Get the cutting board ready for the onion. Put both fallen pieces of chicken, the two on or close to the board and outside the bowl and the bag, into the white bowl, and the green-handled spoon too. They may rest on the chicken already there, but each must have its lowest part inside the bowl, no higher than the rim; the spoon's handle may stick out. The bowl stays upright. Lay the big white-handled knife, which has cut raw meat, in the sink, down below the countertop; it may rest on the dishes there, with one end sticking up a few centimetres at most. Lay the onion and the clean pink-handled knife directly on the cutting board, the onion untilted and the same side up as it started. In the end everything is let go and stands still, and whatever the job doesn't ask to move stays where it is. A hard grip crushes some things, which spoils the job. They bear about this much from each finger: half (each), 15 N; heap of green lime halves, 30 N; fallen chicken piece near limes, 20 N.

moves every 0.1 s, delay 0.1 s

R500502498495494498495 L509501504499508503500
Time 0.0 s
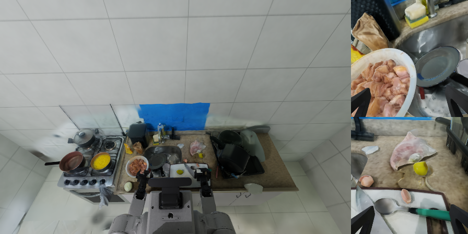C549 R551813379499538592600498502089e551800220 L431814377500538592594531487089e416798219

R499502495491488497495 L519502506497515506500
R501501495489484495491 L523501509497519508500
R504499496490485494494 L520499511497519509500
R501499496489484495491 L521500511497519509500
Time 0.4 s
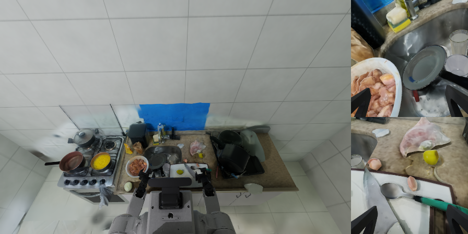C549 R550817376486551585598496519080e562799222 L439815379515542589587536468089e406797224

R500499496490484495494 L521501510497519509500
R502499497490484494491 L520500511497519508495
R503500497490485494494 L520501511497519508495
R502500497489485495491 L519500512497518509500
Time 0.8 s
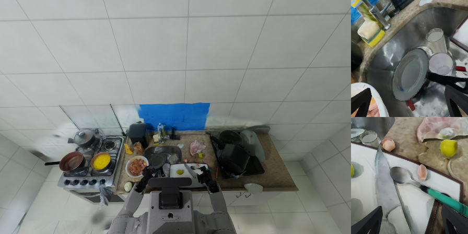C549 R550818374472564571591495540068e582797228 L448816382534549580571543444086e391795237

R501501497489484495494 L520499512497518509500
R500502496489484495491e559477533 L521498512498519508500
R502502496489484494494e559473536 L519498513498519508500
R502506492490486495494e549474527 L519498513498518508500
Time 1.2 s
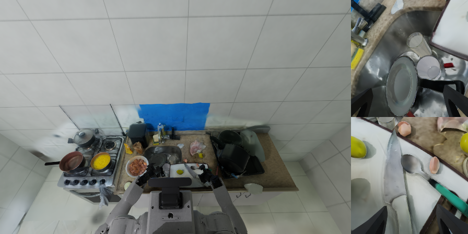C549 R550819371462576552580499560055e603790239 L459817385549558565545546424085e380792255

R503508490493489495500e537477518 L518497513498516508500
R504506493496494497500 L512495511500511505500
R501506493 L508496508500508503495
R497508490 L506499504499506502495
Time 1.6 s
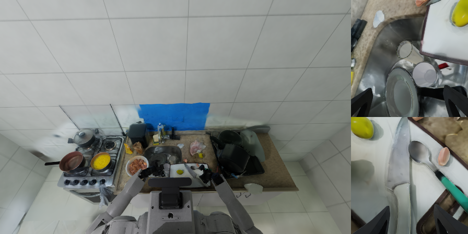C549 R551821369461581544574499568052e614784245 L464816389554563555529548417084e376790267

R497508490 L508503501498506502500
R497507490e505494493 L507500502499505502500
R498505493e507493496 L506499503500504502500
R498505493 L505498503500504502500
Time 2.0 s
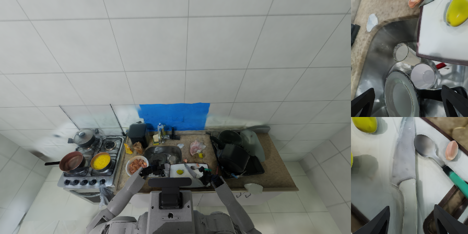C549 R550824366460581543574501568052e614783242 L466818389556566550521547414080e375789271

R500505494 L506499501499505501500
R498505494 L505500501499505501500
R498503495 L503499502
R499501498e504496499
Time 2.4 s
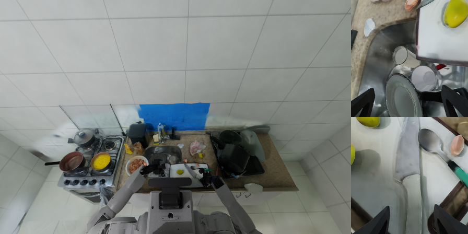C549 R551826364460581542573501568052e615781241 L468817391557567547516547413080e375789275

Re505496501 L502500499
R498499499 L502501498
R499498500 L502501498
R498498500 L501501498
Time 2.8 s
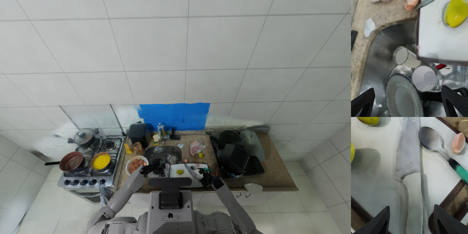C549 R551827363460581542574501568052e616781241 L468817391557567547515547413080e375789276

R498499500 L501501499
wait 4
R497511505500501500500 L509501503498507503500
R494524510500502500500 L518502506497515507500
R494528511 L522497514498518508500
R496522511 L520490520500517507500
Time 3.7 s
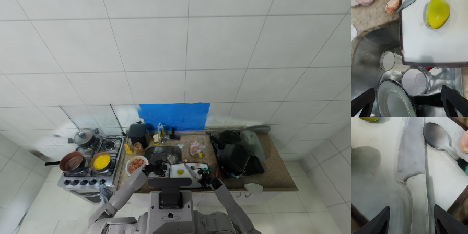C549 R548833364460581542574501567052e614782242 L472821388559573534500542409080e376788282

R499510507 L513491516501511504500
R500505505e505498506 L516494513500512504500
R501505504e506497506 L519501509498516506500
R501505502500500499460 L523502510496519508495
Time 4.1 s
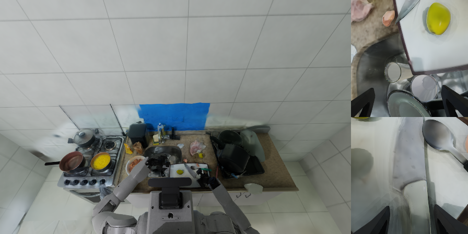C549 R547837366460581543575501567052e612785243 L478820393558578521479540411080e380786296

R503502502500501499460 L525491518499518506495
R501500501500500500461 L524490519500517506495
R501501501500500500470e507495504 L524494517499518507500
R502501501500500499470e509494505 L525497514498518507500
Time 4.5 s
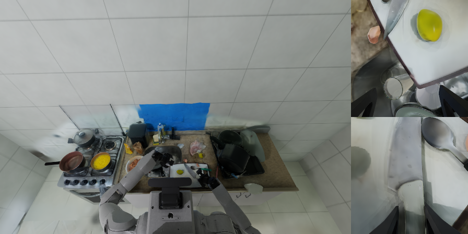C549 R547838367461581543575501566031e613784244 L486820397553585503452533418074e388784312

R502501500500500499470 L526496514498518507500
R502500501 L526495514498518507500
L526495514498518507500
R500499494e509492500 L526494515498518506500
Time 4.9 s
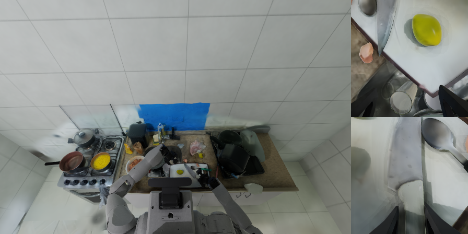C549 R547838367461581544575500567031e615783245 L494822400541590486429522433073e400780326

R501498489e512488496 L527495513497518506500e533476540
R500490487 L527496512497519506495e533471540
R497484486 L525495513498520507495e537469540
R496476488 L526493517498519508495
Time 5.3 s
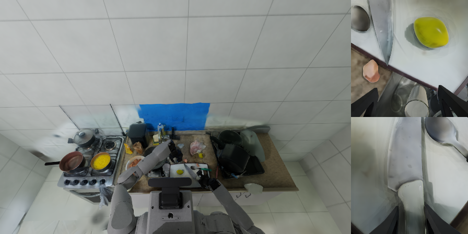C549 R547836363462582543575500566031e618780244 L503824402526592472412510453070e413773340

R496473488 L529492516498518507500
R497482492e514486500 L530498512498515505500e544473526
R498493497e514487505 L528503508498511503500e535473522
L517502507499506502500
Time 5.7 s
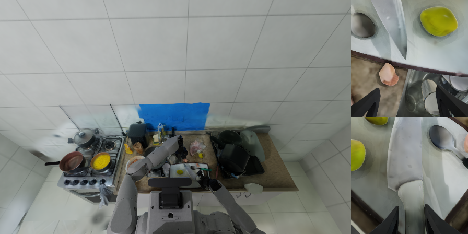C549 R546829360461581543575501566031e620777241 L512824407510593464403501475067e429764351

R501498502 L511499510
R499497502 L509504506e508486508
R499498502e510491507 L509506504e507485509
R499498501e513489509 L509502504
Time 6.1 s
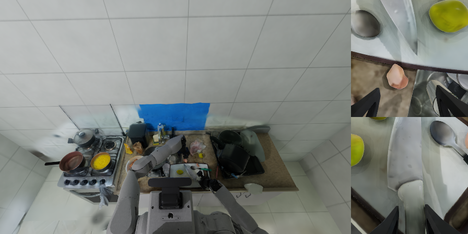C549 R547829360462582543575500566031e623775243 L515828409507593463403498478067e435759354

L510497506
R502498502 L509501503
R498499501 L509504502e506489506
R497500499e511489509 L508504502e506487507
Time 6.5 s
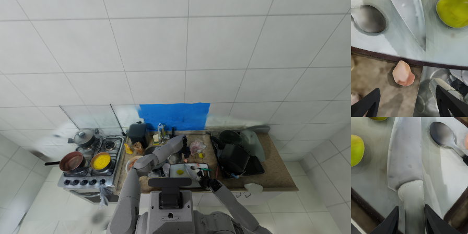C549 R547829360462582543575500567031e625772245 L518828411507593463403499478067e438756356

Re514486511 L504500503
L505493505
R504499502 L503496502
L502498500
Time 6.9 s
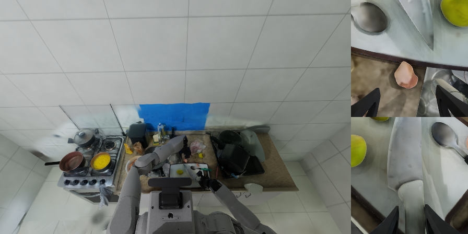C549 R547829359461582543574500567031e628770247 L518829411506593464402498478067e439754358

R498502498 L502499500
R499502499 L503499499
L503499499
L502499499
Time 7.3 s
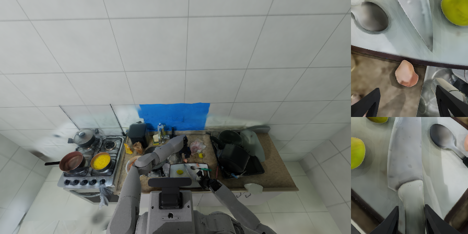C549 R546829360461581543575500566031e628770247 L519829412507593464402498478067e439753358

hold
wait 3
L501512497
L502525493
L502529491500500500495
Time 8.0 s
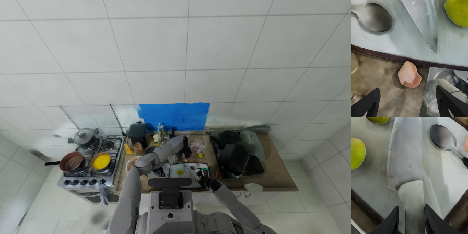C549 R546828360461581544575500566031e628770247 L520830412509593464403500477067e440754357

L500528491500501501495
L500518495500501501494
L499510498500501501494
L500503500500500500494
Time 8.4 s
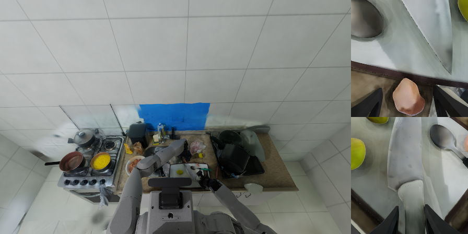C549 R546828360461581544575500566031e628770247 L520840408508593463403499477059e442758355

L500501501501500500494
L499500501501500501494
L498500502501501501494
L498500502500500501494
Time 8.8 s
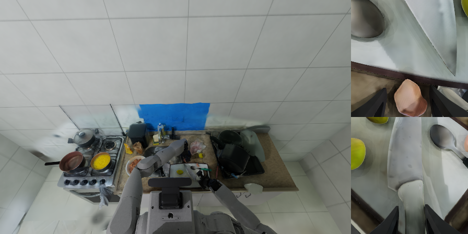C549 R546828360461581544575500566031e628770247 L521841408509593463403500477050e442758355

L498500501500500501494
L499500500500500500494
L500500500500500500494
L499500501500500500494
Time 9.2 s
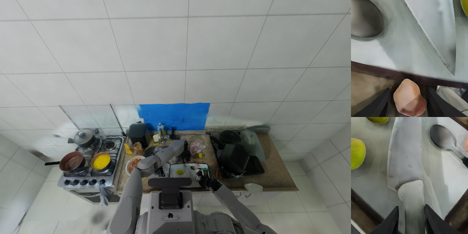C549 R546828360461581544575500566031e628770247 L520841408508593463403500477041e442758355

L500500500500500500494
hold
hold
hold
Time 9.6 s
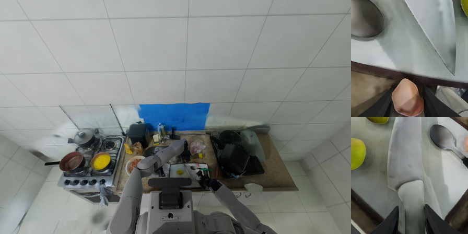C549 R546828360461581544575500566031e628770247 L520841408508593463403500477035e442758355

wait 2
L500500500500500500495
L500500500500500500495
L500500500500500500494
L500499500500500500494
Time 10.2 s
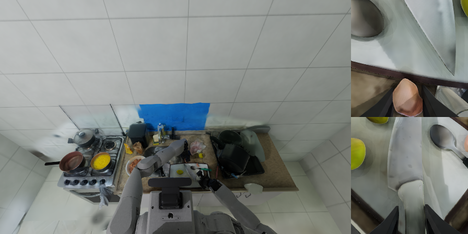C549 R546828360461581544575500566031e628770247 L520841408508593463403500477032e442758355

L500499501500500500495
L500499500500500500495
L500489500500500500507
L500479501
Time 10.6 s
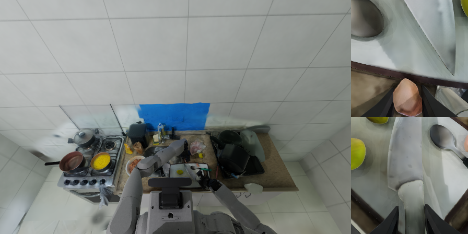C549 R546828360461581544575500566031e628770247 L520840408508593463403499477031e442758355

L500472502
L499471503e487482510
L498472502e487481510
L498472503
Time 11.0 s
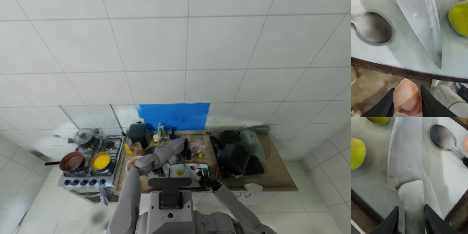C549 R546828360461581544575500566031e628770247 L521831408508593463403499478031e439754357

L499482503
L500493501
hold
L499501498
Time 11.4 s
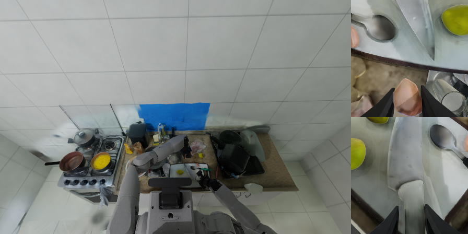C549 R546828360461581544575500566031e628770247 L521824409508593464403500478031e436750359

L499501499
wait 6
L488495497500492500500
L475490495500485500500
Re508492506 L463488496500481500500
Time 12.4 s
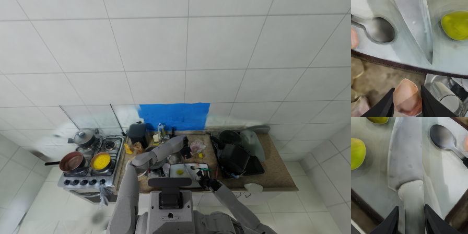C549 R546828360461581544575500566031e629769248 L519822406512593464405500469031e429750358

Re510489508 L458489499500480500500
R490492507499499501490 L461491496500480500500e445493492
R479485515498500503490 L465492493500481500500e449494490
R469480520498500505490 L466495493501481501500
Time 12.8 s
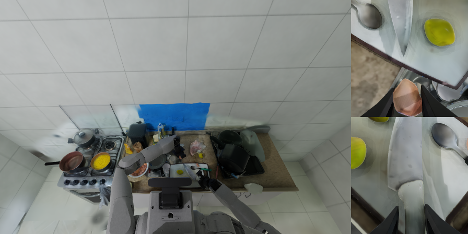C549 R545828361462582542575501566031e629769251 L505820405520593468416499445031e411749356

R465480519498500505490e490517532 L469495494501481500500
R466483519497500504490e491514536 L469497493500481499500
R467484521497500504490 L467501492500480500500
R467487525498500504490 L467503490500480500500
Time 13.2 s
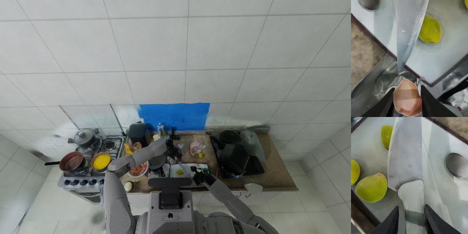C549 R532823366456582538574509567031e624776261 L494817403527593476434500425031e395749350

R464491526498500505490e494505548 L468501490500481500500
R463496522497499504490e495501550 L468500492500481500500
R463496525497500504490e492502550 L468500494500480500500
R462495529497500504490e486505551 L469501495500481500500
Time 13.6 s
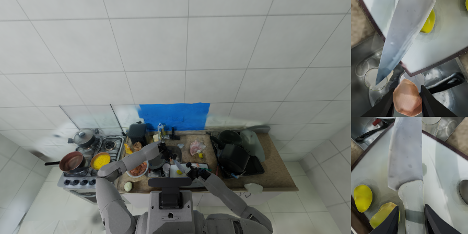C549 R520821373452581534573515567031e620779276 L481817400534593486460500408031e380750339

R458495530497500505490e481507550 L469502495499482500500
R456497530497500503490e480504555 L466502497500483500500e474506472
R457499528496500501490e480500558 L464501498500485500500e474505471
R458501527496500498490e479495561 L462504499500486500500
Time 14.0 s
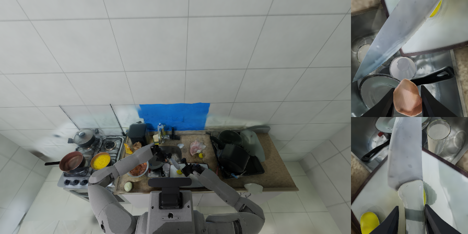C549 R509821380449580531573520566031e616781289 L471817399536593493481500402031e371751331

R458501529496500496490e477492565 L461505500499486500500
R457502531495501495490e473490567 L462503502500486500500
R454503531495500495490e469488568 L462501505500485500500
R453504532495500494490e465487568 L463502505500485500500
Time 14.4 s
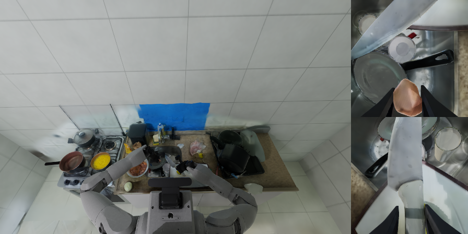C549 R498823386452583527573521565031e609780304 L456818399537593500500500400031e362751321

R451504533495500494490e461486567 L463502505500486501500
R451504533495500494490e458485565 L463504503500487501500
R451503533495500494490e455483562 L463503504500486500500
R453503532495500494490e454482558 L463502505500486500500
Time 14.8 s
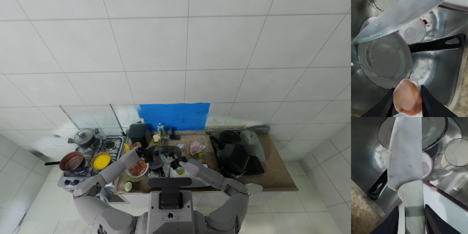C549 R485825393456587522574521564031e598777321 L442818402536593508520500402031e356750313

R455502530495501495490e454482552 L462503504499486501500
R459504528495501495490e455482545 L463504504500486500500
R463505525496500495490 L463503505500486500500
R471514519497499494490 L464506503499486501500
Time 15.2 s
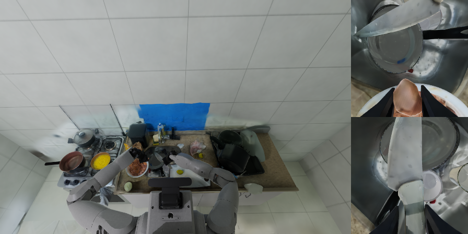C549 R469828403462591515576521562031e582772338 L429818404535592515538500408031e351748306

R477523514498499492490e464484527 L466508503499487501500
R485531511499498490490e468484524 L480516502500493500500
R489531511501497489490 L490524500
R494531511502497489490 L498521500
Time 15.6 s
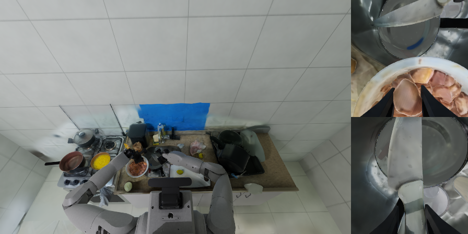C549 R460838407472595512576514564031e568768347 L417821405532593519552500414031e349748301

R497530506501498490490 L504513499
R499524501500499493490e484485513 L504505501
R501521500500499495490e488484513 L503504500
R502513507501499496490 L502503499
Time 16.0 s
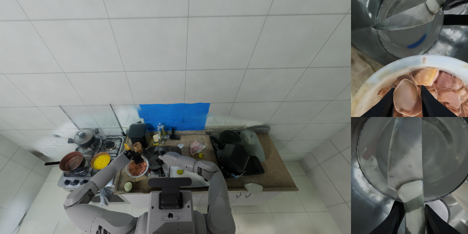C549 R458850408482598512574505567031e558766351 L417825405532593519552500414031e350749301

R503509512502501496490 L502503499
R503511506501500496490 L502503499
R503510500 L501503499
R504510498 L501502499e498494503
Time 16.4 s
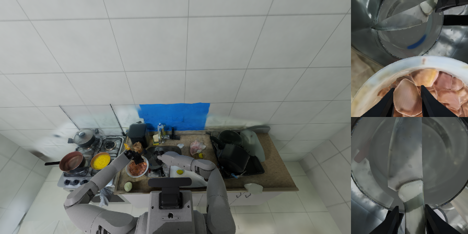C549 R457853411486598514574501567031e554764353 L417826405532593519551500414031e350749301

R505510499e500496502 L501502499e498493503
R506511500e499497502
R505510501
R504510501 L498501499
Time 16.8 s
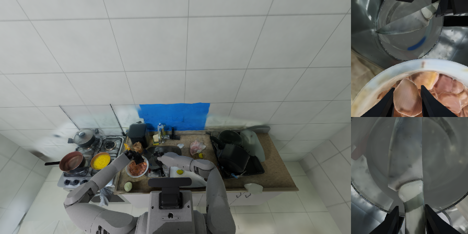C549 R458856410486598514573501568031e553763353 L418826405532593520551501414031e350748302

R504508500
R505506499
R505504499
R505504499
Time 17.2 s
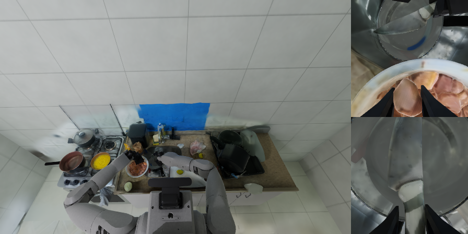C549 R457857411486598514573501568031e552763353 L418826405532593520551501414031e350748302

R505504499
R505503499
R503502500
R502501500
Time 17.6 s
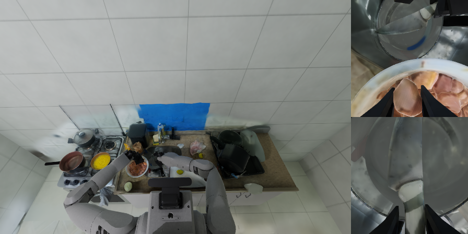C549 R457857411486598514573501568031e552763353 L418826405532593520551500414031e350748302

hold
R501501500500501500518 L500500500500500500514
R500500500500500500518 L500500500500500500514
R500500500500500500517 L500499500500500500510
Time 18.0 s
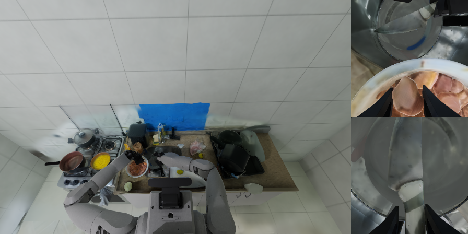C549 R458857411486598514574500567037e552763353 L418827405532593519551500414039e350748302

L501496503
L501496503
L501497502
L501497502
R502485498 L501498502
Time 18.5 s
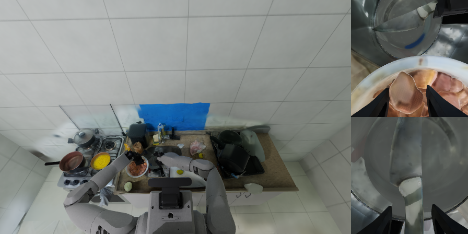C549 R458857411486598514574500567047e553763353 L418827404532593519551500414044e350748302

R504471496
R504468495
R506465499
R507463498
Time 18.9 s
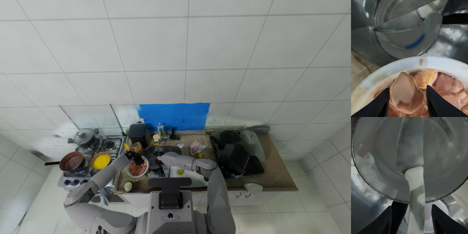C549 R459849408487598514574501567047e557761354 L418827404532593519551500414044e350748302

R507468496e518479510
R511469495e522474511
R516466495 Le498494502
R515471495 Le498493503
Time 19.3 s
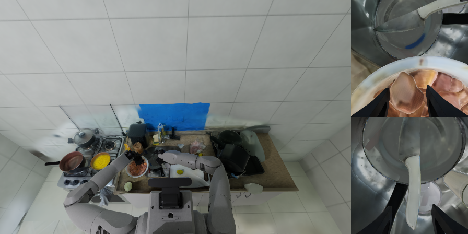C549 R462837405487598513574501568047e564755357 L418827404532593518551499414044e349748302

R518479494503498502500 L501483501
R520485491503495503500e532479501 L502467502
R519487489502495503500e530478501 L503466500
R526486493504496503500 L516478498501505500500
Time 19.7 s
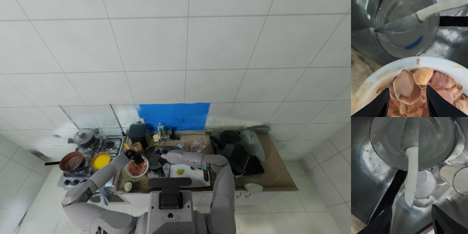C549 R467830401483598514570502571047e575749357 L418821404532593519551500414044e348745303

R528484492505495505500 L528491492500509500500
R533489483503494505500 L537499489499512501500
R537492484504495503500 L543503488499512500500
R536494483504495503500 L543503491500512500500
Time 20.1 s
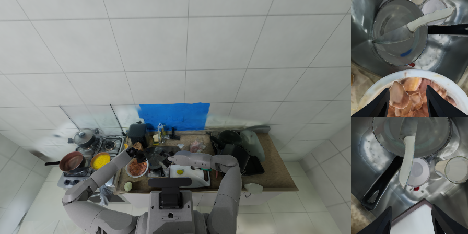C549 R477824397476595519565501576047e590744353 L427816403533593515542500409044e349744306

R534493481503494504500e543499474 L541501493500512499500
R535492483503495504500e543500471 L540500494500512500500
R536494482503496504500 L541501494500512500500
R536498479503495504500 L542502493500513500500
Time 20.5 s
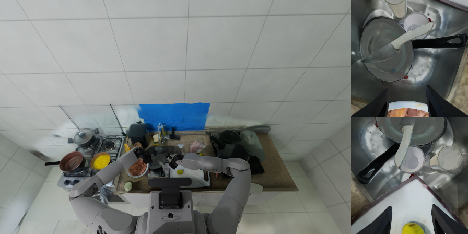C549 R490820392469592522558500581047e605742345 L442816400535593510527500404044e354746313

R535497479503494504500 L541502494500514499500
R536496482502496503500e536499464 L540502495500515500500
R537494486e533503462 L541501497500517500500
R536497484 L541501499501517500500
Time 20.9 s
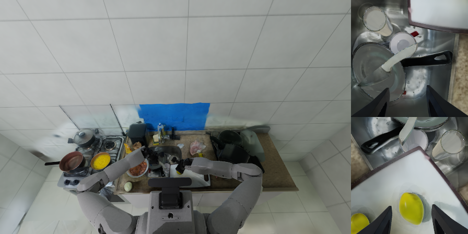C549 R502819385463590523552499586047e619739334 L458817398537593502508499400044e361748321

R538505475 L541500499501517499500
R537504477 L540501498500517500500
R536500483e525497463 L540503498500518500500
R536499485e524499461 L541502499501518500500
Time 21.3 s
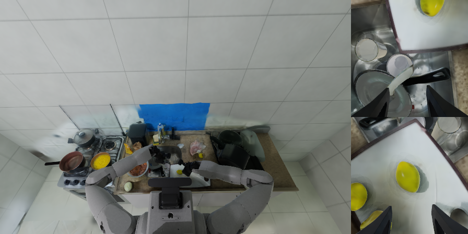C549 R516819377463590522552500586047e630737322 L472817397537593493484499401044e370749331

R537504480 L541501499501517500500
R538508477499500499500 L540502499500517500500
R537506481 L540503499500517500500
R535503484500494499500e517490466 L540503499500517501500
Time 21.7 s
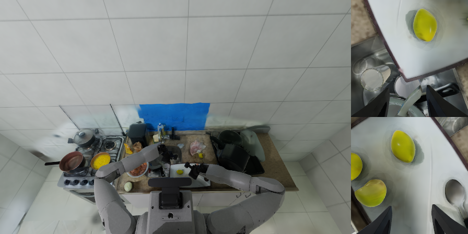C549 R529819371463590523551499586047e638735308 L487817397535593485462500408044e382749341

R536503484499489498500e515490468 L541502499500517501500
R538508483498488497500 L541502500501517500500e541503520
R537510483498488497500 L540502500501517500500e541504517
R537507489500488497495 L540504499500516500500
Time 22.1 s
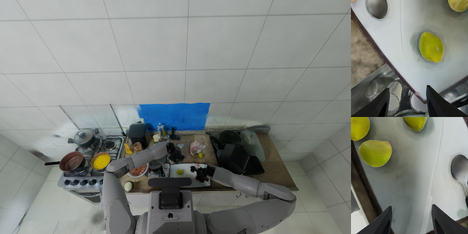C549 R542822364462591515537501593047e644731297 L502817398530593479442500419044e396750350

R537505492500487498495e509492475 L540505498500516500500
R538505491500487498494e508494475 L540505498500517501500
R540510485499486497500e507493474 L540502500500517501500
R529512484497493497500 L541501501501517500500
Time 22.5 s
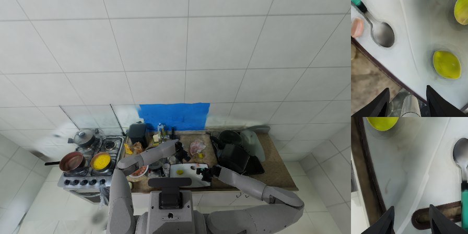C549 R554822362462592509518498598041e647727290 L516819398525592471425500434044e413751355

R513507491 L541502500501517500500
L539504499500517501500
R496499501 L539504499500516501500e552500503
R497499501 L526502499501510501500e533500501
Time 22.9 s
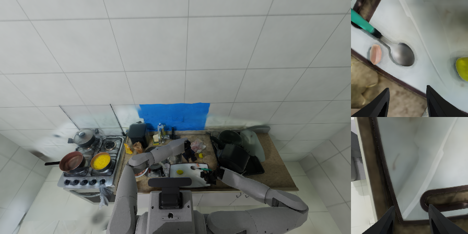C549 R561826357464593504515501599040e648725286 L531820399518592467412500452044e430750359

R498499500 L523506498501507500500
L518510499500507500500
L517512502500506501500
L517512497500504501500
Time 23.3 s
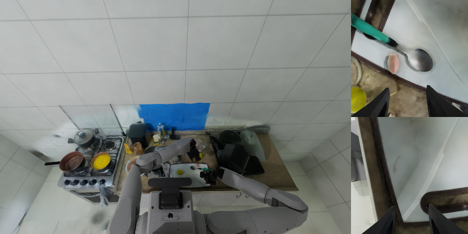C549 R560825357464593504515501599040e648726286 L540820400515593466408501461044e442750359

L514511497
L509511498
L505510500
L504509500
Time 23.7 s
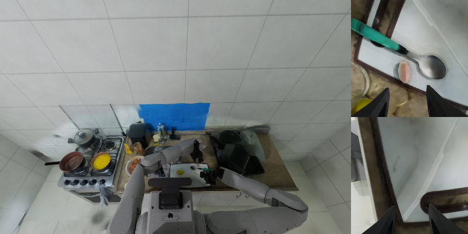C549 R560825357464593504515501599040e648726286 L546823399514593465407501464044e450751358

L504509500
L504509499
L506508498
L503506499
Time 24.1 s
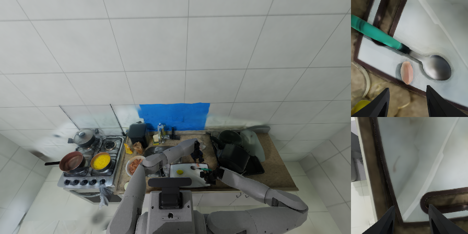C549 R560825357464593504515501599040e648726286 L547825400514593465407500463044e452752357

L501504500
L499503500
L498503500
L498503500
L498503500
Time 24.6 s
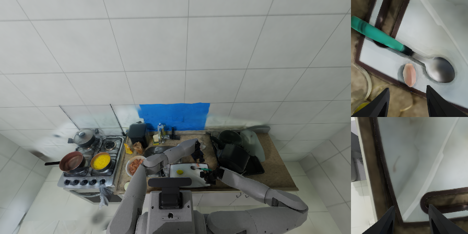C549 R560825357464593504515501599040e648726286 L548826399514593465407500464044e454752357

hold
hold
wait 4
L501512497
L502525494500498500500
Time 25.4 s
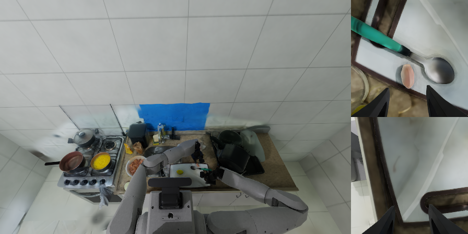C549 R560825357464593504515501599040e648726286 L548828399513593465407500464044e454753357

L502527494500498501495
L502527491499499501495
L503517494499500500492e508515490
L503509497500500500494e506512492
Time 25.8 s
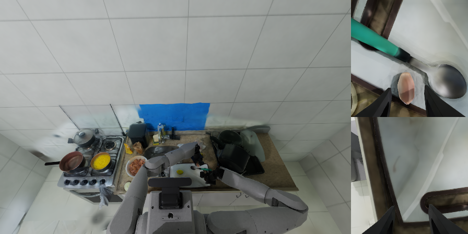C549 R560825357464593504515501599040e648726286 L548837397513593466407500463039e456756355

L502504498500500500492
L500503498500500500492
L500500500500500500492
L499499501500500500492
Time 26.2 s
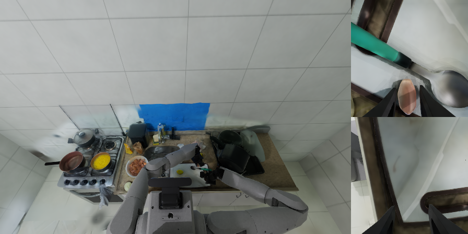C549 R560825357464593504515501599040e648726286 L549839396514593465407500463027e457759353

L500499500500500500492
L500500500500500500492
L500500500500500500492
L500500501500500500493
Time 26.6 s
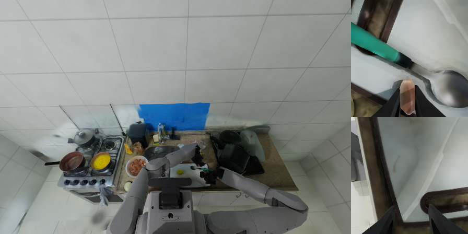C549 R560825357464593504515501599040e648726286 L549839396514593465407500463016e457759353

L500500500500500500494
L500500500500500500495
L500500500500500500495
L500486500500500500506
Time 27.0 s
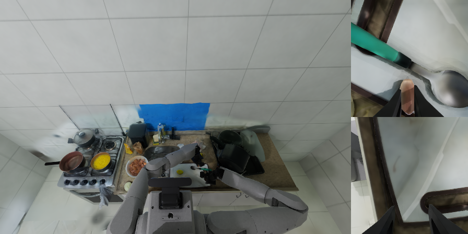C549 R560825357464593504515501599040e648726286 L549839396514593465407500463014e457759353

L500473500
L497464502
L493463505
L483473504500493500500
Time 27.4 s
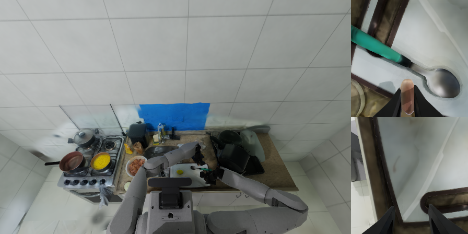C549 R560825357464593504515501599040e648726286 L549830396513593465407500464014e453756355

L475483503500487500500
L467491503500485500500
L462497502499485501500
R501500512 L462498500499485500500
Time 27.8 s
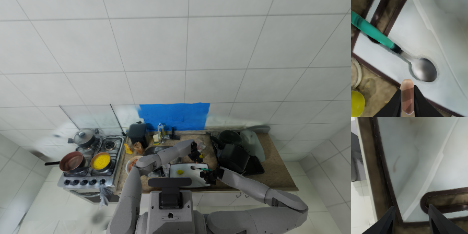C549 R560825357464593504515501599040e648726287 L540822397518593469414500450015e439754357

R501499524 L463497500499485500500
R501498534 L464496500499485500500
R500497535e493514516 L464496501499485500500
R500498532501499501500e493514515 L464496500499485499500
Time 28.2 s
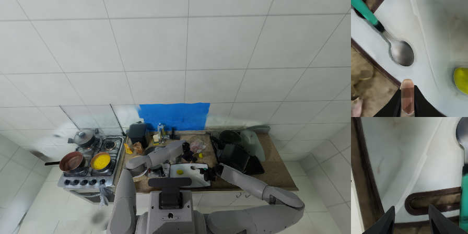C549 R560824367464593505515500599040e647728291 L527820397524593473426500433015e422756355

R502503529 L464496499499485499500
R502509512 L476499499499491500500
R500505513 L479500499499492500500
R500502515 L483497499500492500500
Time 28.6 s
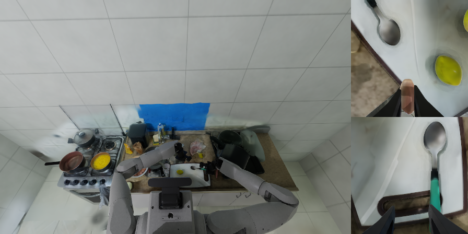C549 R560824377463593506514499599040e644732296 L515819398528593477438500422015e408757351

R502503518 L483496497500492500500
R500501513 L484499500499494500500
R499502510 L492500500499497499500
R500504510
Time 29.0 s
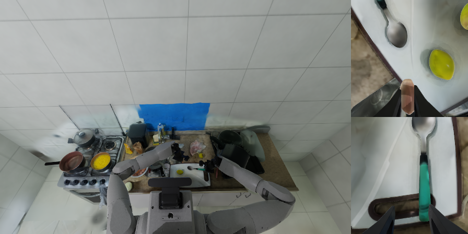C549 R560825381463593505514500599040e643733299 L509818397530593480445500417015e403757349

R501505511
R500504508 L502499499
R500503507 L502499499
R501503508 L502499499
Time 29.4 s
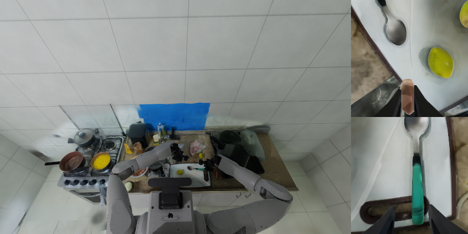C549 R560827384463593505514500599040e641735301 L509818397530593480445500416015e402757348

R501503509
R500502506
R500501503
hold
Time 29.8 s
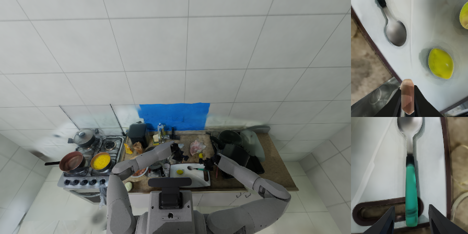C549 R560827387463593505514500599040e641736303 L509818397531593480445500416015e402757348

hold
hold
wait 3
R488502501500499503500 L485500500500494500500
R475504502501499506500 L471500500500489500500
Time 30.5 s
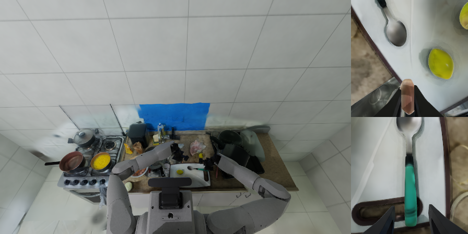C549 R560827387463593505514500599040e640736304 L509818397531593480446500416015e401757347

R473514502500500506500 L458502499500487501500
R478523501500500504500 L452505501500486502500
R488526499 L455504500499487501500
R493525496 L459501498499487500500
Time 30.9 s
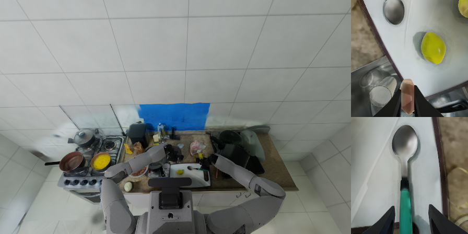C549 R552831390457590507513499599040e637740307 L496818397534593486461500408015e390758341

R496517497 L459502499500487501500
R498512498 L460502497499487501500
R499506499500500499495 L458503498499487501500e471503473
R499504498500500499495 L458503499500487500500e471503471
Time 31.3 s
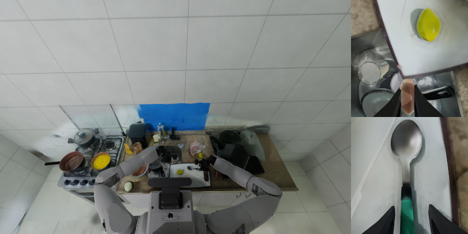C549 R550836390456590506513500599039e636743308 L482817396536593492478500402015e378757333

R500502498499500500492 L458505497500489500500
R500502498499500500492 L457506495499491501500
R501502498500501500492 L458505496499493501500
R500502498500501500492 L459502500500493501500
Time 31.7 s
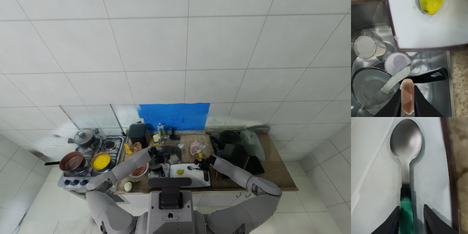C549 R550837390457590506513499599027e635743308 L468818395537593497492500400015e368757323

R500502498500500500492 L459502499500493501500
R500501498499500500492 L459501499500492501500
R500500499500500500492 L458502498499492501500
R500500500500500500493 L458504497499493501500
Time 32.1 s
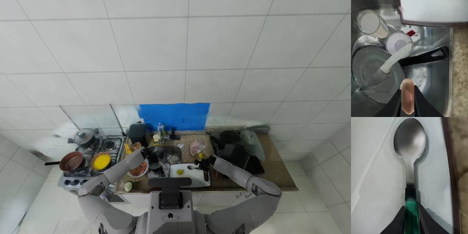C549 R550837390457590507513499599015e635743308 L453817396537593501502501400015e360754315

R500500499500500500494 L458504498500493501500
R500500499500500500495 L459503499500493500500e483494476
R500486499500500500495 L459503498500493500500e484494476
R499472500500500500506 L460506496499493500500
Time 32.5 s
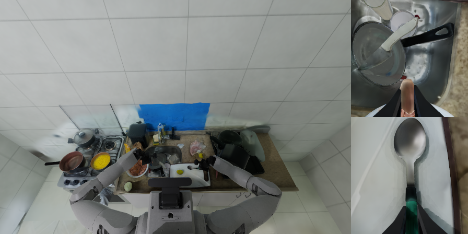C549 R550837389457590506513500599014e635743308 L438817396537593506512501401015e354751307

R500475501 L474507495499496501500
R503474507 L478506497499496501500
R503475506 L479503500500496500500
R501474503e504495494 L478503500500496500500
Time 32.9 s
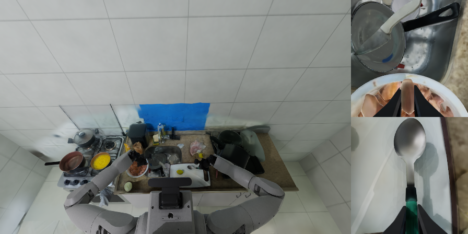C549 R550830387457590505513501599014e637740307 L429819394537593507519499402015e350749301

R501481504e503498496 L481503500500497501500
R501492503 L490509499
R501503496 L496511499
R501501498 L499511500
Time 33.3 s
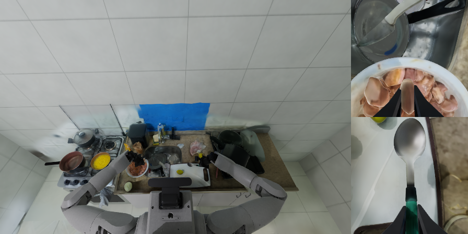C549 R550823390456590507514499599014e638739306 L423820394536593508523500403015e348748299

L499510499
L498510499
L498509499
L498510499
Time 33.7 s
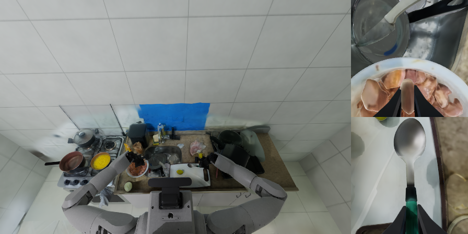C549 R550824389456590506514500599014e638739306 L423823395536593508523500403015e349749299

L499509500
L500507499
L500504499
L499502499
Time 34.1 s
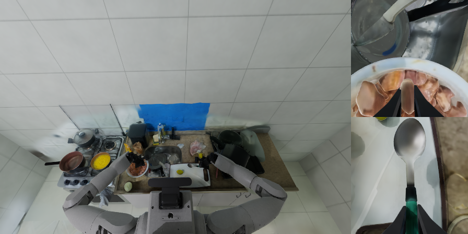C549 R550823389456590506514500599014e638739306 L423825394536593508523500403015e349750299

L499502500
L499502500
hold
hold
hold
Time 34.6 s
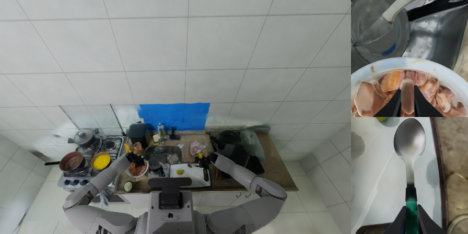C549 R550823389456590506514500599014e638739306 L423826394536593508523500403015e349750299

hold
R485499499500499499500 L500500500500500500514
R471498499 L500499500500500500513
R459497499500497500500 L500500500500500500509
R453495499500496500500
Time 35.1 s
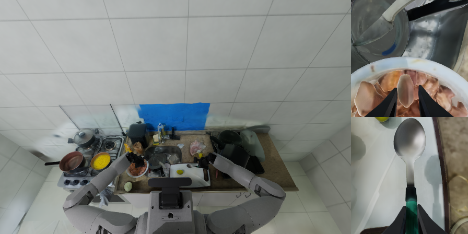C549 R546824388459591505514501599014e637740308 L423826394536593508523500403026e349750299

R459495501 L499485499
R464496501 L498470499
R473498500501498500500 L497469498
R471497499 L490473501503493499500
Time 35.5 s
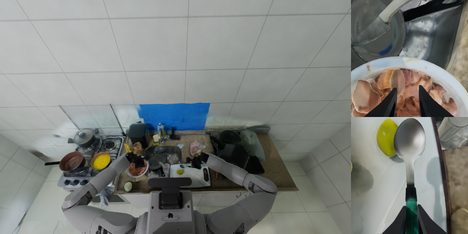C549 R531822387459591504511501599014e631745315 L423822393536593507522499402026e348748298

R466497500500498499500 L486482497503486497500
R459496500 L479495487501483497500
R455495500500497500500 L476505481500482497500
R457495500501497499500 L475506482500481497500
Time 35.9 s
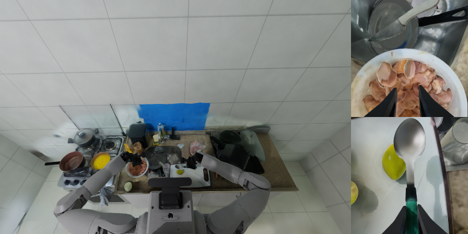C549 R517822387460592503509501600014e624749322 L417814393538590521543503410026e343742290

R459495500501497499500 L476503482500481497500
R459495501501497499500 L476502483501482497500
R459496500 L476502483501482497500
R459497500500498499500 L477504482501482497500
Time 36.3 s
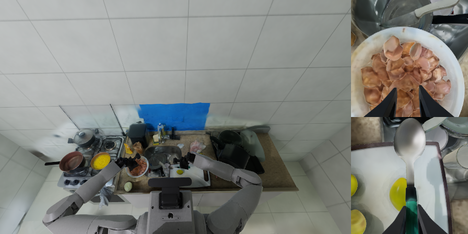C549 R504820386462592502506501600014e616753329 L409813389536588533563503422026e339737280

R459497500500497499500 L478503482501482496500
R459496501 L481502481501482496500
R459495501501498500500 L481502481501482497500
R460496500500498499500 L483501478502483497508
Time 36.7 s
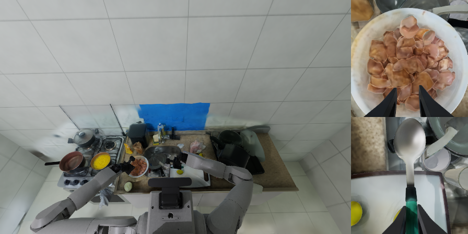C549 R490819385463593500503501600014e606756336 L402814384530584544581502442026e335727272

R460496500500498499500e470489530 L483500476503483497508
R459495502501498499500 L484501470503484498522
R459491505502497499500 L485503464503485499518
R458489508502498499500 L491503461503486499526
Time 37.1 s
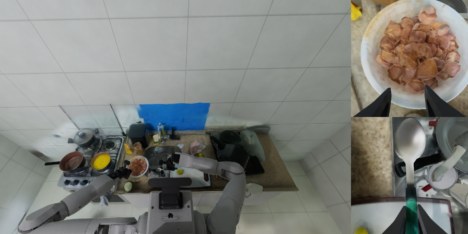C549 R476821382466594498501503600014e595753346 L396814376522580556593501463045e332714267

R458490506502498500500 L493502462503486499517
R459494503 L495501463503486499525
R459497501 L495501464504486499517
R460500499 L495506465503489499518
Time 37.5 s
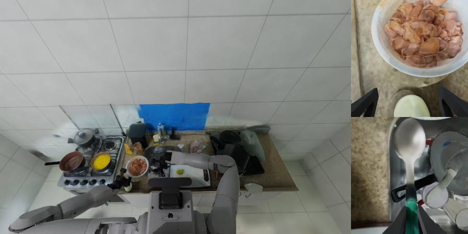C549 R460818384465594499499501600014e582747355 L393815361510576564599501483075e332704264

R459498499e461488518 L496510467502492499510
R459497501e460488517 L497517470500496499506
R458495503502499499500 L497521472
R458497501 L498514483
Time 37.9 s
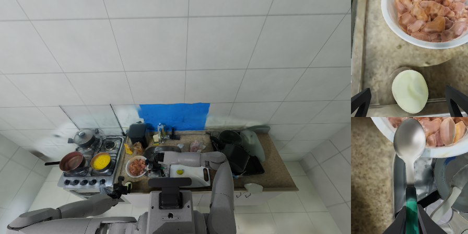C549 R446818383467594498499501600014e568744361 L391819349505574567600500493089e332701263

R458498499 L499506494
R460500497
R461499499 L501498502
R474499500 L501499502
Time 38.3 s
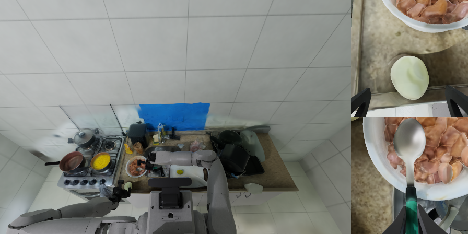C549 R431818382467594499499501600014e554743364 L391823345505575566600500493089e332701263

R477499500 L500499502
R478500501
R479501503
R484500499
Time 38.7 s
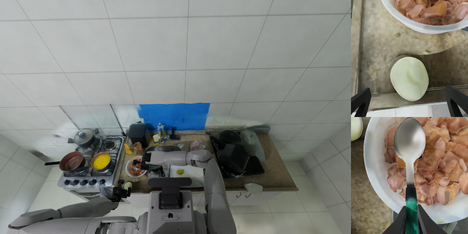C549 R423818383467594500499500600014e545743364 L391822345505575566600500493089e332701263

R489505497
R494510499
R497511501
R497509501
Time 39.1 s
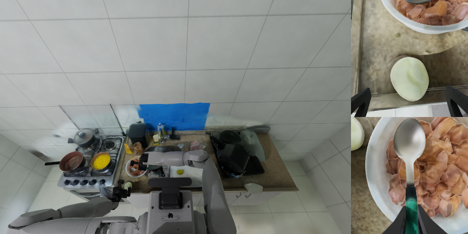C549 R419819382467594499498500600014e541743364 L391822345505575566600500493089e332701263

R497509501
R497508501
R496507499
R496507499
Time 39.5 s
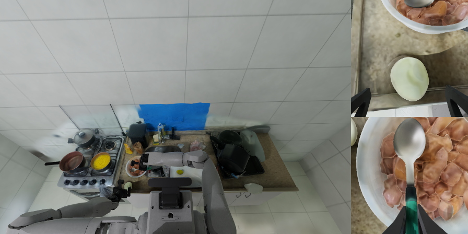C549 R419822383467594500499500600014e540744363 L391822345505575566600500493089e332701263

R498506499
R499504500
hold
hold
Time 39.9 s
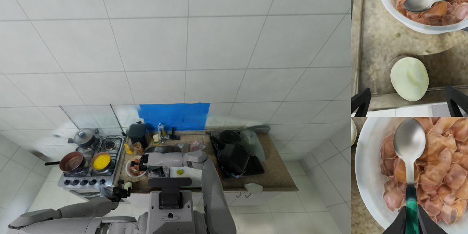C549 R419824382467594499499500600014e540745363 L391822345505575566600500493089e332701263

hold
hold
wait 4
R500500500500500499521
R500500500500500499521
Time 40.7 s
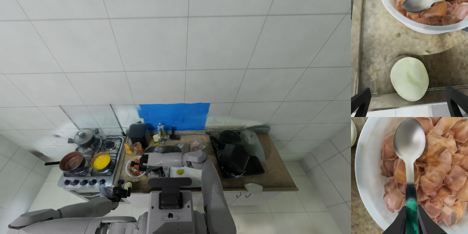C549 R418824382467594499499500600016e539745363 L391822345505575566600500493089e332701263

R500499500500500500515
hold
hold
hold
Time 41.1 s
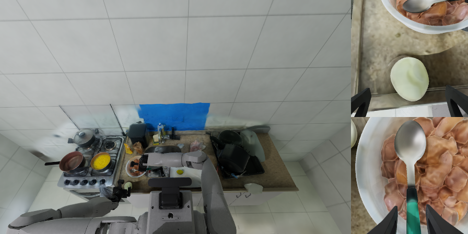C549 R418824382467594499498500600033e541744363 L391822345505575566600500493089e332701263

hold
R506481500500500501500
R512463500500500503500
R525465500501505504500
R535476506503510504500
R543494501503512503500
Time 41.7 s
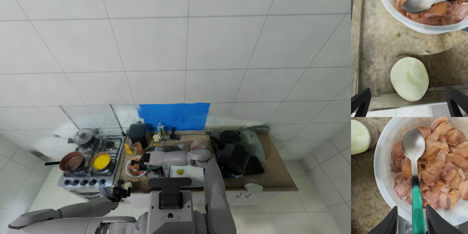C549 R422813381462593502502499600033e548742364 L391822345505575566600500493089e332701263

R544504496502512502500
R542508491501511502500e546515486
R541507491501511503500
R540505493501511503500
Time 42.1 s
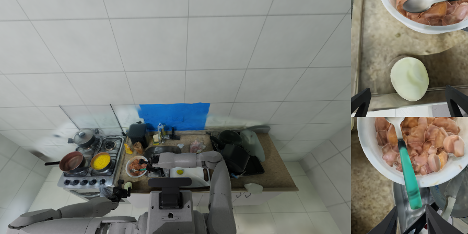C549 R438813381461591513518494598033e566745361 L391822345505575566600500493089e332701263

R540505494501512504500
R541507493501512503500e541507482
R540506491501512503500e540502483
R540504494502511503500
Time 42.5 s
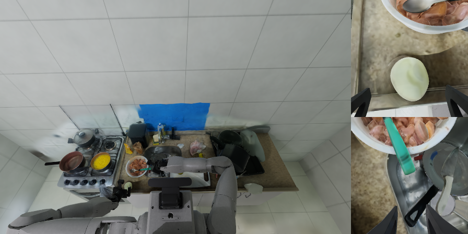C549 R453815379459589521535493594033e581751354 L391822345505575566600500493089e332701263

R539501497503512504500
R540503496502513503500
R541507491501512503500
R539506491501511503500
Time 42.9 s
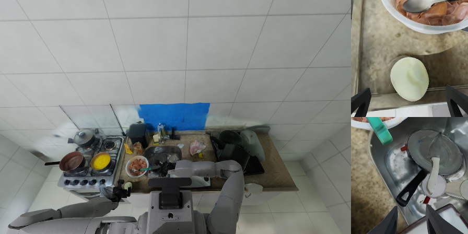C549 R467814378460586532550491586033e595752346 L391822345505575566600500493089e332701263

R540505493502512503500
R540503495502512503500
R539503494502512503500
R540505494502512503500e531510461
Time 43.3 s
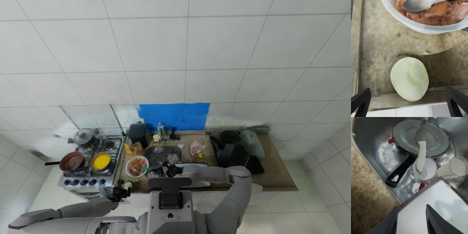C549 R482816376462583541563490577033e608754336 L391822345505575566600500493089e332701263

R540505494502512503500e530511459
R542507491502513503500e530508458
R543509488501513503500
R541507490501512503500
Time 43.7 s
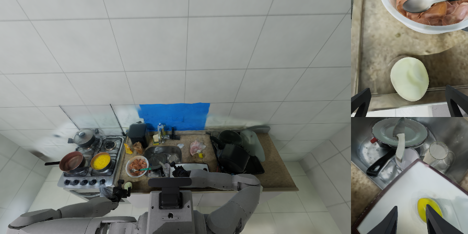C549 R496816375466579550575491565033e619756323 L391822345505575566600500493089e332701263

R540504494503512503500
R541502496503512503500e524497463
R541503495503512503500e522497462
R541507490502512503500
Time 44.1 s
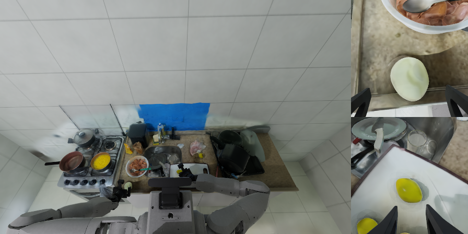C549 R511817375471575559585492552033e628754311 L391822345505575566600500493089e332701263

R542509488501512502500
R541506491501512502500
R540504493502512503500
R541504493502512503500
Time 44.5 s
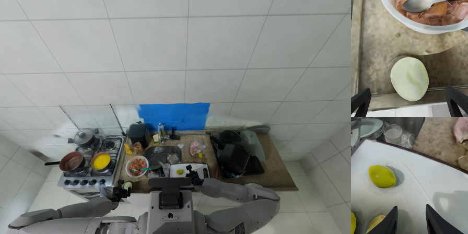C549 R526819372478572565593495537033e636751299 L391822345505575566600500493089e332701263

R541503494502512502500e515488469
R541503494503512502500e513489470
R541505491503513503500
R541509487501513502500
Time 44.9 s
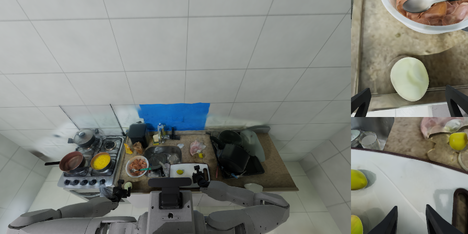C549 R541818372486568572598498521033e641746290 L391822345505575566600500493089e332701263

R541507491500512502500
R539503494501513501500
R541503495501514500500
R541504495501515499500
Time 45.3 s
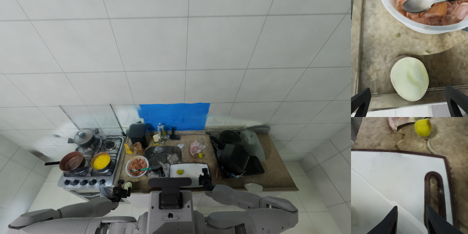C549 R556821369497567575600500504033e645740283 L391822345505575566600500493089e332701263

R540503497501514499500
R541504497501515499500
R540504497501515499500e504492487
R525503498501509500500e502496490
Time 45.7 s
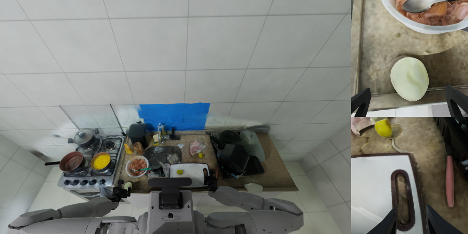C549 R570821368512565575599500484033e647736279 L391822345505575566600500493089e332701263

R522508495500506500500
R524512492499506500500
R526511495500506499500
R516505498500504499500
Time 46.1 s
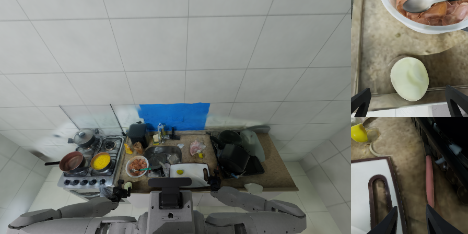C549 R579823368519564574597501474033e648734277 L391822345505575566600500493089e332701263

R510507498
R508509498
R510509498
R510509497
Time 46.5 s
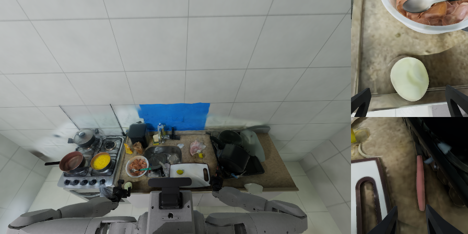C549 R583825368521564574596500472033e648733276 L391822345505575566600500493089e332701263

R508507497
R508507498
R507507498
R508507498
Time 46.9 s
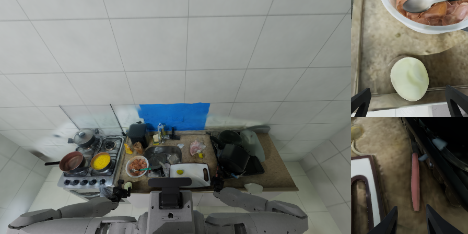C549 R586828368521564574596500472033e648733275 L391822345505575566600500493089e332701263

R506504498
R503503497
R502501498
R501501498
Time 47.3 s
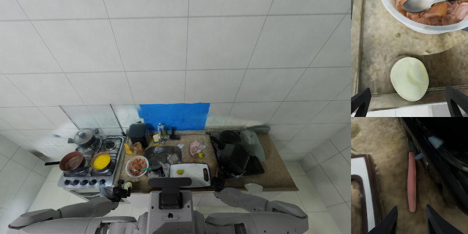C549 R587829367522564574596500472034e648733275 L391822345505575566600500493089e332702263

R501501499
R501501499
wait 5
R503512507504500499500 L501512505
R506522515507500498500 L502524510
R506527515505500498500 L504528511
R498523513 L505525508
R498513511 L503521508
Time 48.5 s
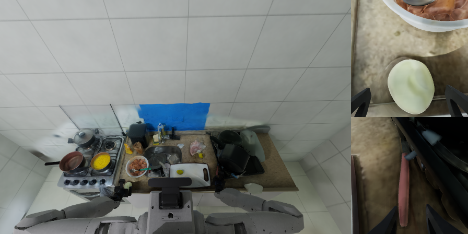C549 R591837371523559577596499471034e646738277 L391830348505575566600500493089e332711263

R499508509 L503519509
R500503505 L501515507
R499500503 L503510504
R498498502500500500467 L502504502500500500460
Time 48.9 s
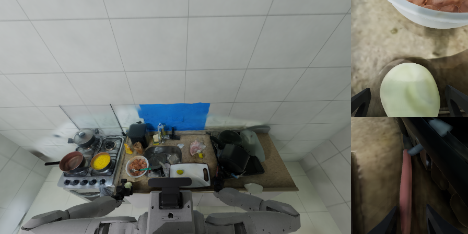C549 R591840373523559577596499472034e645741278 L392837351505575566600500493089e333718263

R498498502500500500467 L501502501500500500460
R498499502500499500480 L500501500500500500460
R499499501500499500488 L500500500500500501460
R499500501500500500488 L500500500500500501460
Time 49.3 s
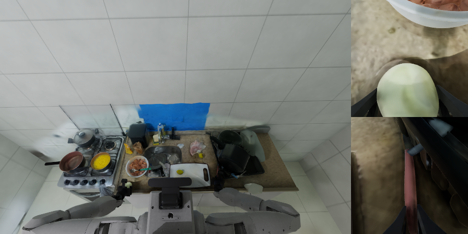C549 R591840373523559577596499472013e645741278 L392837352505575566600500493065e333719263

R499500500500500500488 L500500500500500500460
R495497488498500501490 L500486500
R492493476495500502490 L500471500
R489490468494500502490 L499460501
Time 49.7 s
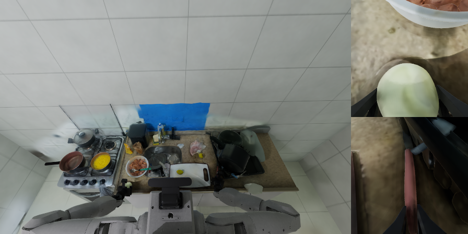C549 R589839372522560577596501472013e645740277 L392835351505575566600499493065e333718263

R495490467494500501490 L497459503
R498495478496500501490 L497474502
R494491485498500500490 L499489501
R492488488498500500490 L500498500
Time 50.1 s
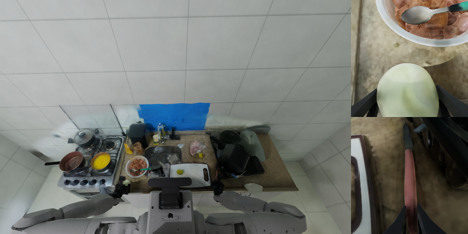C549 R587836362521565573596500472013e648735275 L392823352505575566600500493065e332706263

R488486488
R493492493
R498493496
R497493496
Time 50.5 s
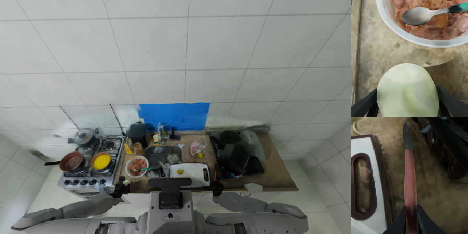C549 R583832359520567572596501473013e648734274 L392823352505575566600500493065e332706263

R495492496e500501495
R495492497e500501495
R496495495
R495497492
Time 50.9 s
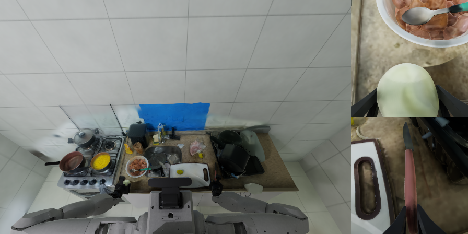C549 R581828359520566572596501472013e648733273 L392823352505575566600500493065e332706263

R496496495
R497495497
R499497498
R501499498
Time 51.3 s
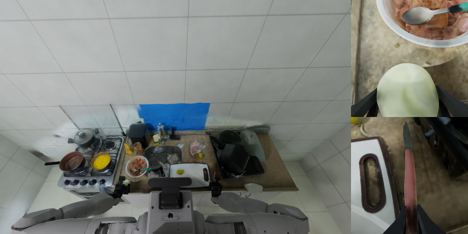C549 R579827357520567572596501473013e648733273 L392823352505575566600500493065e332706263

hold
hold
hold
R488500501502495499490 L514495501500502500490
R474502501503489499490 L528490502500504500490
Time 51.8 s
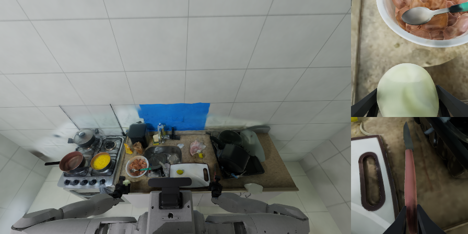C549 R579827357520566572596500474013e648734272 L392823352504575566600501493065e332707263

R464504500503486500490 L540485504501506499490
R460506499503486501490 L544483506502507498490
R462505500503487501490 L540487507501506499490
R463505501503487501490 L539489507500506499490
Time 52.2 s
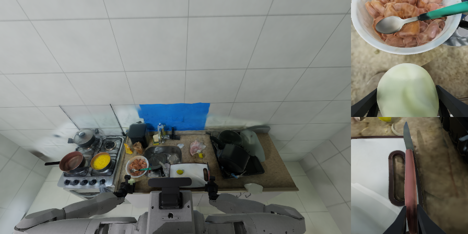C549 R567827357507562578600500491013e647739273 L404819353509575565599501486065e332712264

R467507500503488500490 L541490509501506499490
R472509501503489500490e492520496 L541492510501507499490
R483517501502494500490e491521494 L542495511501507499490
R492526497 L541496512501506499490
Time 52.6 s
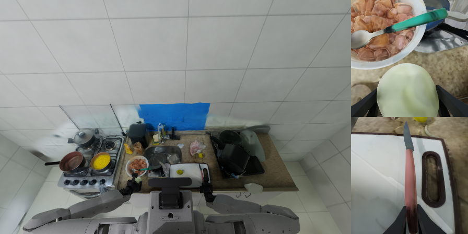C549 R555829358494558581600500507013e644745273 L418817355514576564598501478065e334722266

R496526494 L542495513502506498490
R497516496 L543495513502507498490
R498505500500500501522 L541496513501507499490
R499501501500500501522 L540497513501506499490e518546507
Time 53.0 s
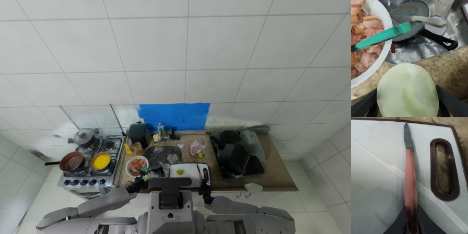C549 R553837357494559580600500508013e642751272 L434816359520576562595500470065e338737269

R501501501500500500520 L540497514502506499490e521546507
Re499503494 L540500511501506499490
Re499503493 L541506505498507499490
R500503497 L541499513501506498490
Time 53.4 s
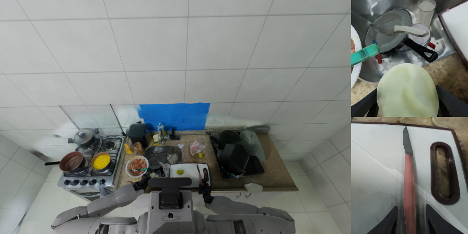C549 R554836358494558581600500508034e642751272 L448816364524576560592501462065e345753273

R500491489 L537495516502505499490
R501473488 L535497513501505499490
R501469488 L527499509501504499490e520525508
R509470487 L528499510501504499490e521525510
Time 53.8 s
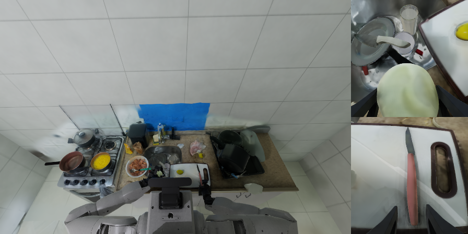C549 R553831354493559580600501509034e643747270 L461816368530575559589500455065e353765279

R513470486 L532500511501505499490
R510477491e509477490 L525501506500504499490
R515480492e509473490 L526497511501503499490
R518482487 L530497512501504500490
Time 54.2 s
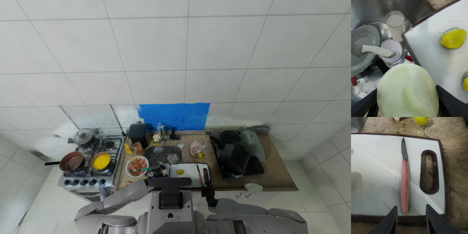C549 R557821350493558581600500508034e648736268 L471817371533575557587499450065e361774284

R521479480 L538499515501506500490
R526475484 L542498513501506499490
R516483492 L540497514501506499490e525510531
R506493497 L540498514501506499490e524506533
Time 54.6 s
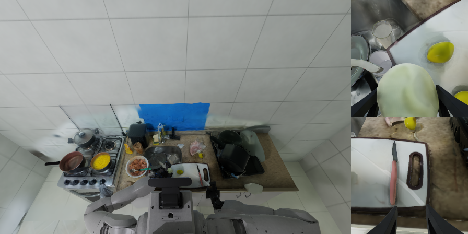C549 R565814345494559581600499508034e651722266 L483818376536576555583500445065e370780292

R498499501 L538496518502506499490
R496499501 L538494519502505499490
R498499501 L539497515501506500490
R498499502 L541501511500506499490e525499534
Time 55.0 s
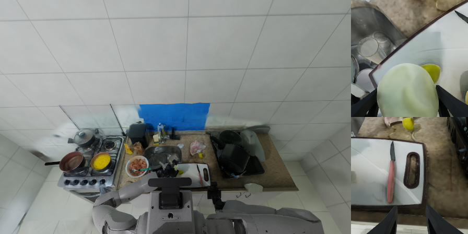C549 R566813344494559580600499508034e652719266 L496819382540575552579500439065e379782303

L541502512501506499490e524496535
R499498502 L539500516502505499490
L538500519502503499490
L538504514
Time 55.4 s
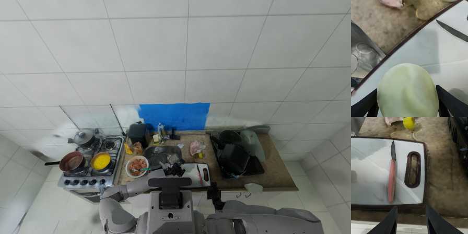C549 R566813344494559580600499508034e652719266 L511821386544575549574500433065e388783314

L540510508e530499525
L540511507500502499490e529496526
L534510510
L529508516503501499490
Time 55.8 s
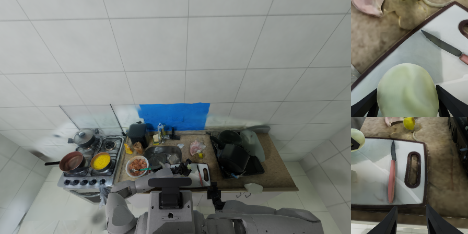C549 R566813344494559580600499508034e652719266 L525827388545576546572499431065e399784322

L519518507
L510525500
L503519500e502498504
L500512500e500496505
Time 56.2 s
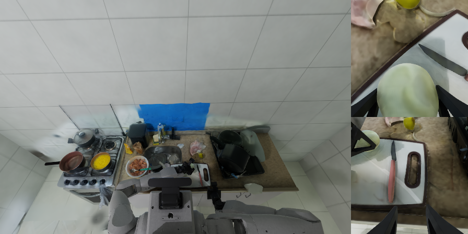C549 R566813344494559580600499508034e652719266 L531833391546575548572500430065e405784325

L500504501
L500500502
L500500501500500500526
L501500500500500499526
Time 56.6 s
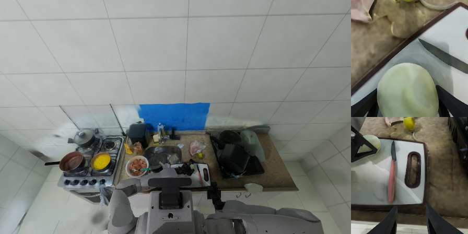C549 R566813344494559580600499508034e652719266 L531836391546575548572501430066e405784326

L501499500500500499523
L500500500500500500506
hold
hold
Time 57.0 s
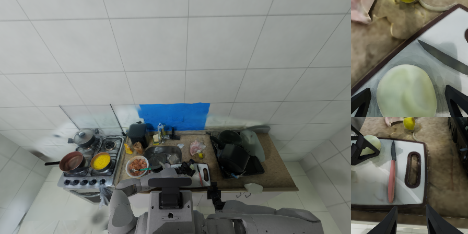C549 R566813344494559580600499508034e652719266 L531836391547574548572500430089e405784326

hold
L496486496
L492472492
L492471493
L490473493
L487476493
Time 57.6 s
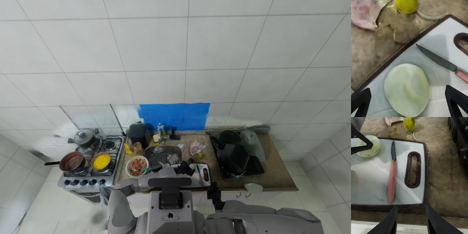C549 R566813344494559580600499508034e652719266 L529826389547574548572500430089e402782325

L486477492e483487506
L492486496e488486509
L492488499
L492487500
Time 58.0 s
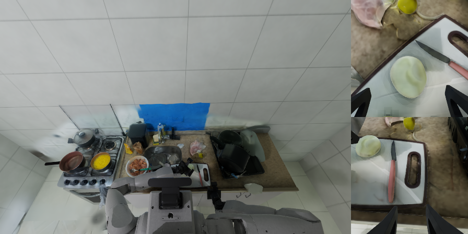C549 R566813344494559580600499508034e652719266 L525819387546574548572501430089e396778327

L491488497
L492492497e490489506
L493494498e491487508
L494492501
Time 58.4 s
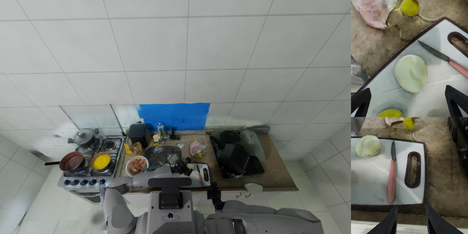C549 R566813344494559580600499508034e652719266 L523816385546575547572500430089e394776328

L495489503
L495493499
L495495497e493490506
L496497498e495490506
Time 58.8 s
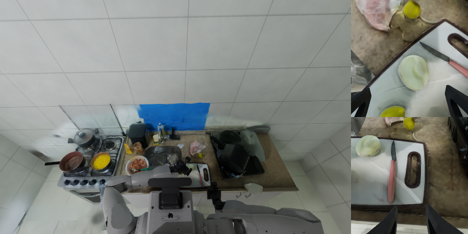C549 R566813344494559580600499508034e652719266 L522813385547574548572500430089e392773329

L498497502
L499496504
hold
hold
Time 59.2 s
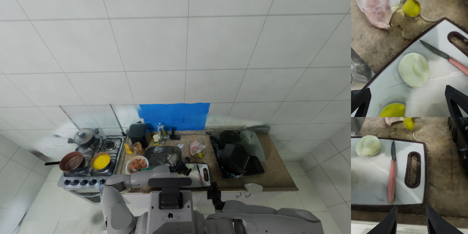C549 R566813344494559580600499508034e652719266 L521812385546575548572500430089e391771331

hold
hold
hold
hold
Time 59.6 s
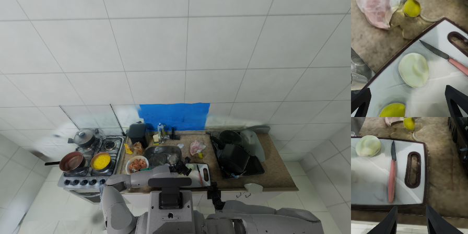C549 R566813344494559580600499508034e652719266 L521812385546575548572500430089e391771331

hold
hold
hold
hold
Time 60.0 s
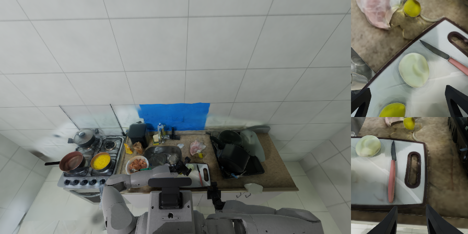C549 R566813344494559580600499508034e652719266 L521812385546575548572500430089e391771331

hold
hold
hold
hold
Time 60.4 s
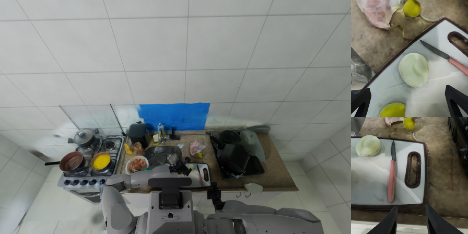C549 R566813344494559580600499508034e652719266 L521812385546575548572500430089e391771331

done
